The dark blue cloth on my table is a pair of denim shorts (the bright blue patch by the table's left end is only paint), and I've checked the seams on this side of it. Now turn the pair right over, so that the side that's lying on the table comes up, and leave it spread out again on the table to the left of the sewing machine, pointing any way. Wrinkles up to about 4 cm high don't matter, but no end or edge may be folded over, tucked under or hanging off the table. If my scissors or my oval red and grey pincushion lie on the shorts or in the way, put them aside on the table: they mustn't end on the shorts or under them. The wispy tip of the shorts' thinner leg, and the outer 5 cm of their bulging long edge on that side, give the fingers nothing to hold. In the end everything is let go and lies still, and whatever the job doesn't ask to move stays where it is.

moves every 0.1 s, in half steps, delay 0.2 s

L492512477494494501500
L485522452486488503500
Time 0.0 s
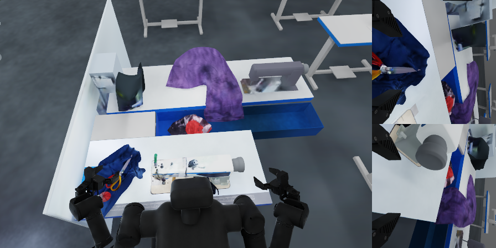C556 R612795360463558572589500545108e590770239 L389799371527558577595500467108e416783254

L480528438481486504500
L479528435481486504500
L480528440481486504500
L480528440481486504500
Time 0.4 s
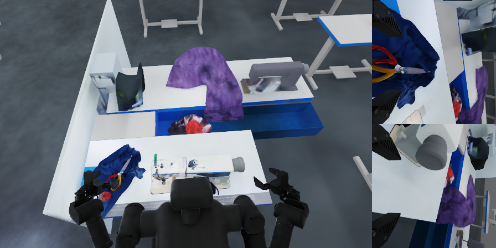C556 R612795360463558572589500545108e590770239 L386803362520566573597498475108e417782249

L481528436481486504500
L479530433481486504500
L486518458488492503500
L488518461488490503500
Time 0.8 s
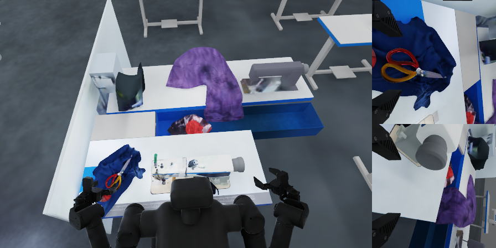C556 R612795360463558572589500545108e590770239 L382809349512575565599498485108e418779242

L485522454486488503500
L487520454488490503500
L488516461490492503500
L493510475494494501500e496486483
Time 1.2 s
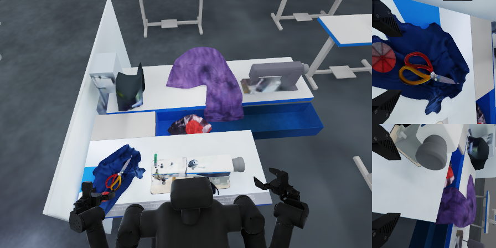C556 R612795360463558572589500545108e590770239 L380813341506581558600498492108e419776238

L492508481494496501500e493486485
L492508479494496501500
L492508481494496501500
L494506483494496501500
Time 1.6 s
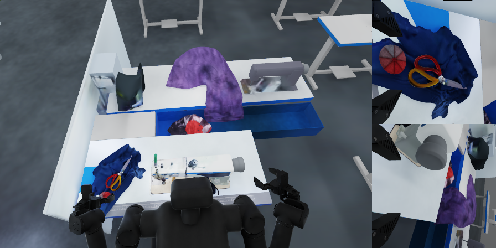C556 R612795360463558572589500545108e590770239 L378815336503584554600499496108e419774235

L495504485
L495504487498498502500
L495506487496496502500
L495506487
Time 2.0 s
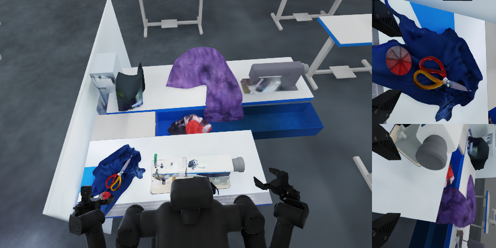C556 R612795360463558572589500545108e590770239 L378817333502585552600499498108e419773234

L497504490
L497502494
L496502496
hold
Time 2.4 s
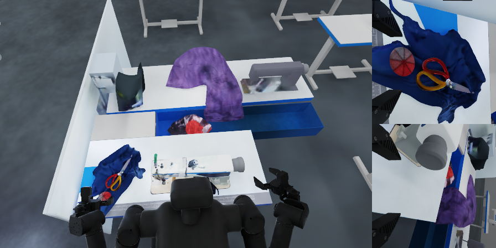C556 R612795360463558572589500545108e590770239 L377817331501586551600500499108e420773233

hold
L500510504
L499520510
L501524514
L501522514
L501518512
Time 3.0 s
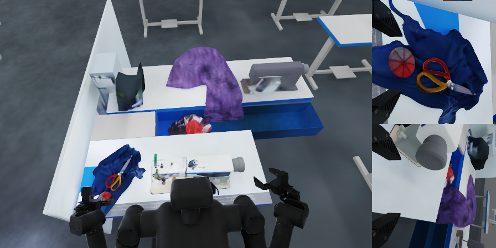C556 R612795360463558572589500545108e590770239 L377820332500586550600500499108e420773233

L501514508
L499510506
L499510506
L499510508
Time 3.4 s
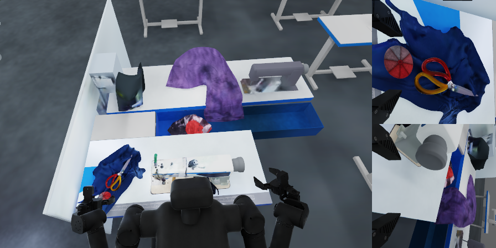C556 R612795360463558572589500545108e590770239 L377823334501586550600500499108e420775235

L499510508
L499510508
L500506504500500500460
L500502502500500500460
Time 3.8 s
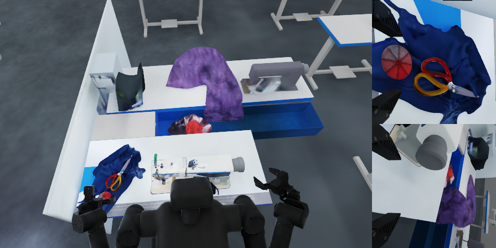C556 R612795360463558572589500545108e590770239 L377825335501586550600500499108e420775236

L500500502500500502460
L500500502500500502460
L500504500498498500475
L498504498498498500481
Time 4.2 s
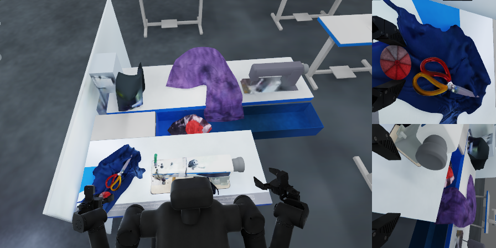C556 R612795360463558572589500545108e590770239 L377825335500586551600500499071e420776236

L498504498498498500482
L498504498500500500482
L496504498
L496504498
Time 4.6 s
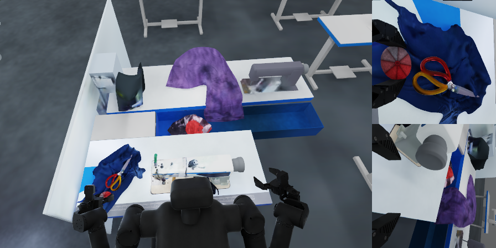C556 R612795360463558572589500545108e590770239 L377825336501586550600500499067e420776236

L498504498
L498504498
L498504496
L498504498
L498504498
L498504498
L498502498
L498502498
L498504498
L498504498
L498502498
L498502498
L495480506
L493458513498496500490
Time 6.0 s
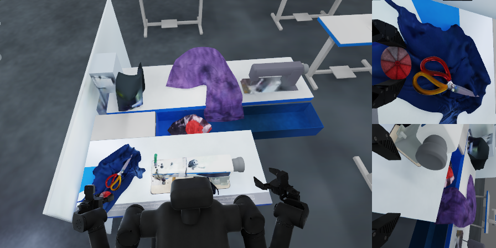C556 R612795360463558572589500545108e590770239 L377825336501586551600500499067e419776237

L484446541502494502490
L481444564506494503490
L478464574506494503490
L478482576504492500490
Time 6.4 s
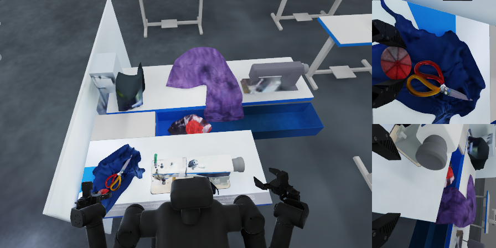C556 R612795360463558572589500545108e590770239 L374819340499587549600500503067e414775241

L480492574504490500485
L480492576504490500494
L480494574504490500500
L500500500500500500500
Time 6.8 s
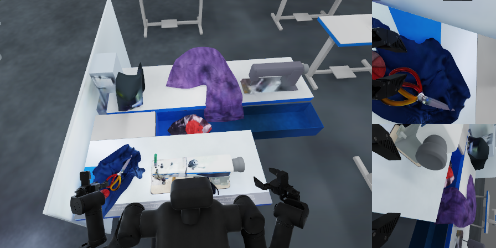C556 R612795360463558572589500545108e590770239 L369816354494586551599500511050e407778254

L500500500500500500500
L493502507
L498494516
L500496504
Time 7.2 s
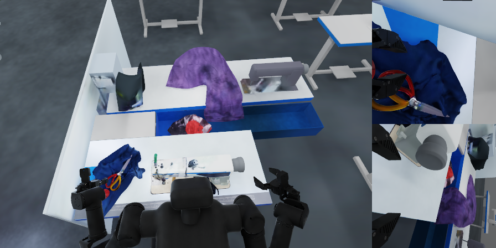C556 R612795360463558572589500545108e590770239 L368816358492586550599501514049e406779260

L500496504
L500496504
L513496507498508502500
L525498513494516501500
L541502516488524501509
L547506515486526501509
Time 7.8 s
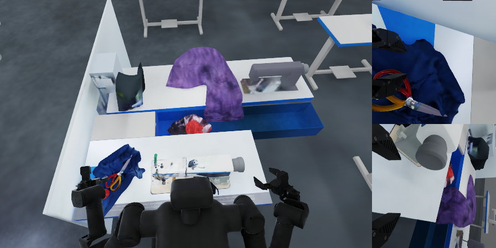C556 R612795360463558572589500545108e590770239 L368815360493586550599502511049e404778262

L552508518486530501513
L556508518484532500509
L556506520484532500512
L550504519486528501509
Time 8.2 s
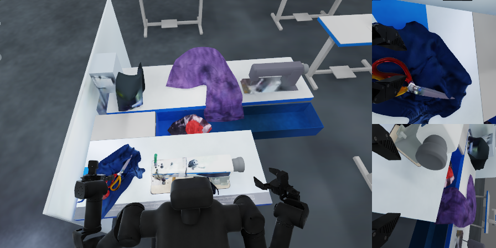C556 R612795360463558572589500545108e590770239 L378816363501591542600503491060e396772265

L535502514490518501506
L529502511492516501509
L529502509492516499508
L527502509494514499506
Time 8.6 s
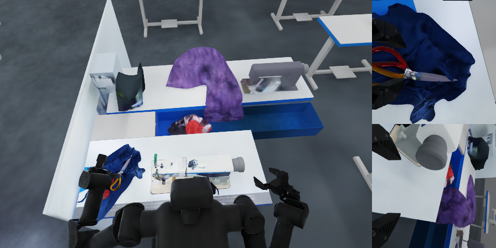C556 R612795360463558572589500545108e590770239 L386817366506594533597502475070e389765271

L521500508496512500500
L514500505498508500500
L512500505498506500500
L514500503496506500500
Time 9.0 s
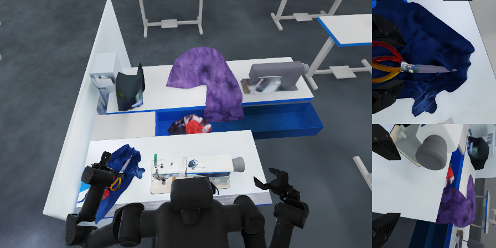C556 R612795360463558572589500545108e590770239 L390817368509595528594501466077e386762275

L514498505496508500500
L514500505496508500500
L514500505496508500500
L512500503498506498500
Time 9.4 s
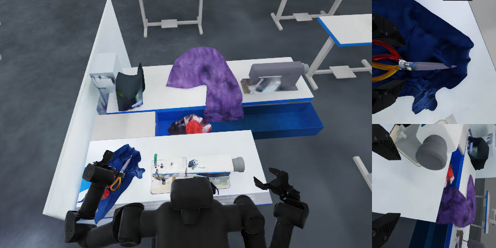C556 R612795360463558572589500545108e590770239 L392818369510596526592501462077e385760277

L508500503
L504500498
L504500498
L504500498
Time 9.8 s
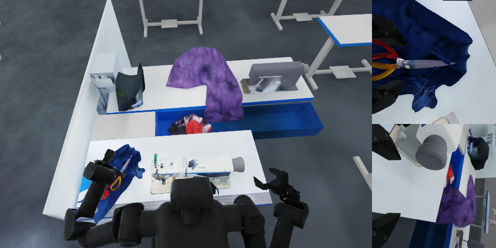C556 R612795360463558572589500545108e590770239 L394818369510596524591500459077e384759278

L504500498
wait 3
L504510502
L504520502
L502528502
L500528504498498502500
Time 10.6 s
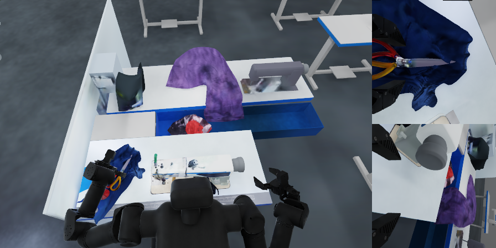C556 R612795360463558572589500545108e590770239 L395819369512596524591499459077e385760278

L500520502
L500514504500500502495
L498514504502500502495
L498514502
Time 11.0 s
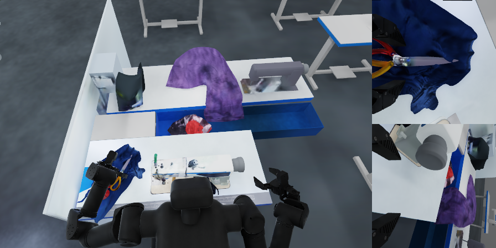C556 R612795360463558572589500545108e590770239 L396823369512597523591499459077e386762279

L498512500
L496504500498498502479
L496498498498500502479
L498496496500500500464
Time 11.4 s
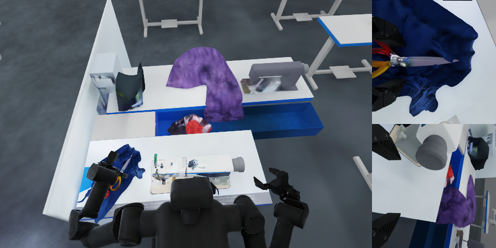C556 R612795360463558572589500545108e590770239 L396825370511596524591500459071e387763279

L501496494500500500473
L498500496498500500462
L498502496498500500473
L498504496498498500470
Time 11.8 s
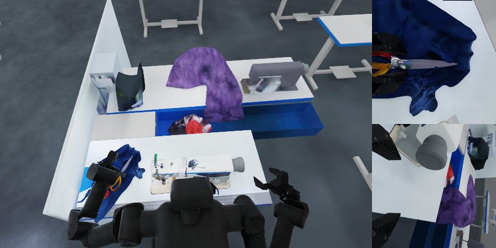C556 R612795360463558572589500545108e590770239 L395824370511596524591500459035e386762279

L500504496498498500474
L500504498498500500474
L500504498500500500474
hold
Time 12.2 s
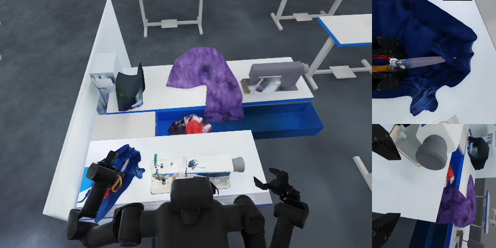C556 R612795360463558572589500545108e590770239 L395824370511597524591500459027e386762279

hold
hold
hold
hold
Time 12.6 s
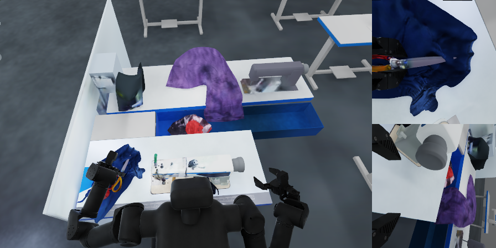C556 R612795360463558572589500545108e590770239 L395824370511596524591500459027e386762279

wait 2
L502494500
L502488500
L504482502
L505476507
L505474511
L501474512
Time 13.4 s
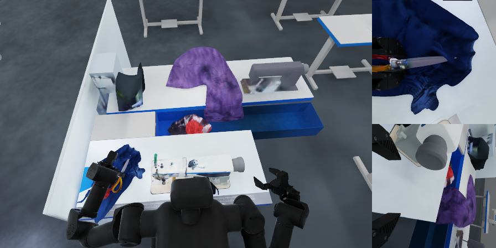C556 R612795360463558572589500545108e590770239 L396824369511597523592499460027e386762279

L499480510
L499486510
L499488508
L499488508
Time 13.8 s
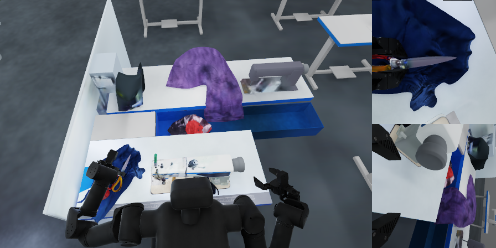C556 R612795360463558572589500545108e590770239 L396821369511597523592499460027e385761280

L497490508
L497490508
L497490508
L500494504
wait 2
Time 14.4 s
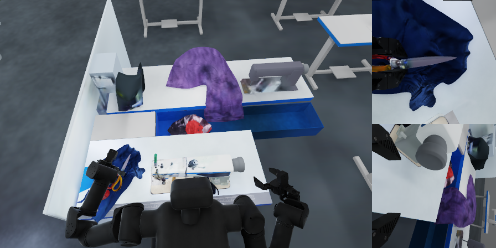C556 R612795360463558572589500545108e590770239 L396820370511597523591500459027e385760280

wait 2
L509486493500510500490
L518472486500518500490
L523466476502526500490
L528468467502532500490
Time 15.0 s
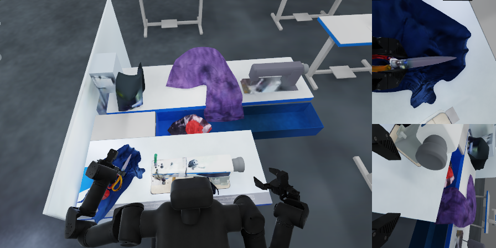C556 R612795360463558572589500545108e590770239 L398818369512597523589499455027e384759279

L525480454500536500490
L524488446500538500490
L518498440500536502490
L517502437500536502490
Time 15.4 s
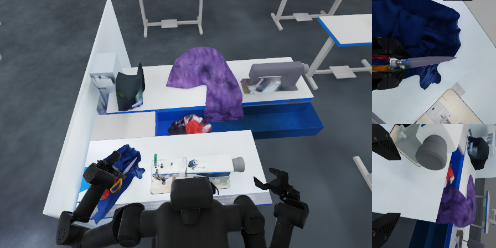C556 R612795360463558572589500545108e590770239 L404812362518596521576500435027e381753272

L517506435498536500490
L517504435498536500490
L517504437500536500490
L519504438500536500490
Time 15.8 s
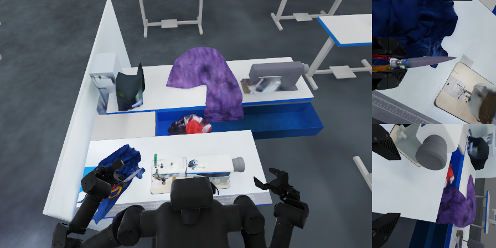C556 R612795360463558572589500545108e590770239 L408811350523596515555500417027e382750260

L519504438498536502490
L519502438500536502490
L520504440500536500490
L522504442498534500490
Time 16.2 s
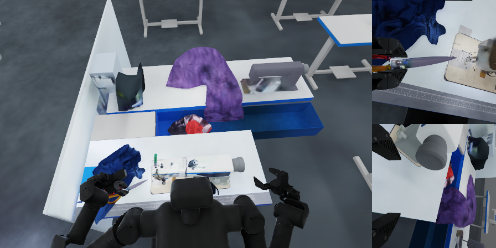C556 R612795360463558572589500545108e590770239 L412812338526596509530500405027e385748250

L539506454500528500490e500476480
L556510462500524500490e495474489
L569510473498518500490
L572512487498510500490
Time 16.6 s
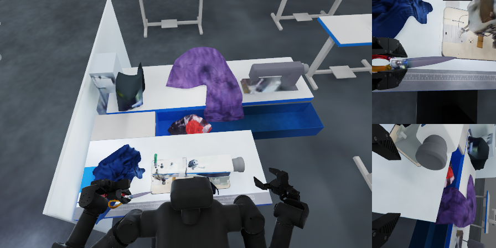C556 R612795360463558572589500545108e590770239 L419813327527596503508501400027e387746244

L567512493500508500490
L569510495500508500490
L573510497
L577510498500506500490
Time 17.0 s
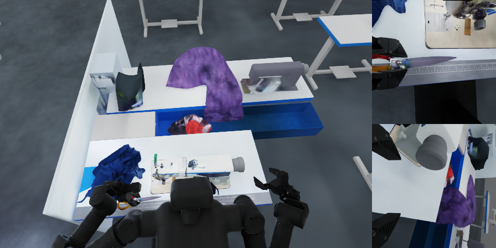C556 R612795360463558572589500545108e590770239 L432815325527596500501500400027e384743248

L549506497
L549506495
L562512500500502500490
L573510495500506500490
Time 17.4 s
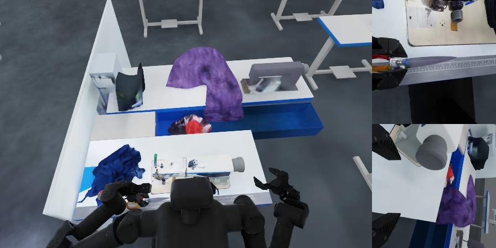C556 R612795360463558572589500545108e590770239 L444817325527596499499500400027e379742259

L562512498502506500490e494512592
L552514501502506502490e517560552
L554514500e527578535
L543508496
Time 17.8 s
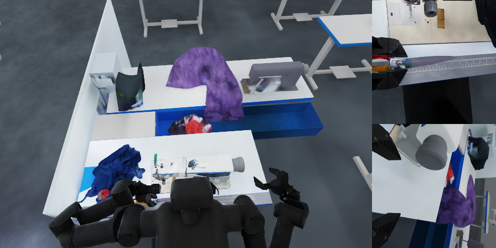C556 R612795360463558572589500545108e590770239 L456820325526597499497500400027e376741276

L531510493
L520514500
L520514498
L516512500
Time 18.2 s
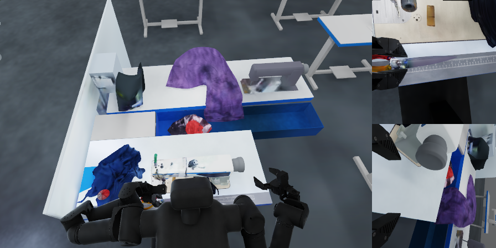C556 R612795360463558572589500545108e590770239 L463822324526597499496501400027e380752280

L512508499
L510508499
L508510501
L508510501
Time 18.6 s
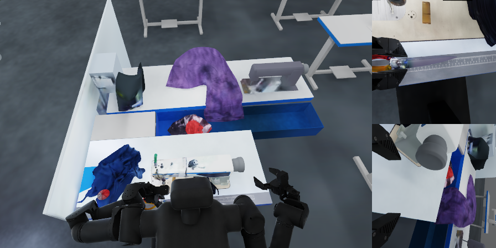C556 R612795360463558572589500545108e590770239 L466824324526597499495500400027e383756282

L506510501e511518493
L506508501e509518493
L504506496
hold
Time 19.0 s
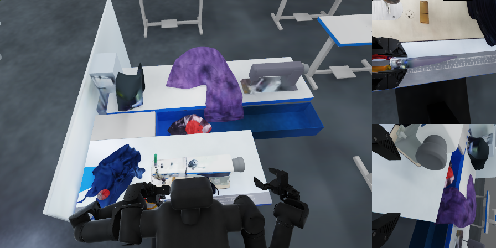C556 R612795360463558572589500545108e590770239 L468826325526597499495501400027e384759282

hold
hold
L500502498500502500526
L500502498500502500526
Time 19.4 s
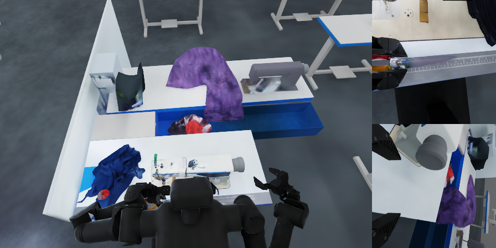C556 R612795360463558572589500545108e590770239 L468826324526597499495500400027e385760282

L500502500500500500522
L500502500500500500510
hold
hold
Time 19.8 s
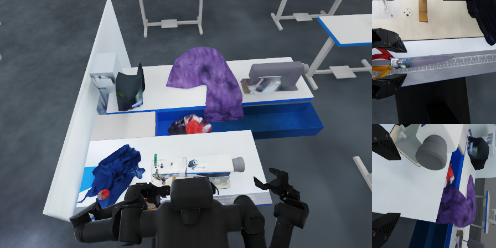C556 R612795360463558572589500545108e590770239 L468826324526596499495500400050e385759282

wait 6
L494480499
L486462501
L468454503500498500505
L449454505500494500505
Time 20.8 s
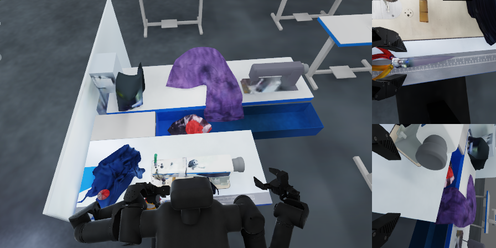C556 R612795360463558572589500545108e590770239 L467824324526596499495500400052e383757281

L435464509502492502509
L429476511504492502507
L429484507502492502500e500474407
L421488502500490502506e518502387
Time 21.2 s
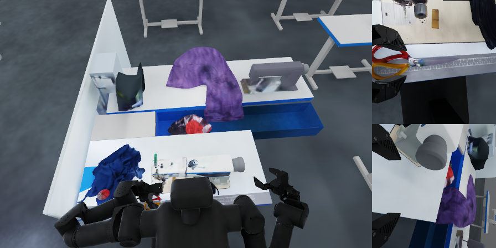C556 R612795360463558572589500545108e590770239 L458816324527596499498499400058e378746274

L415494501500488502505
L417496501500488502500
L443498502500492502500
L445498504500492502505
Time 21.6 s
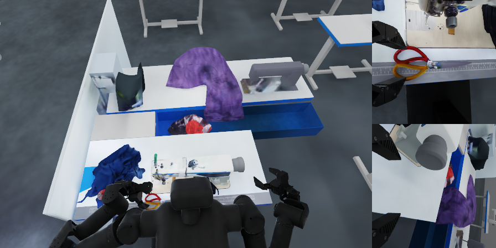C556 R612795360463558572589500545108e590770239 L444814325527596501503500400065e381745256

L435496505500492502505
L425498508500488502500
L449498507500492500500
L447500507500492500505
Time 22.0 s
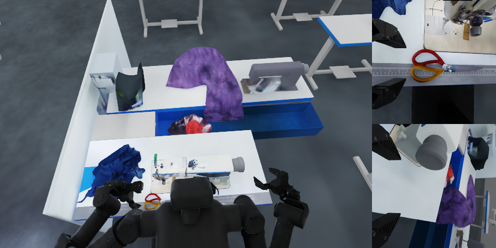C556 R612795360463558572589500545108e590770239 L431813326526597502509500400069e385746247

L435500507500490500505
L425502510500488502500
L449500507500492502500
L449500509500492500505
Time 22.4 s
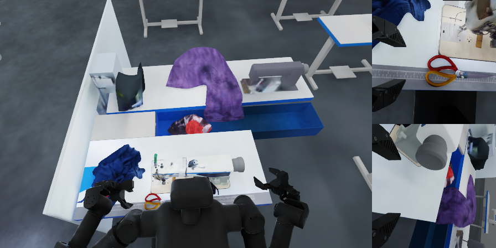C556 R612795360463558572589500545108e590770239 L419814327525597504515500401074e388747243

L438502512500490498505e494488501
L424502514500488500500e491486505
L447502509500492502500
L449502509500492502505
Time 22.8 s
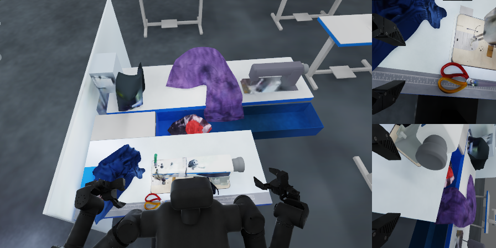C556 R612795360463558572589500545108e590770239 L408814329526596506521500402078e387746242

L438502512500492500500
L426502514500490500500
L449500511500492500500
L451498511500492500505
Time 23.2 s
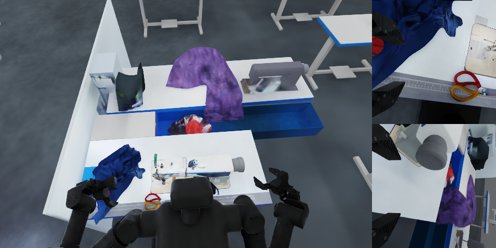C556 R612795360463558572589500545108e590770239 L396815331525597507527500404083e386745244

L447500511500492500500e486486515
L444500512502492500500e486484515
L455502507500494502500
L472500503
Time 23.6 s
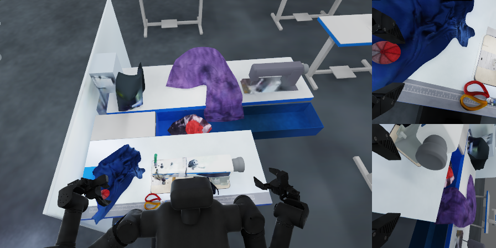C556 R612795360463558572589500545108e590770239 L385815333525597508532500405087e384744246

L479498504500498500500
L479498506500496500500
L477498508
L483498506
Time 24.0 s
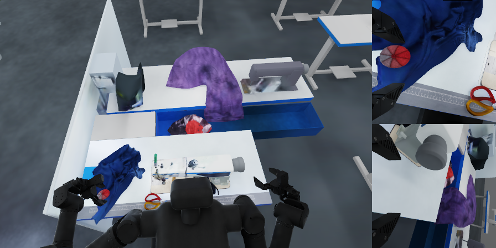C556 R612795360463558572589500545108e590770239 L379816334524597508535500406088e383742248

L485498505502498500500
L487498505
L489498505
L489498507500498500500
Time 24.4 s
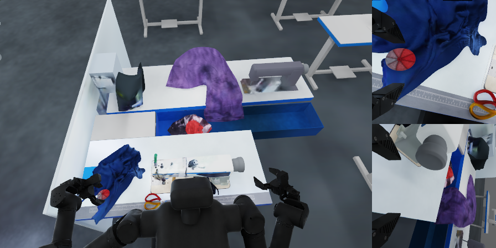C556 R612795360463558572589500545108e590770239 L376816334524597509536500407088e383742249

L489498507
L493498505
hold
hold
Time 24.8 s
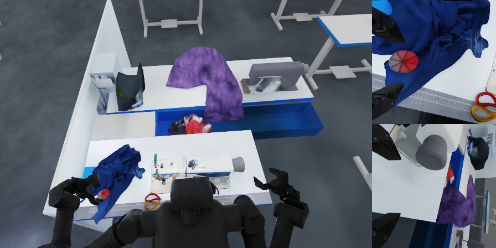C556 R612795360463558572589500545108e590770239 L373816335523597509537500407088e382742250

hold
hold
hold
hold
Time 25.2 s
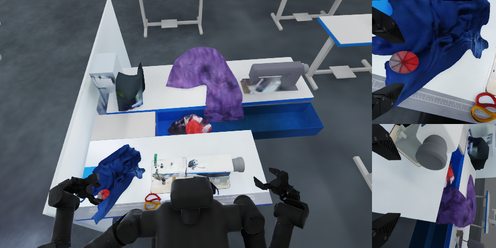C556 R612795360463558572589500545108e590770239 L373816335523597509537500407088e382742250

L502512500500496498500
L504524500502494498500
L504528500500494498500
L504526500500494498500
L502520500
L502514500500496498500
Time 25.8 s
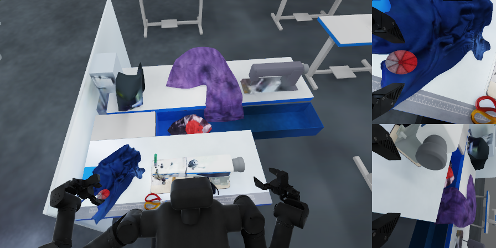C556 R612795360463558572589500545108e590770239 L374820335524596511540500408088e382743250

L500512500
L500512500
L502512500500496500500
L502512500
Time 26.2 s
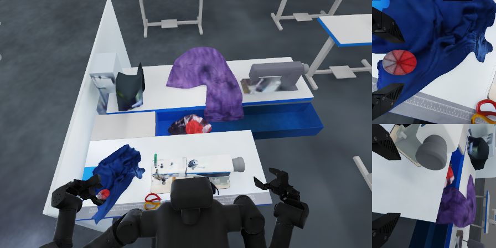C556 R612795360463558572589500545108e590770239 L374823336525596511542500409088e382743251

L502512500
L502508500500498498460
L500502500500498498460
L498500502502500500460
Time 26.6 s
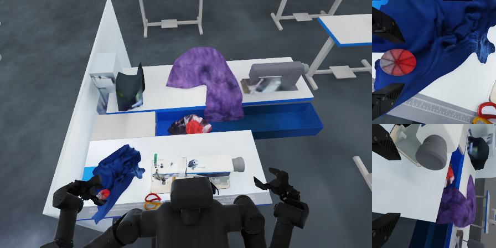C556 R612795360463558572589500545108e590770239 L375825336525596512544500410085e383744251

L498502500500500502469
L498504498500498502477
L498504498500500502478
L498502498500500500479
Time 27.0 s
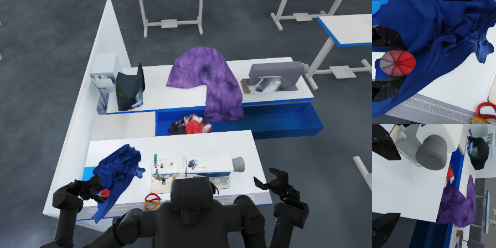C556 R612795360463558572589500545108e590770239 L375825336526596512544500410055e383744251

hold
hold
hold
hold
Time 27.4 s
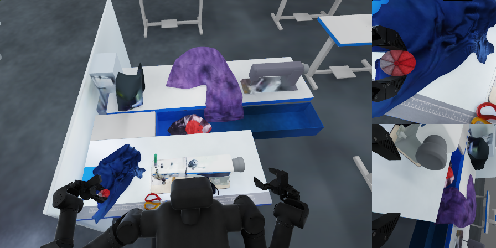C556 R612795360463558572589500545108e590770239 L375825336525596513544500410054e383744251

hold
L498496498
L500490500
L500484502
L502480504
L503480506
L503480506
L504486504
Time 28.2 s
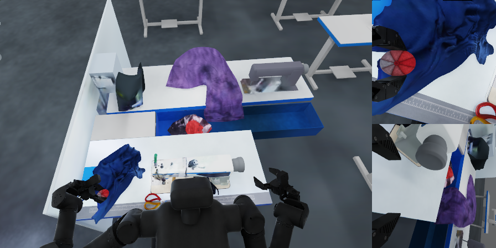C556 R612795360463558572589500545108e590770239 L374823336525596512545500410054e383744250

L504490504
L504494504
L504494504
L504494504
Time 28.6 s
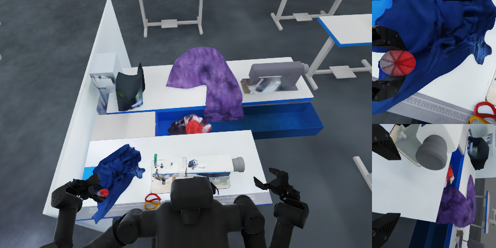C556 R612795360463558572589500545108e590770239 L374822336525596512544500410054e383744250

L504494504
L504494504
L502496502
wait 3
L496500518502490500490
L491500533502480500490
L487500547504474498490
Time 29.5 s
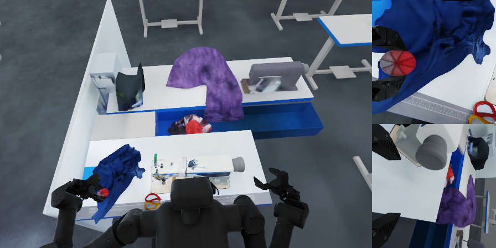C556 R612795360463558572589500545108e590770239 L374821337525596513545500411054e382744251

L484500557506468499490
L480500560506464499490
L479500564504462498490
L479500566504462498490
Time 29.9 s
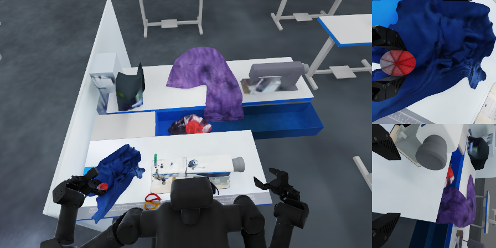C556 R612795360463558572589500545108e590770239 L371821347522595521563502422054e381745255

L479498564506462499490
L479500564506462499490
L479500564504462498490
L477498564504462498490
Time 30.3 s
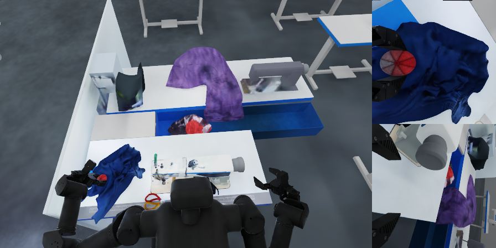C556 R612795360463558572589500545108e590770239 L367821360517594531583504444054e380747262

L477498566506462499490
L479498566506462499490
L479498566506462499490
L481498566506462499490
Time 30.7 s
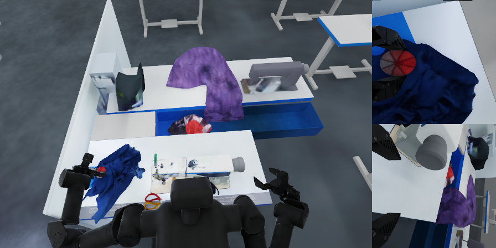C556 R612795360463558572589500545108e590770239 L363821372509593537594504466054e379749271

L483498569506462497490
L483496571506462497490
L481496570506462497490
L481494568506462497490
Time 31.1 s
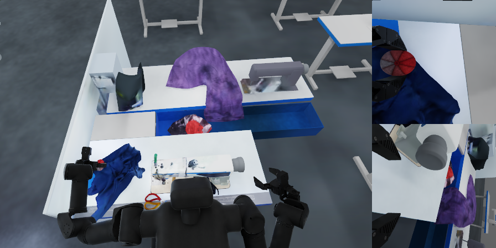C556 R612795360463558572589500545108e590770239 L358821385499591541600504494054e383757283

L483496569506460497490
L483496569506462499490
L485498565506466497490
L492498539504480496490
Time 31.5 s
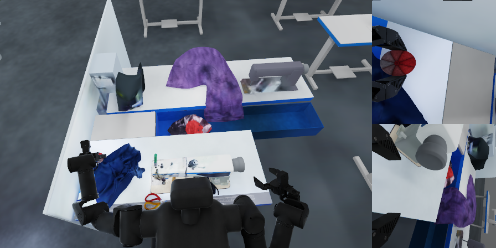C556 R612795360463558572589500545108e590770239 L353821400486589543597503526054e393764301

L493504531502488498490
L485512533502486500490
L493512529502490498490
L494514519e500486518
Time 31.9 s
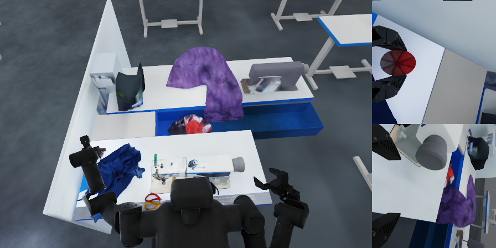C556 R612795360463558572589500545108e590770239 L351821408481588543592501539054e399765312

L490514517
L493516513498498502490
L493512511
L497508506
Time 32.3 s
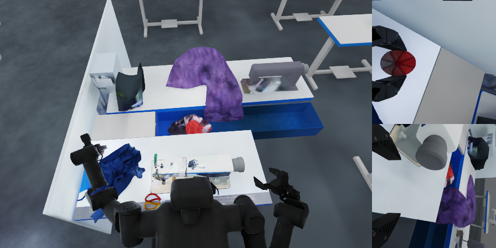C556 R612795360463558572589500545108e590770239 L350823413480588544590499543054e400763317

L498508504
L497510506
L499510508
L499510508
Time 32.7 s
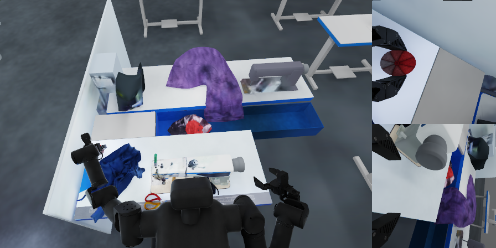C556 R612795360463558572589500545108e590770239 L349824415479588543590500544054e401762319

L497510508
L498508502
L500504498
L500504498
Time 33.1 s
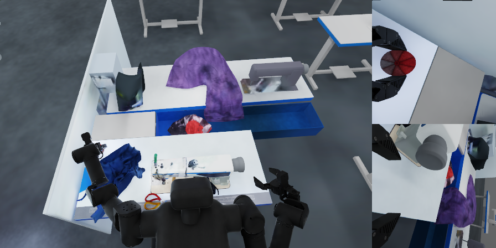C556 R612795360463558572589500545108e590770239 L348826417479588543590500544054e401760321

L500504498
L500504498
L500504498
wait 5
L500500500500498500531
L500500500500498500531
L500500500500500498525
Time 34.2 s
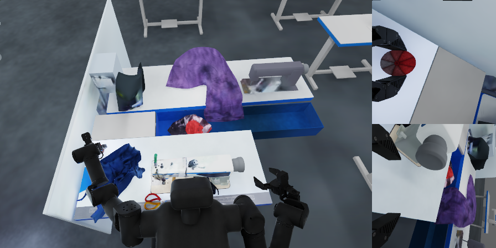C556 R612795360463558572589500545108e590770239 L348826417479588543590501544056e401760321

L498498500500500500511
L498498500
hold
hold
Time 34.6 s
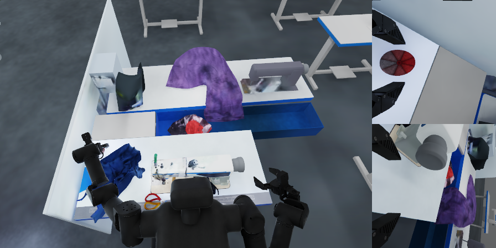C556 R612795360463558572589500545108e590770239 L348826417479588543590500544083e401760321

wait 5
L503478494
L505458490
L513446493502508500500
L517446490500516500500
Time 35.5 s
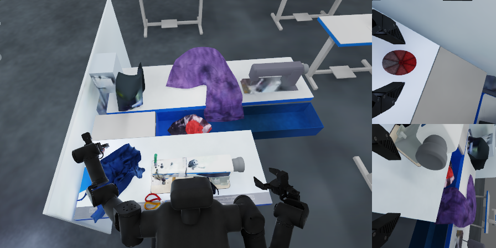C556 R612795360463558572589500545108e590770239 L349824416479588542590500544084e401760320

L530458487498524500492
L537470488496532502492
L544484486494536501487
L544488486494538501491
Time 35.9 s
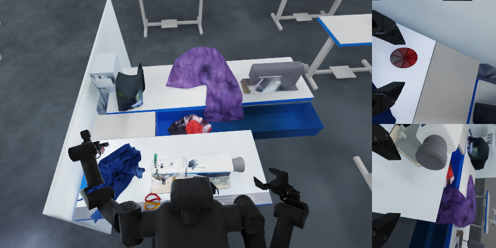C556 R612795360463558572589500545108e590770239 L354815414486589544595499532081e396758316

L546490487494540501488
L544492486494538503492
L543494488493538505490
L543492492495538506493e473462485
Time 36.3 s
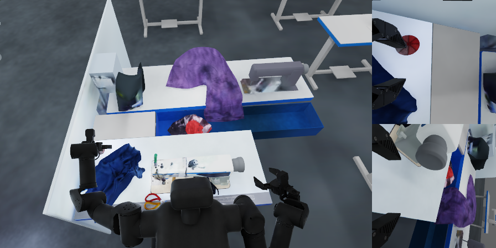C556 R612795360463558572589500545108e590770239 L364812411498590543600500505068e389753311

L537496496495538508493
L533500495495538512495
L534502498495538514495
L534500498495538512500
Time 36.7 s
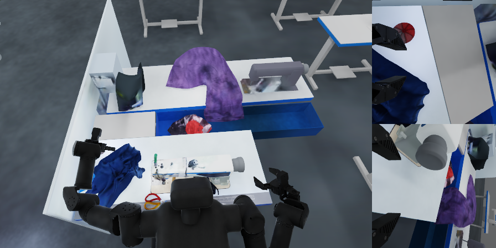C556 R612795360463558572589500545108e590770239 L373811410506592539597503477058e385747308

L532500499495536512495
L530502499495536514500
L534502500497538512494
L532500497497538512500
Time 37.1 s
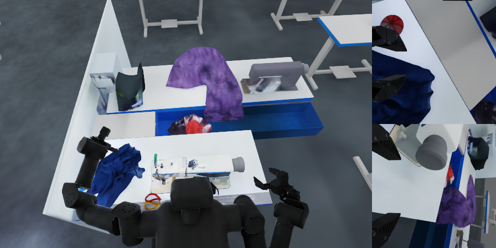C556 R612795360463558572589500545108e590770239 L379812410508594534589509455054e384744308

L530500497495536512495
L534500500495536512500
L534502500495536512495
L536502498495538512500
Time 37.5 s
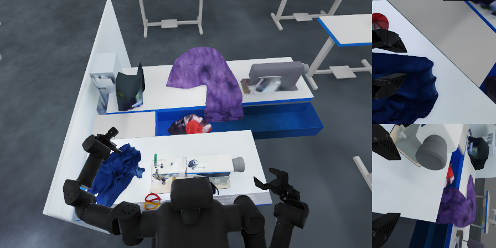C556 R612795360463558572589500545108e590770239 L386812409508595529572514432048e383742309

L534502500495536512494
L532502501493536511500
L528504503491536513500
L522504504489534513500
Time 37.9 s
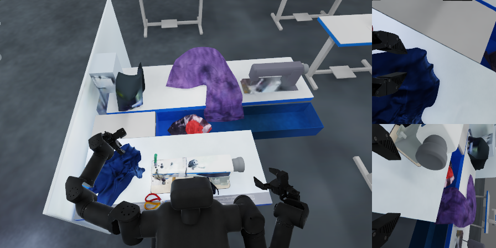C556 R612795360463558572589500545108e590770239 L394813409507597523547517413042e385741312

L519504506487532513500
L517504508486532515500
L515506510486532515500
L515506510484532514500
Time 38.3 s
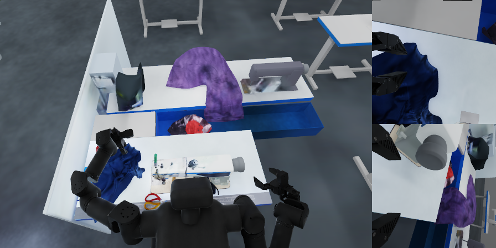C556 R612795360463558572589500545108e590770239 L398814409503599514525513404040e388741318

L513504507484530514500
L515504508486530515500
L513504507486532515500
L513504507484532516500
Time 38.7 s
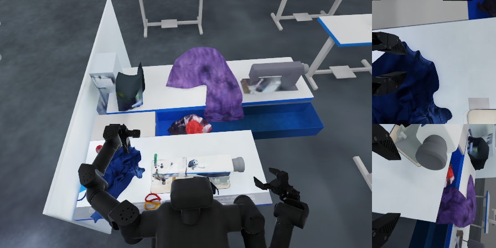C556 R612795360463558572589500545108e590770239 L403816411495600504500504400040e395741327

L511504509484530516500
L513504509484530514500
L511504507484530514495
L509502507486528515495
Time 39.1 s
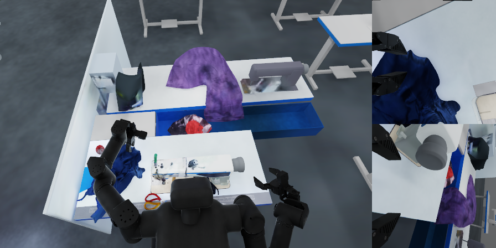C556 R612795360463558572589500545108e590770239 L407818413482598495474490404040e405740336

L504500504491518511500
L502500504493514509500
L502500504493514509500
L506500505493516507500
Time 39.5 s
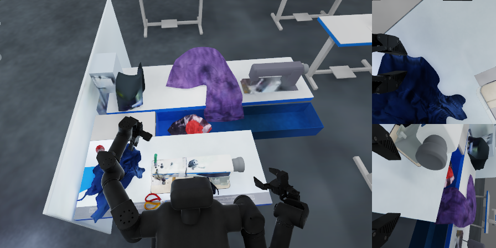C556 R612795360463558572589500545108e590770239 L410819414473596491458480411036e415739343

L500498504495512506500
L500498504495512508500
L504500504493514509500
L504500504495510506500
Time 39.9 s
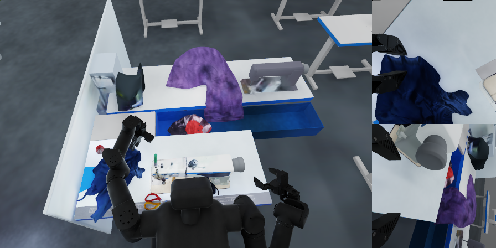C556 R612795360463558572589500545108e590770239 L411819414468594489450473417036e421738346

L496496504
L490496501e512492505
L496496502
L496494502e508496503
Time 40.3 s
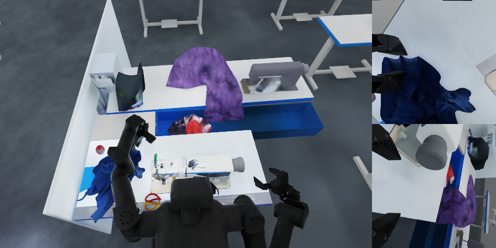C556 R612795360463558572589500545108e590770239 L412820415464593489447470421036e427738348

L496496502e510496503
Le510498503
Le510498503
Le510498503
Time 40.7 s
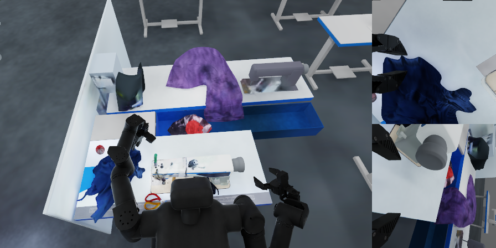C556 R612795360463558572589500545108e590770239 L412819415464593489447470421036e427737348

Le510498503
L500506502e521502506
L500514502e535504510
L506524499
L506526499498500500500
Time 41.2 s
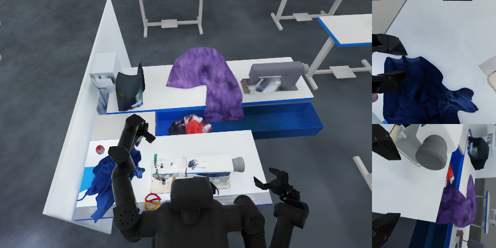C556 R612795360463558572589500545108e590770239 L411819416463592489447470421036e428737349

L500522498
L498518498
L496514498
L498512498498500500490
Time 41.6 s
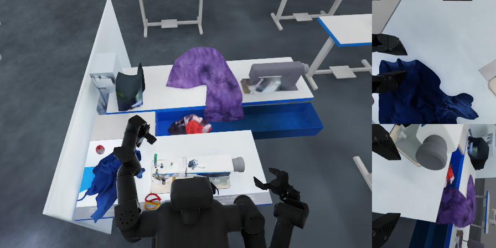C556 R612795360463558572589500545108e590770239 L412824416463592490446470421036e435738350

L496510496498500500490
L500510496498498500485
L502510500498498498489
L504510502498500498484
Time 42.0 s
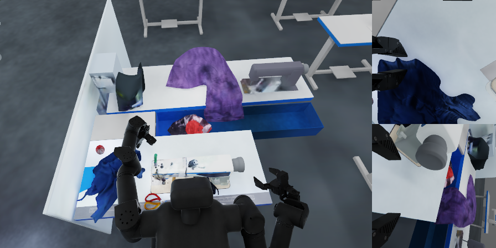C556 R612795360463558572589500545108e590770239 L411825416462592490446470421029e435739350

L508508503502500500488
L504506500500500500492
L502504498
L502504498
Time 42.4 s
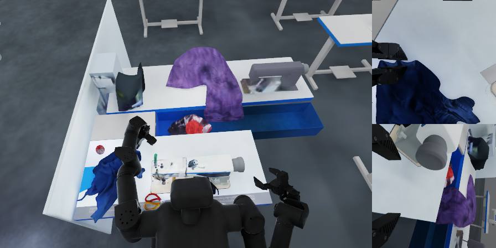C556 R612795360463558572589500545108e590770239 L412826416463592491447471421012e436739350

L502504498
L500504498
L500504498
L502504498
L502504498
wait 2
L500504500502500498490
L500506500502500496490
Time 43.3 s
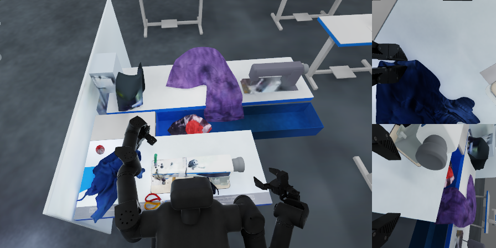C556 R612795360463558572589500545108e590770239 L412826416463592491446471421011e436739350

L500506500502500498491
L500506498502500500491e445508484
L500506498502500500491e445508484
L502506496
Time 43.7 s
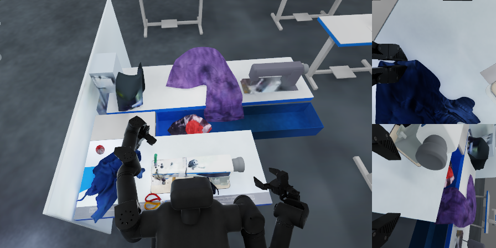C556 R612795360463558572589500545108e590770239 L412826416463593491446471421010e435739350

L502506496
L502506496
L500506496
L500506496
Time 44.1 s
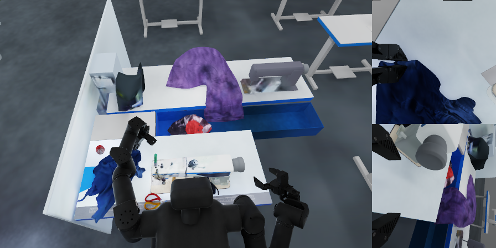C556 R612795360463558572589500545108e590770239 L412826417463593493446472420010e428740348

L502506496
L502506496
L502506496
L500506496
L500506496
L502506496
L502506496
L502506498501500490491
L502506500504498478491
L504506502507496469491e473498491
L504506504510496465491
L505506507510496463491
L507506509510496465491e488500497
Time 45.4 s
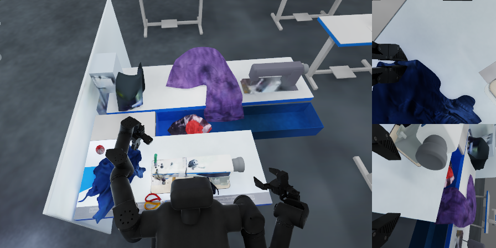C556 R612795360463558572589500545108e590770239 L412826417479598496443484419010e425739347

L507504511513498471491
L507502509515500475491
L506502505512500483491
L506500505513500487491
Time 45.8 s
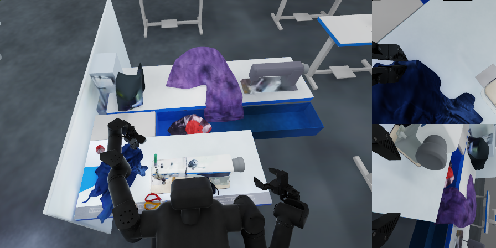C556 R612795360463558572589500545108e590770239 L413826419501600506443506418010e421738345

L509498507519500488491
L510500499513502491491
L508500497
L506500499
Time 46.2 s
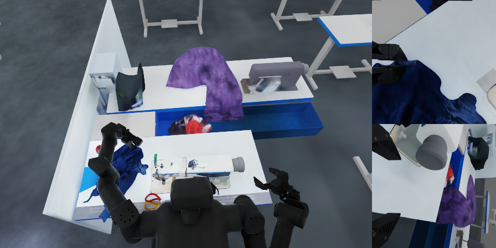C556 R612795360463558572589500545108e590770239 L414825421511598517445520419010e408740338

hold
hold
hold
hold
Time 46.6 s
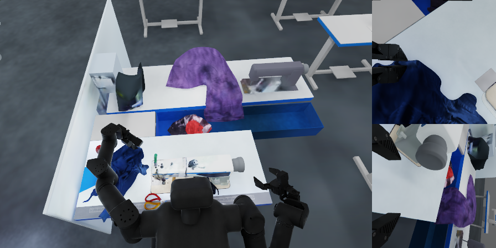C556 R612795360463558572589500545108e590770239 L415825420512598517445521419010e406741337

L500484502
L500468504
L497442510
L494422516504498498491
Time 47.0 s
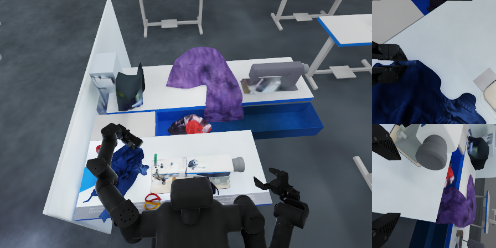C556 R612795360463558572589500545108e590770239 L415824420512598516445520419010e405740336

L494404519506498499491
L494396517506498499491
L498388518506498497491
L496386518506498497491
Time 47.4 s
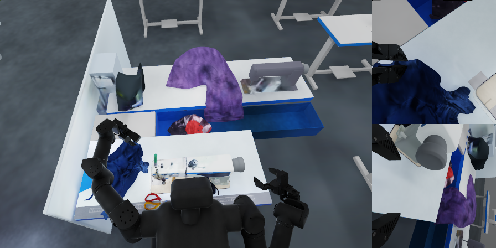C556 R612795360463558572589500545108e590770239 L414810421512598517446521419010e402736335

L494384519508498497491
L494384517508498497491
L492384517508496497491e496470502
L494384519510496497491e498470502
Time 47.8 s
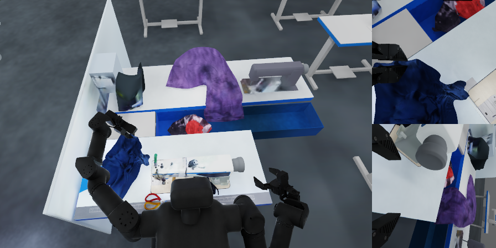C556 R612795360463558572589500545108e590770239 L413788423514597520447524419010e399729334

L498382522516496498491
L496378522521494496491
L494374521523494496491
L492374523524494497491
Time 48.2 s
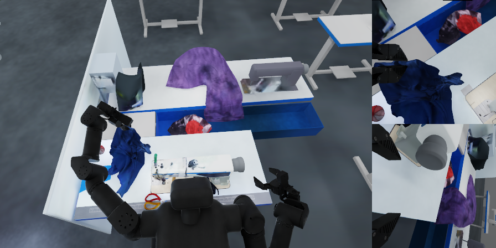C556 R612795360463558572589500545108e590770239 L412767426515595527450531419010e398723334

L494378523526494497491
L492384521524492497491
L494400517520494498492
L494414516518496498492
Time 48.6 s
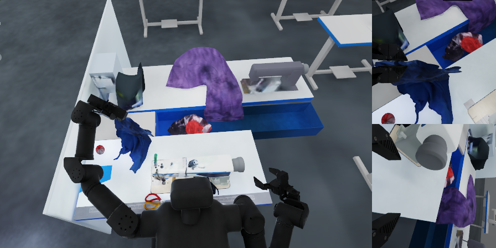C556 R612795360463558572589500545108e590770239 L411744431516589542455545423009e395717331

L497450510512496499492
L498478504
L498492502
L498494502
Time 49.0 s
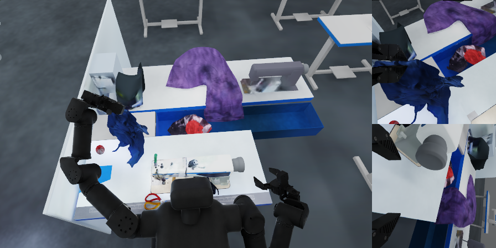C556 R612795360463558572589500545108e590770239 L410731433516585551458552426009e395713331

L498494502
L498494502
L498494502
L498496502
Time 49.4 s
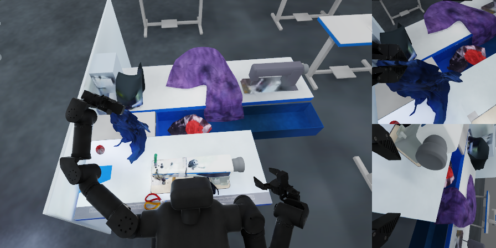C556 R612795360463558572589500545108e590770239 L410731433515585551458552426009e394713330

L500496502
hold
hold
hold
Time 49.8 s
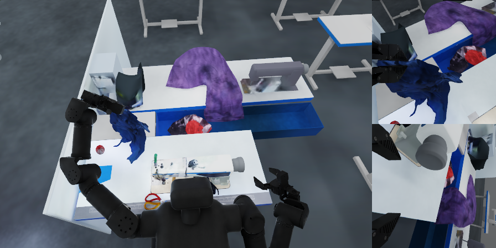C556 R612795360463558572589500545108e590770239 L410731433515584551458553426009e394713330

hold
L502478516508500501492
L503456532516498500492
L505430547522496500492
L504418555528494501492
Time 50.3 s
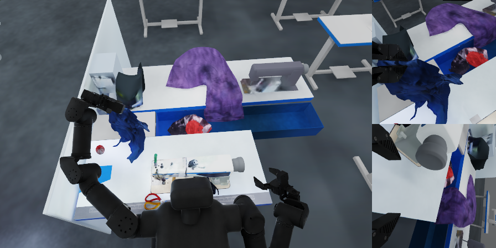C556 R612795360463558572589500545108e590770239 L410729434515583553458554427009e395712331

L506408561532494501492
L504408563532494501492
L506410561530494501492
L504414557528494501492
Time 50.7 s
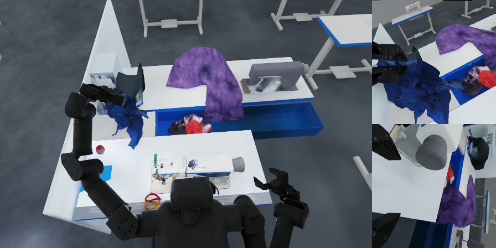C556 R612795360463558572589500545108e590770239 L411711448511569571460569440009e399706334

L503428547524494500492
L502442538520496500492
L500470520510498499492
L500494504
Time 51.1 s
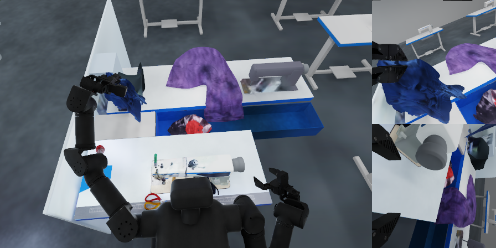C556 R612795360463558572589500545108e590770239 L412696458508555583461579452009e404701336

hold
hold
hold
hold
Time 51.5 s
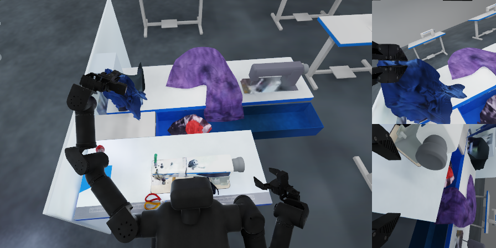C556 R612795360463558572589500545108e590770239 L412692460508551586462581455009e406699337

hold
hold
hold
hold
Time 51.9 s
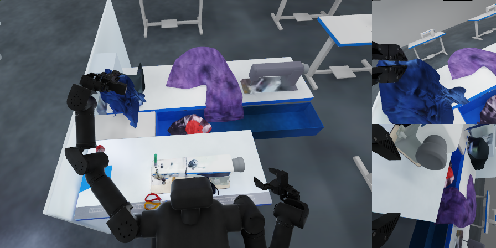C556 R612795360463558572589500545108e590770239 L412692460508551586462581455009e406699337

hold
hold
hold
hold
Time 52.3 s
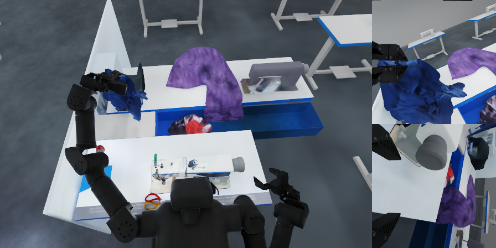C556 R612795360463558572589500545108e590770239 L412692460508551586462581455009e406699337

hold
hold
hold
hold
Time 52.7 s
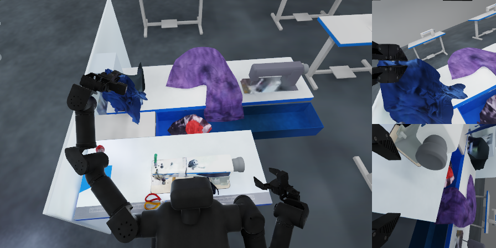C556 R612795360463558572589500545108e590770239 L412692460508551586462581455009e406699337

hold
hold
hold
hold
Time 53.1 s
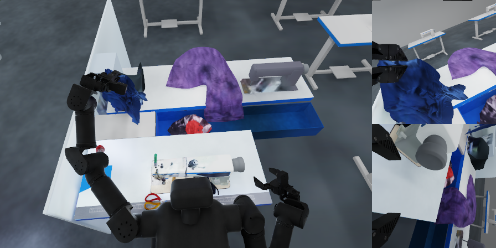C556 R612795360463558572589500545108e590770239 L412692460508551586462581455009e406699337

hold
hold
hold
hold
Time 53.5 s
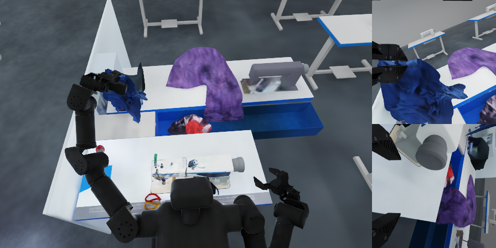C556 R612795360463558572589500545108e590770239 L412692460508551586462581455009e406699337

hold
hold
hold
hold
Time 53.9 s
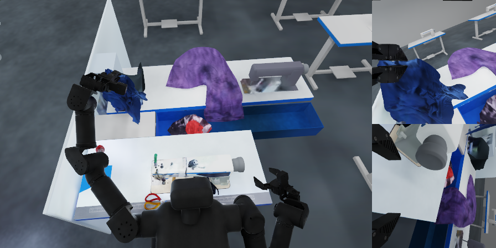C556 R612795360463558572589500545108e590770239 L412692460508551586462581455009e406699337

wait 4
L494516481504500498492
L490532463508502499492
L487544448508502499492
L494540445508504499492
L495534451506504499492
L491532449
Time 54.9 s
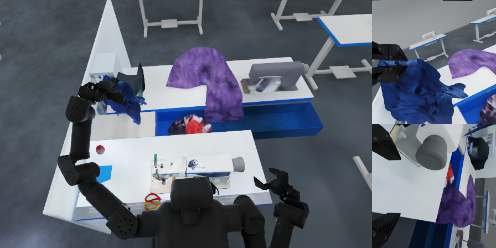C556 R612795360463558572589500545108e590770239 L409698453508547588464584459009e393710328

L490536443500502498492
L490534445
L489536447496500498492
L490540445494500495492
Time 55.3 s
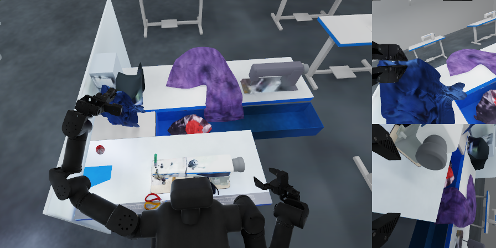C556 R612795360463558572589500545108e590770239 L406705441510545588465585460009e383717316

L485540446496498498492
L485544448494498497492
L489548449490500495492e483510448
L487548450490498495492e485506448
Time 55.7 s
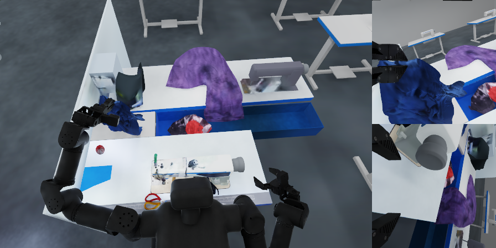C556 R612795360463558572589500545108e590770239 L404713431510548587467584458009e378720305

L491530469494498497492
L491530469494500499492
L490540457492500497492
L483550450490498497492
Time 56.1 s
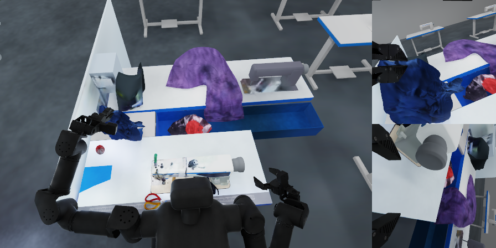C556 R612795360463558572589500545108e590770239 L401722422511553584470582452009e375721295

L491534469492498497492
L493536471492498497492
L492546461492500497492
L485558452490498497492
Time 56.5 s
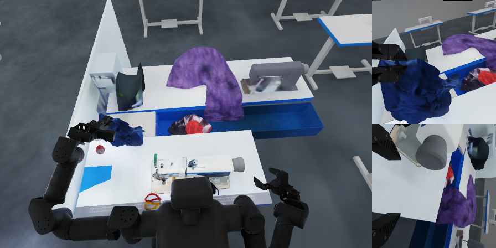C556 R612795360463558572589500545108e590770239 L399730413512558581473580447009e373718284

L491540469492500497492
L493540471492500497492
L492548463490500497492
L487560454488500497492
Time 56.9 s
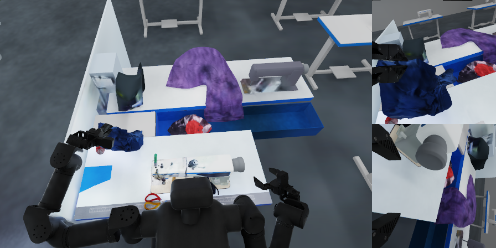C556 R612795360463558572589500545108e590770239 L397738406513562578475578442009e373716277

L495540471492500497492
L493540471492500499492
L492548461490500497492
L487558454488498497492
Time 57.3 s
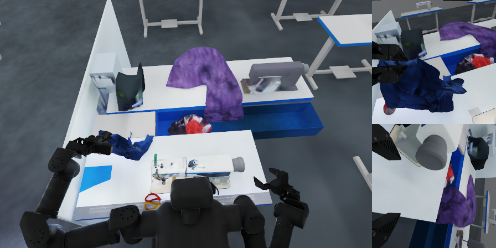C556 R612795360463558572589500545108e590770239 L395748398514566573477574437009e374713269

L493538471494500497492e506480479
L492532465494500497492e509474475
L485538450494500499492
L484544442492500499492
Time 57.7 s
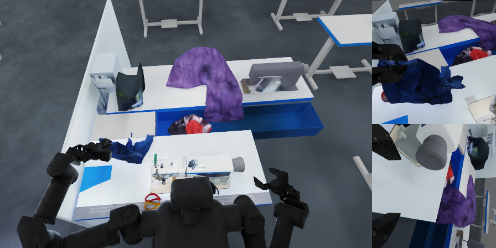C556 R612795360463558572589500545108e590770239 L393757391515570570479571433009e375709264

L492530465
L490520463
L487522446498500498492
L481530434
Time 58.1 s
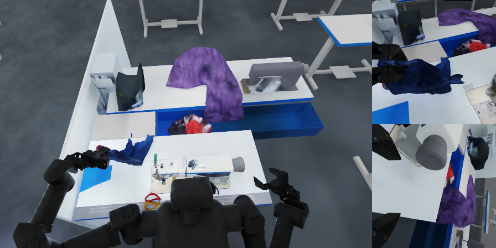C556 R612795360463558572589500545108e590770239 L391763382515573567479568430009e377706258

L490518459
L488518459
L487522446500500498492
L481530434
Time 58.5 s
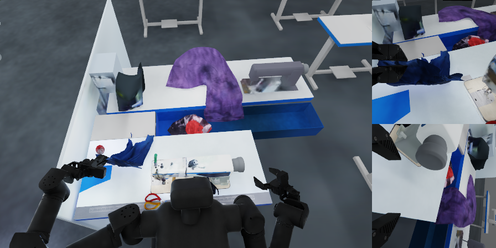C556 R612795360463558572589500545108e590770239 L388768371516573566480568429009e381702250

L488520459
L490524463504500498492e514488481
L489534455510502497492e519490474
L482548440509500495492
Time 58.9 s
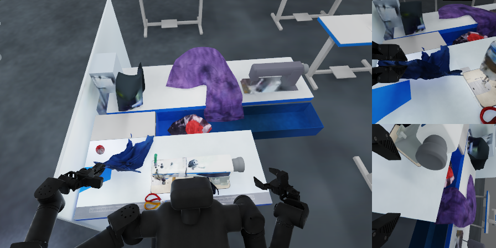C556 R612795360463558572589500545108e590770239 L385772361517573567481569430009e385699243

L488532461504498496492
L488530465508498497492
L488538459517500496492
L483552446517500494492
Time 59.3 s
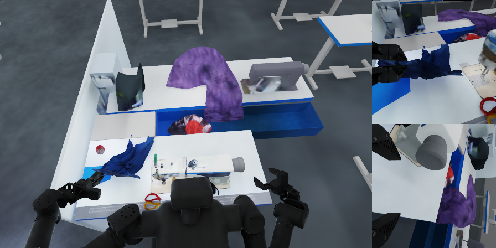C556 R612795360463558572589500545108e590770239 L383779352519568571482574435009e388699238

L489534467511498495492
L488532463511498495492
L487534454519500496492
L482544442519498494492
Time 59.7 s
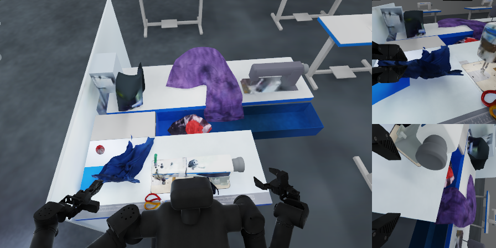C556 R612795360463558572589500545108e590770239 L381787344521559578485581443009e390702234

L482540442513498495492
L480540438506498497492e505508492
L480534442506498499492e502504496
L482542440496500500492
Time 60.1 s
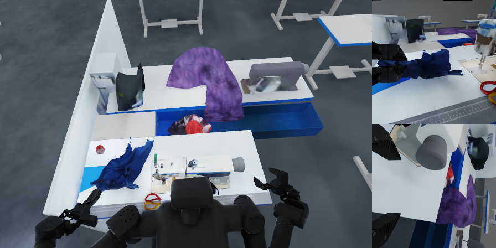C556 R612795360463558572589500545108e590770239 L378794333523549584487587453009e392707230

L484546442490500501492
L487540452492500501492
L490548459488500503492
L490558461483500504492
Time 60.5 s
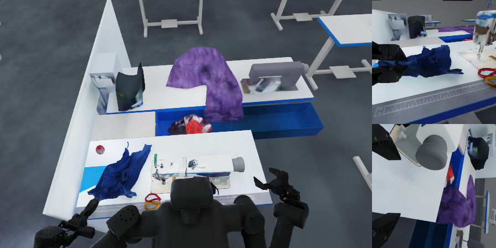C556 R612795360463558572589500545108e590770239 L375802322522550584487587452009e392707230

L491550469485500505492
L493544475488500503492
L494542481488500503492
L496538483488500503492e486496517
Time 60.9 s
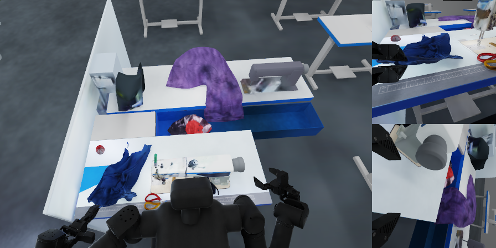C556 R612795360463558572589500545108e590770239 L373811315521558579485582444009e391708231

L497530486492500503492e488496517
L499520490
L501516492496502500492
L501518494
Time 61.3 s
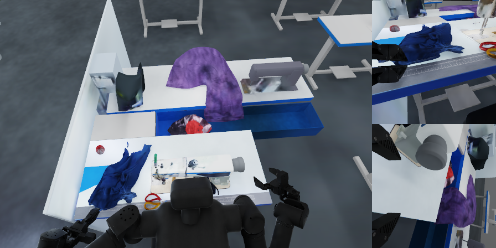C556 R612795360463558572589500545108e590770239 L372817313519563575484577439009e389708233

L501516494496500502492
L501514494
L500512496496500500492
L500512496
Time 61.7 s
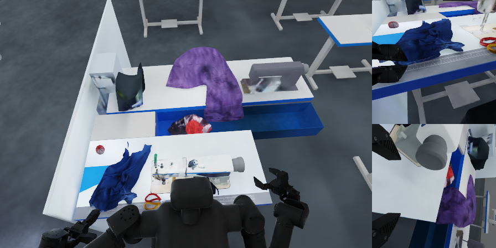C556 R612795360463558572589500545108e590770239 L372820312519565573483576437009e388709234

L498512496496502502492
L498510496
L500506498
L500504498
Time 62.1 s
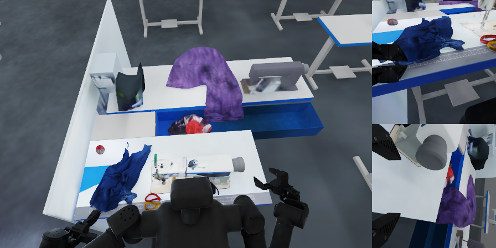C556 R612795360463558572589500545108e590770239 L372822311519566572483575436009e387709235

L500504498
L500504498
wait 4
L500500498500500500522
L500500500500500500522
L500500500500500500518
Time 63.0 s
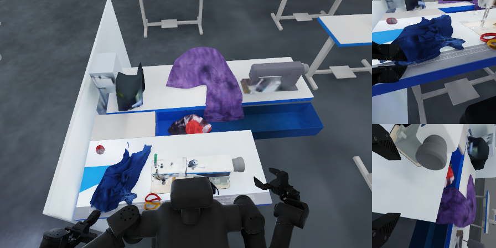C556 R612795360463558572589500545108e590770239 L372823311519567572482574435010e387709235

L498498500500498500507
hold
hold
hold
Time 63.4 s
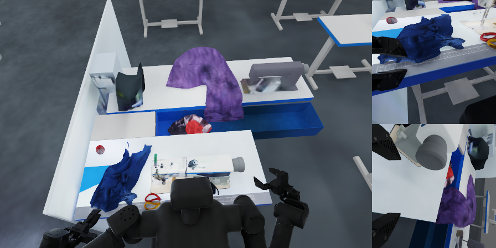C556 R612795360463558572589500545108e590770239 L372823311519567571482574435029e387709235

hold
L495492485500500500508
L493488469498500500508
L487474454490500503518
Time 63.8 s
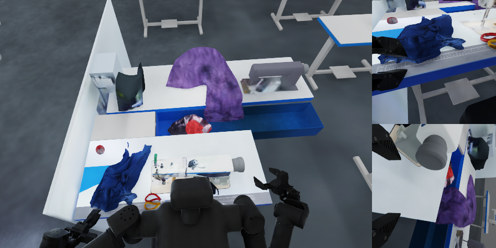C556 R612795360463558572589500545108e590770239 L372823311519567572483574435029e387709235

L483460448483500504514
L483446450477500508517
L485440452471502509511
L490442463475502507511
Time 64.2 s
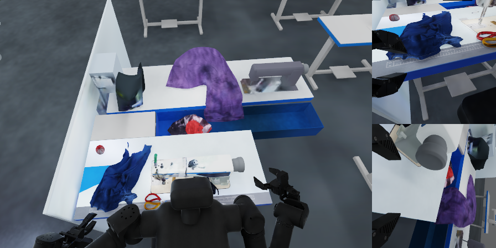C556 R612795360463558572589500545108e590770239 L369817301517574565482568429047e391702233

L491450471477502506506
L498474484488502503500e509460515
L498492496e501482510
L502500496
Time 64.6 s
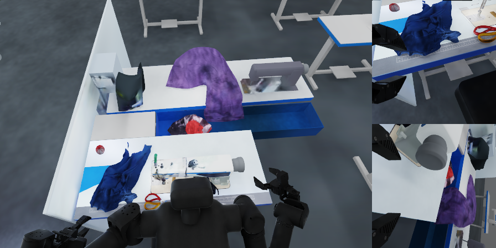C556 R612795360463558572589500545108e590770239 L367807294514584552479554418059e395691233

hold
hold
hold
hold
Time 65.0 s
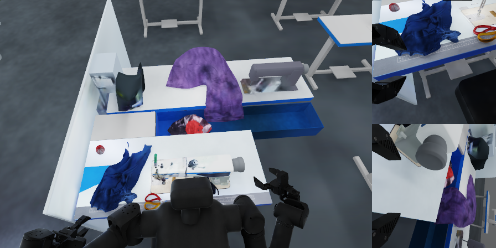C556 R612795360463558572589500545108e590770239 L367806293514585551478553418059e395689234

hold
hold
hold
hold
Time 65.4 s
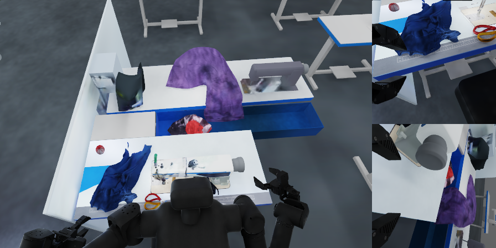C556 R612795360463558572589500545108e590770239 L367806293514585551478553418059e395689234

hold
hold
hold
hold
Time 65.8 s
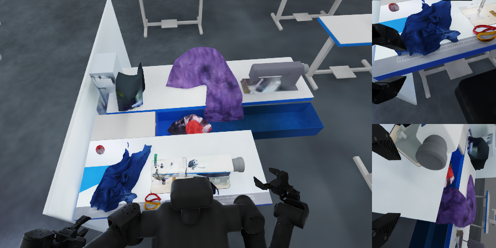C556 R612795360463558572589500545108e590770239 L367806293514585551478553418059e395689234

done
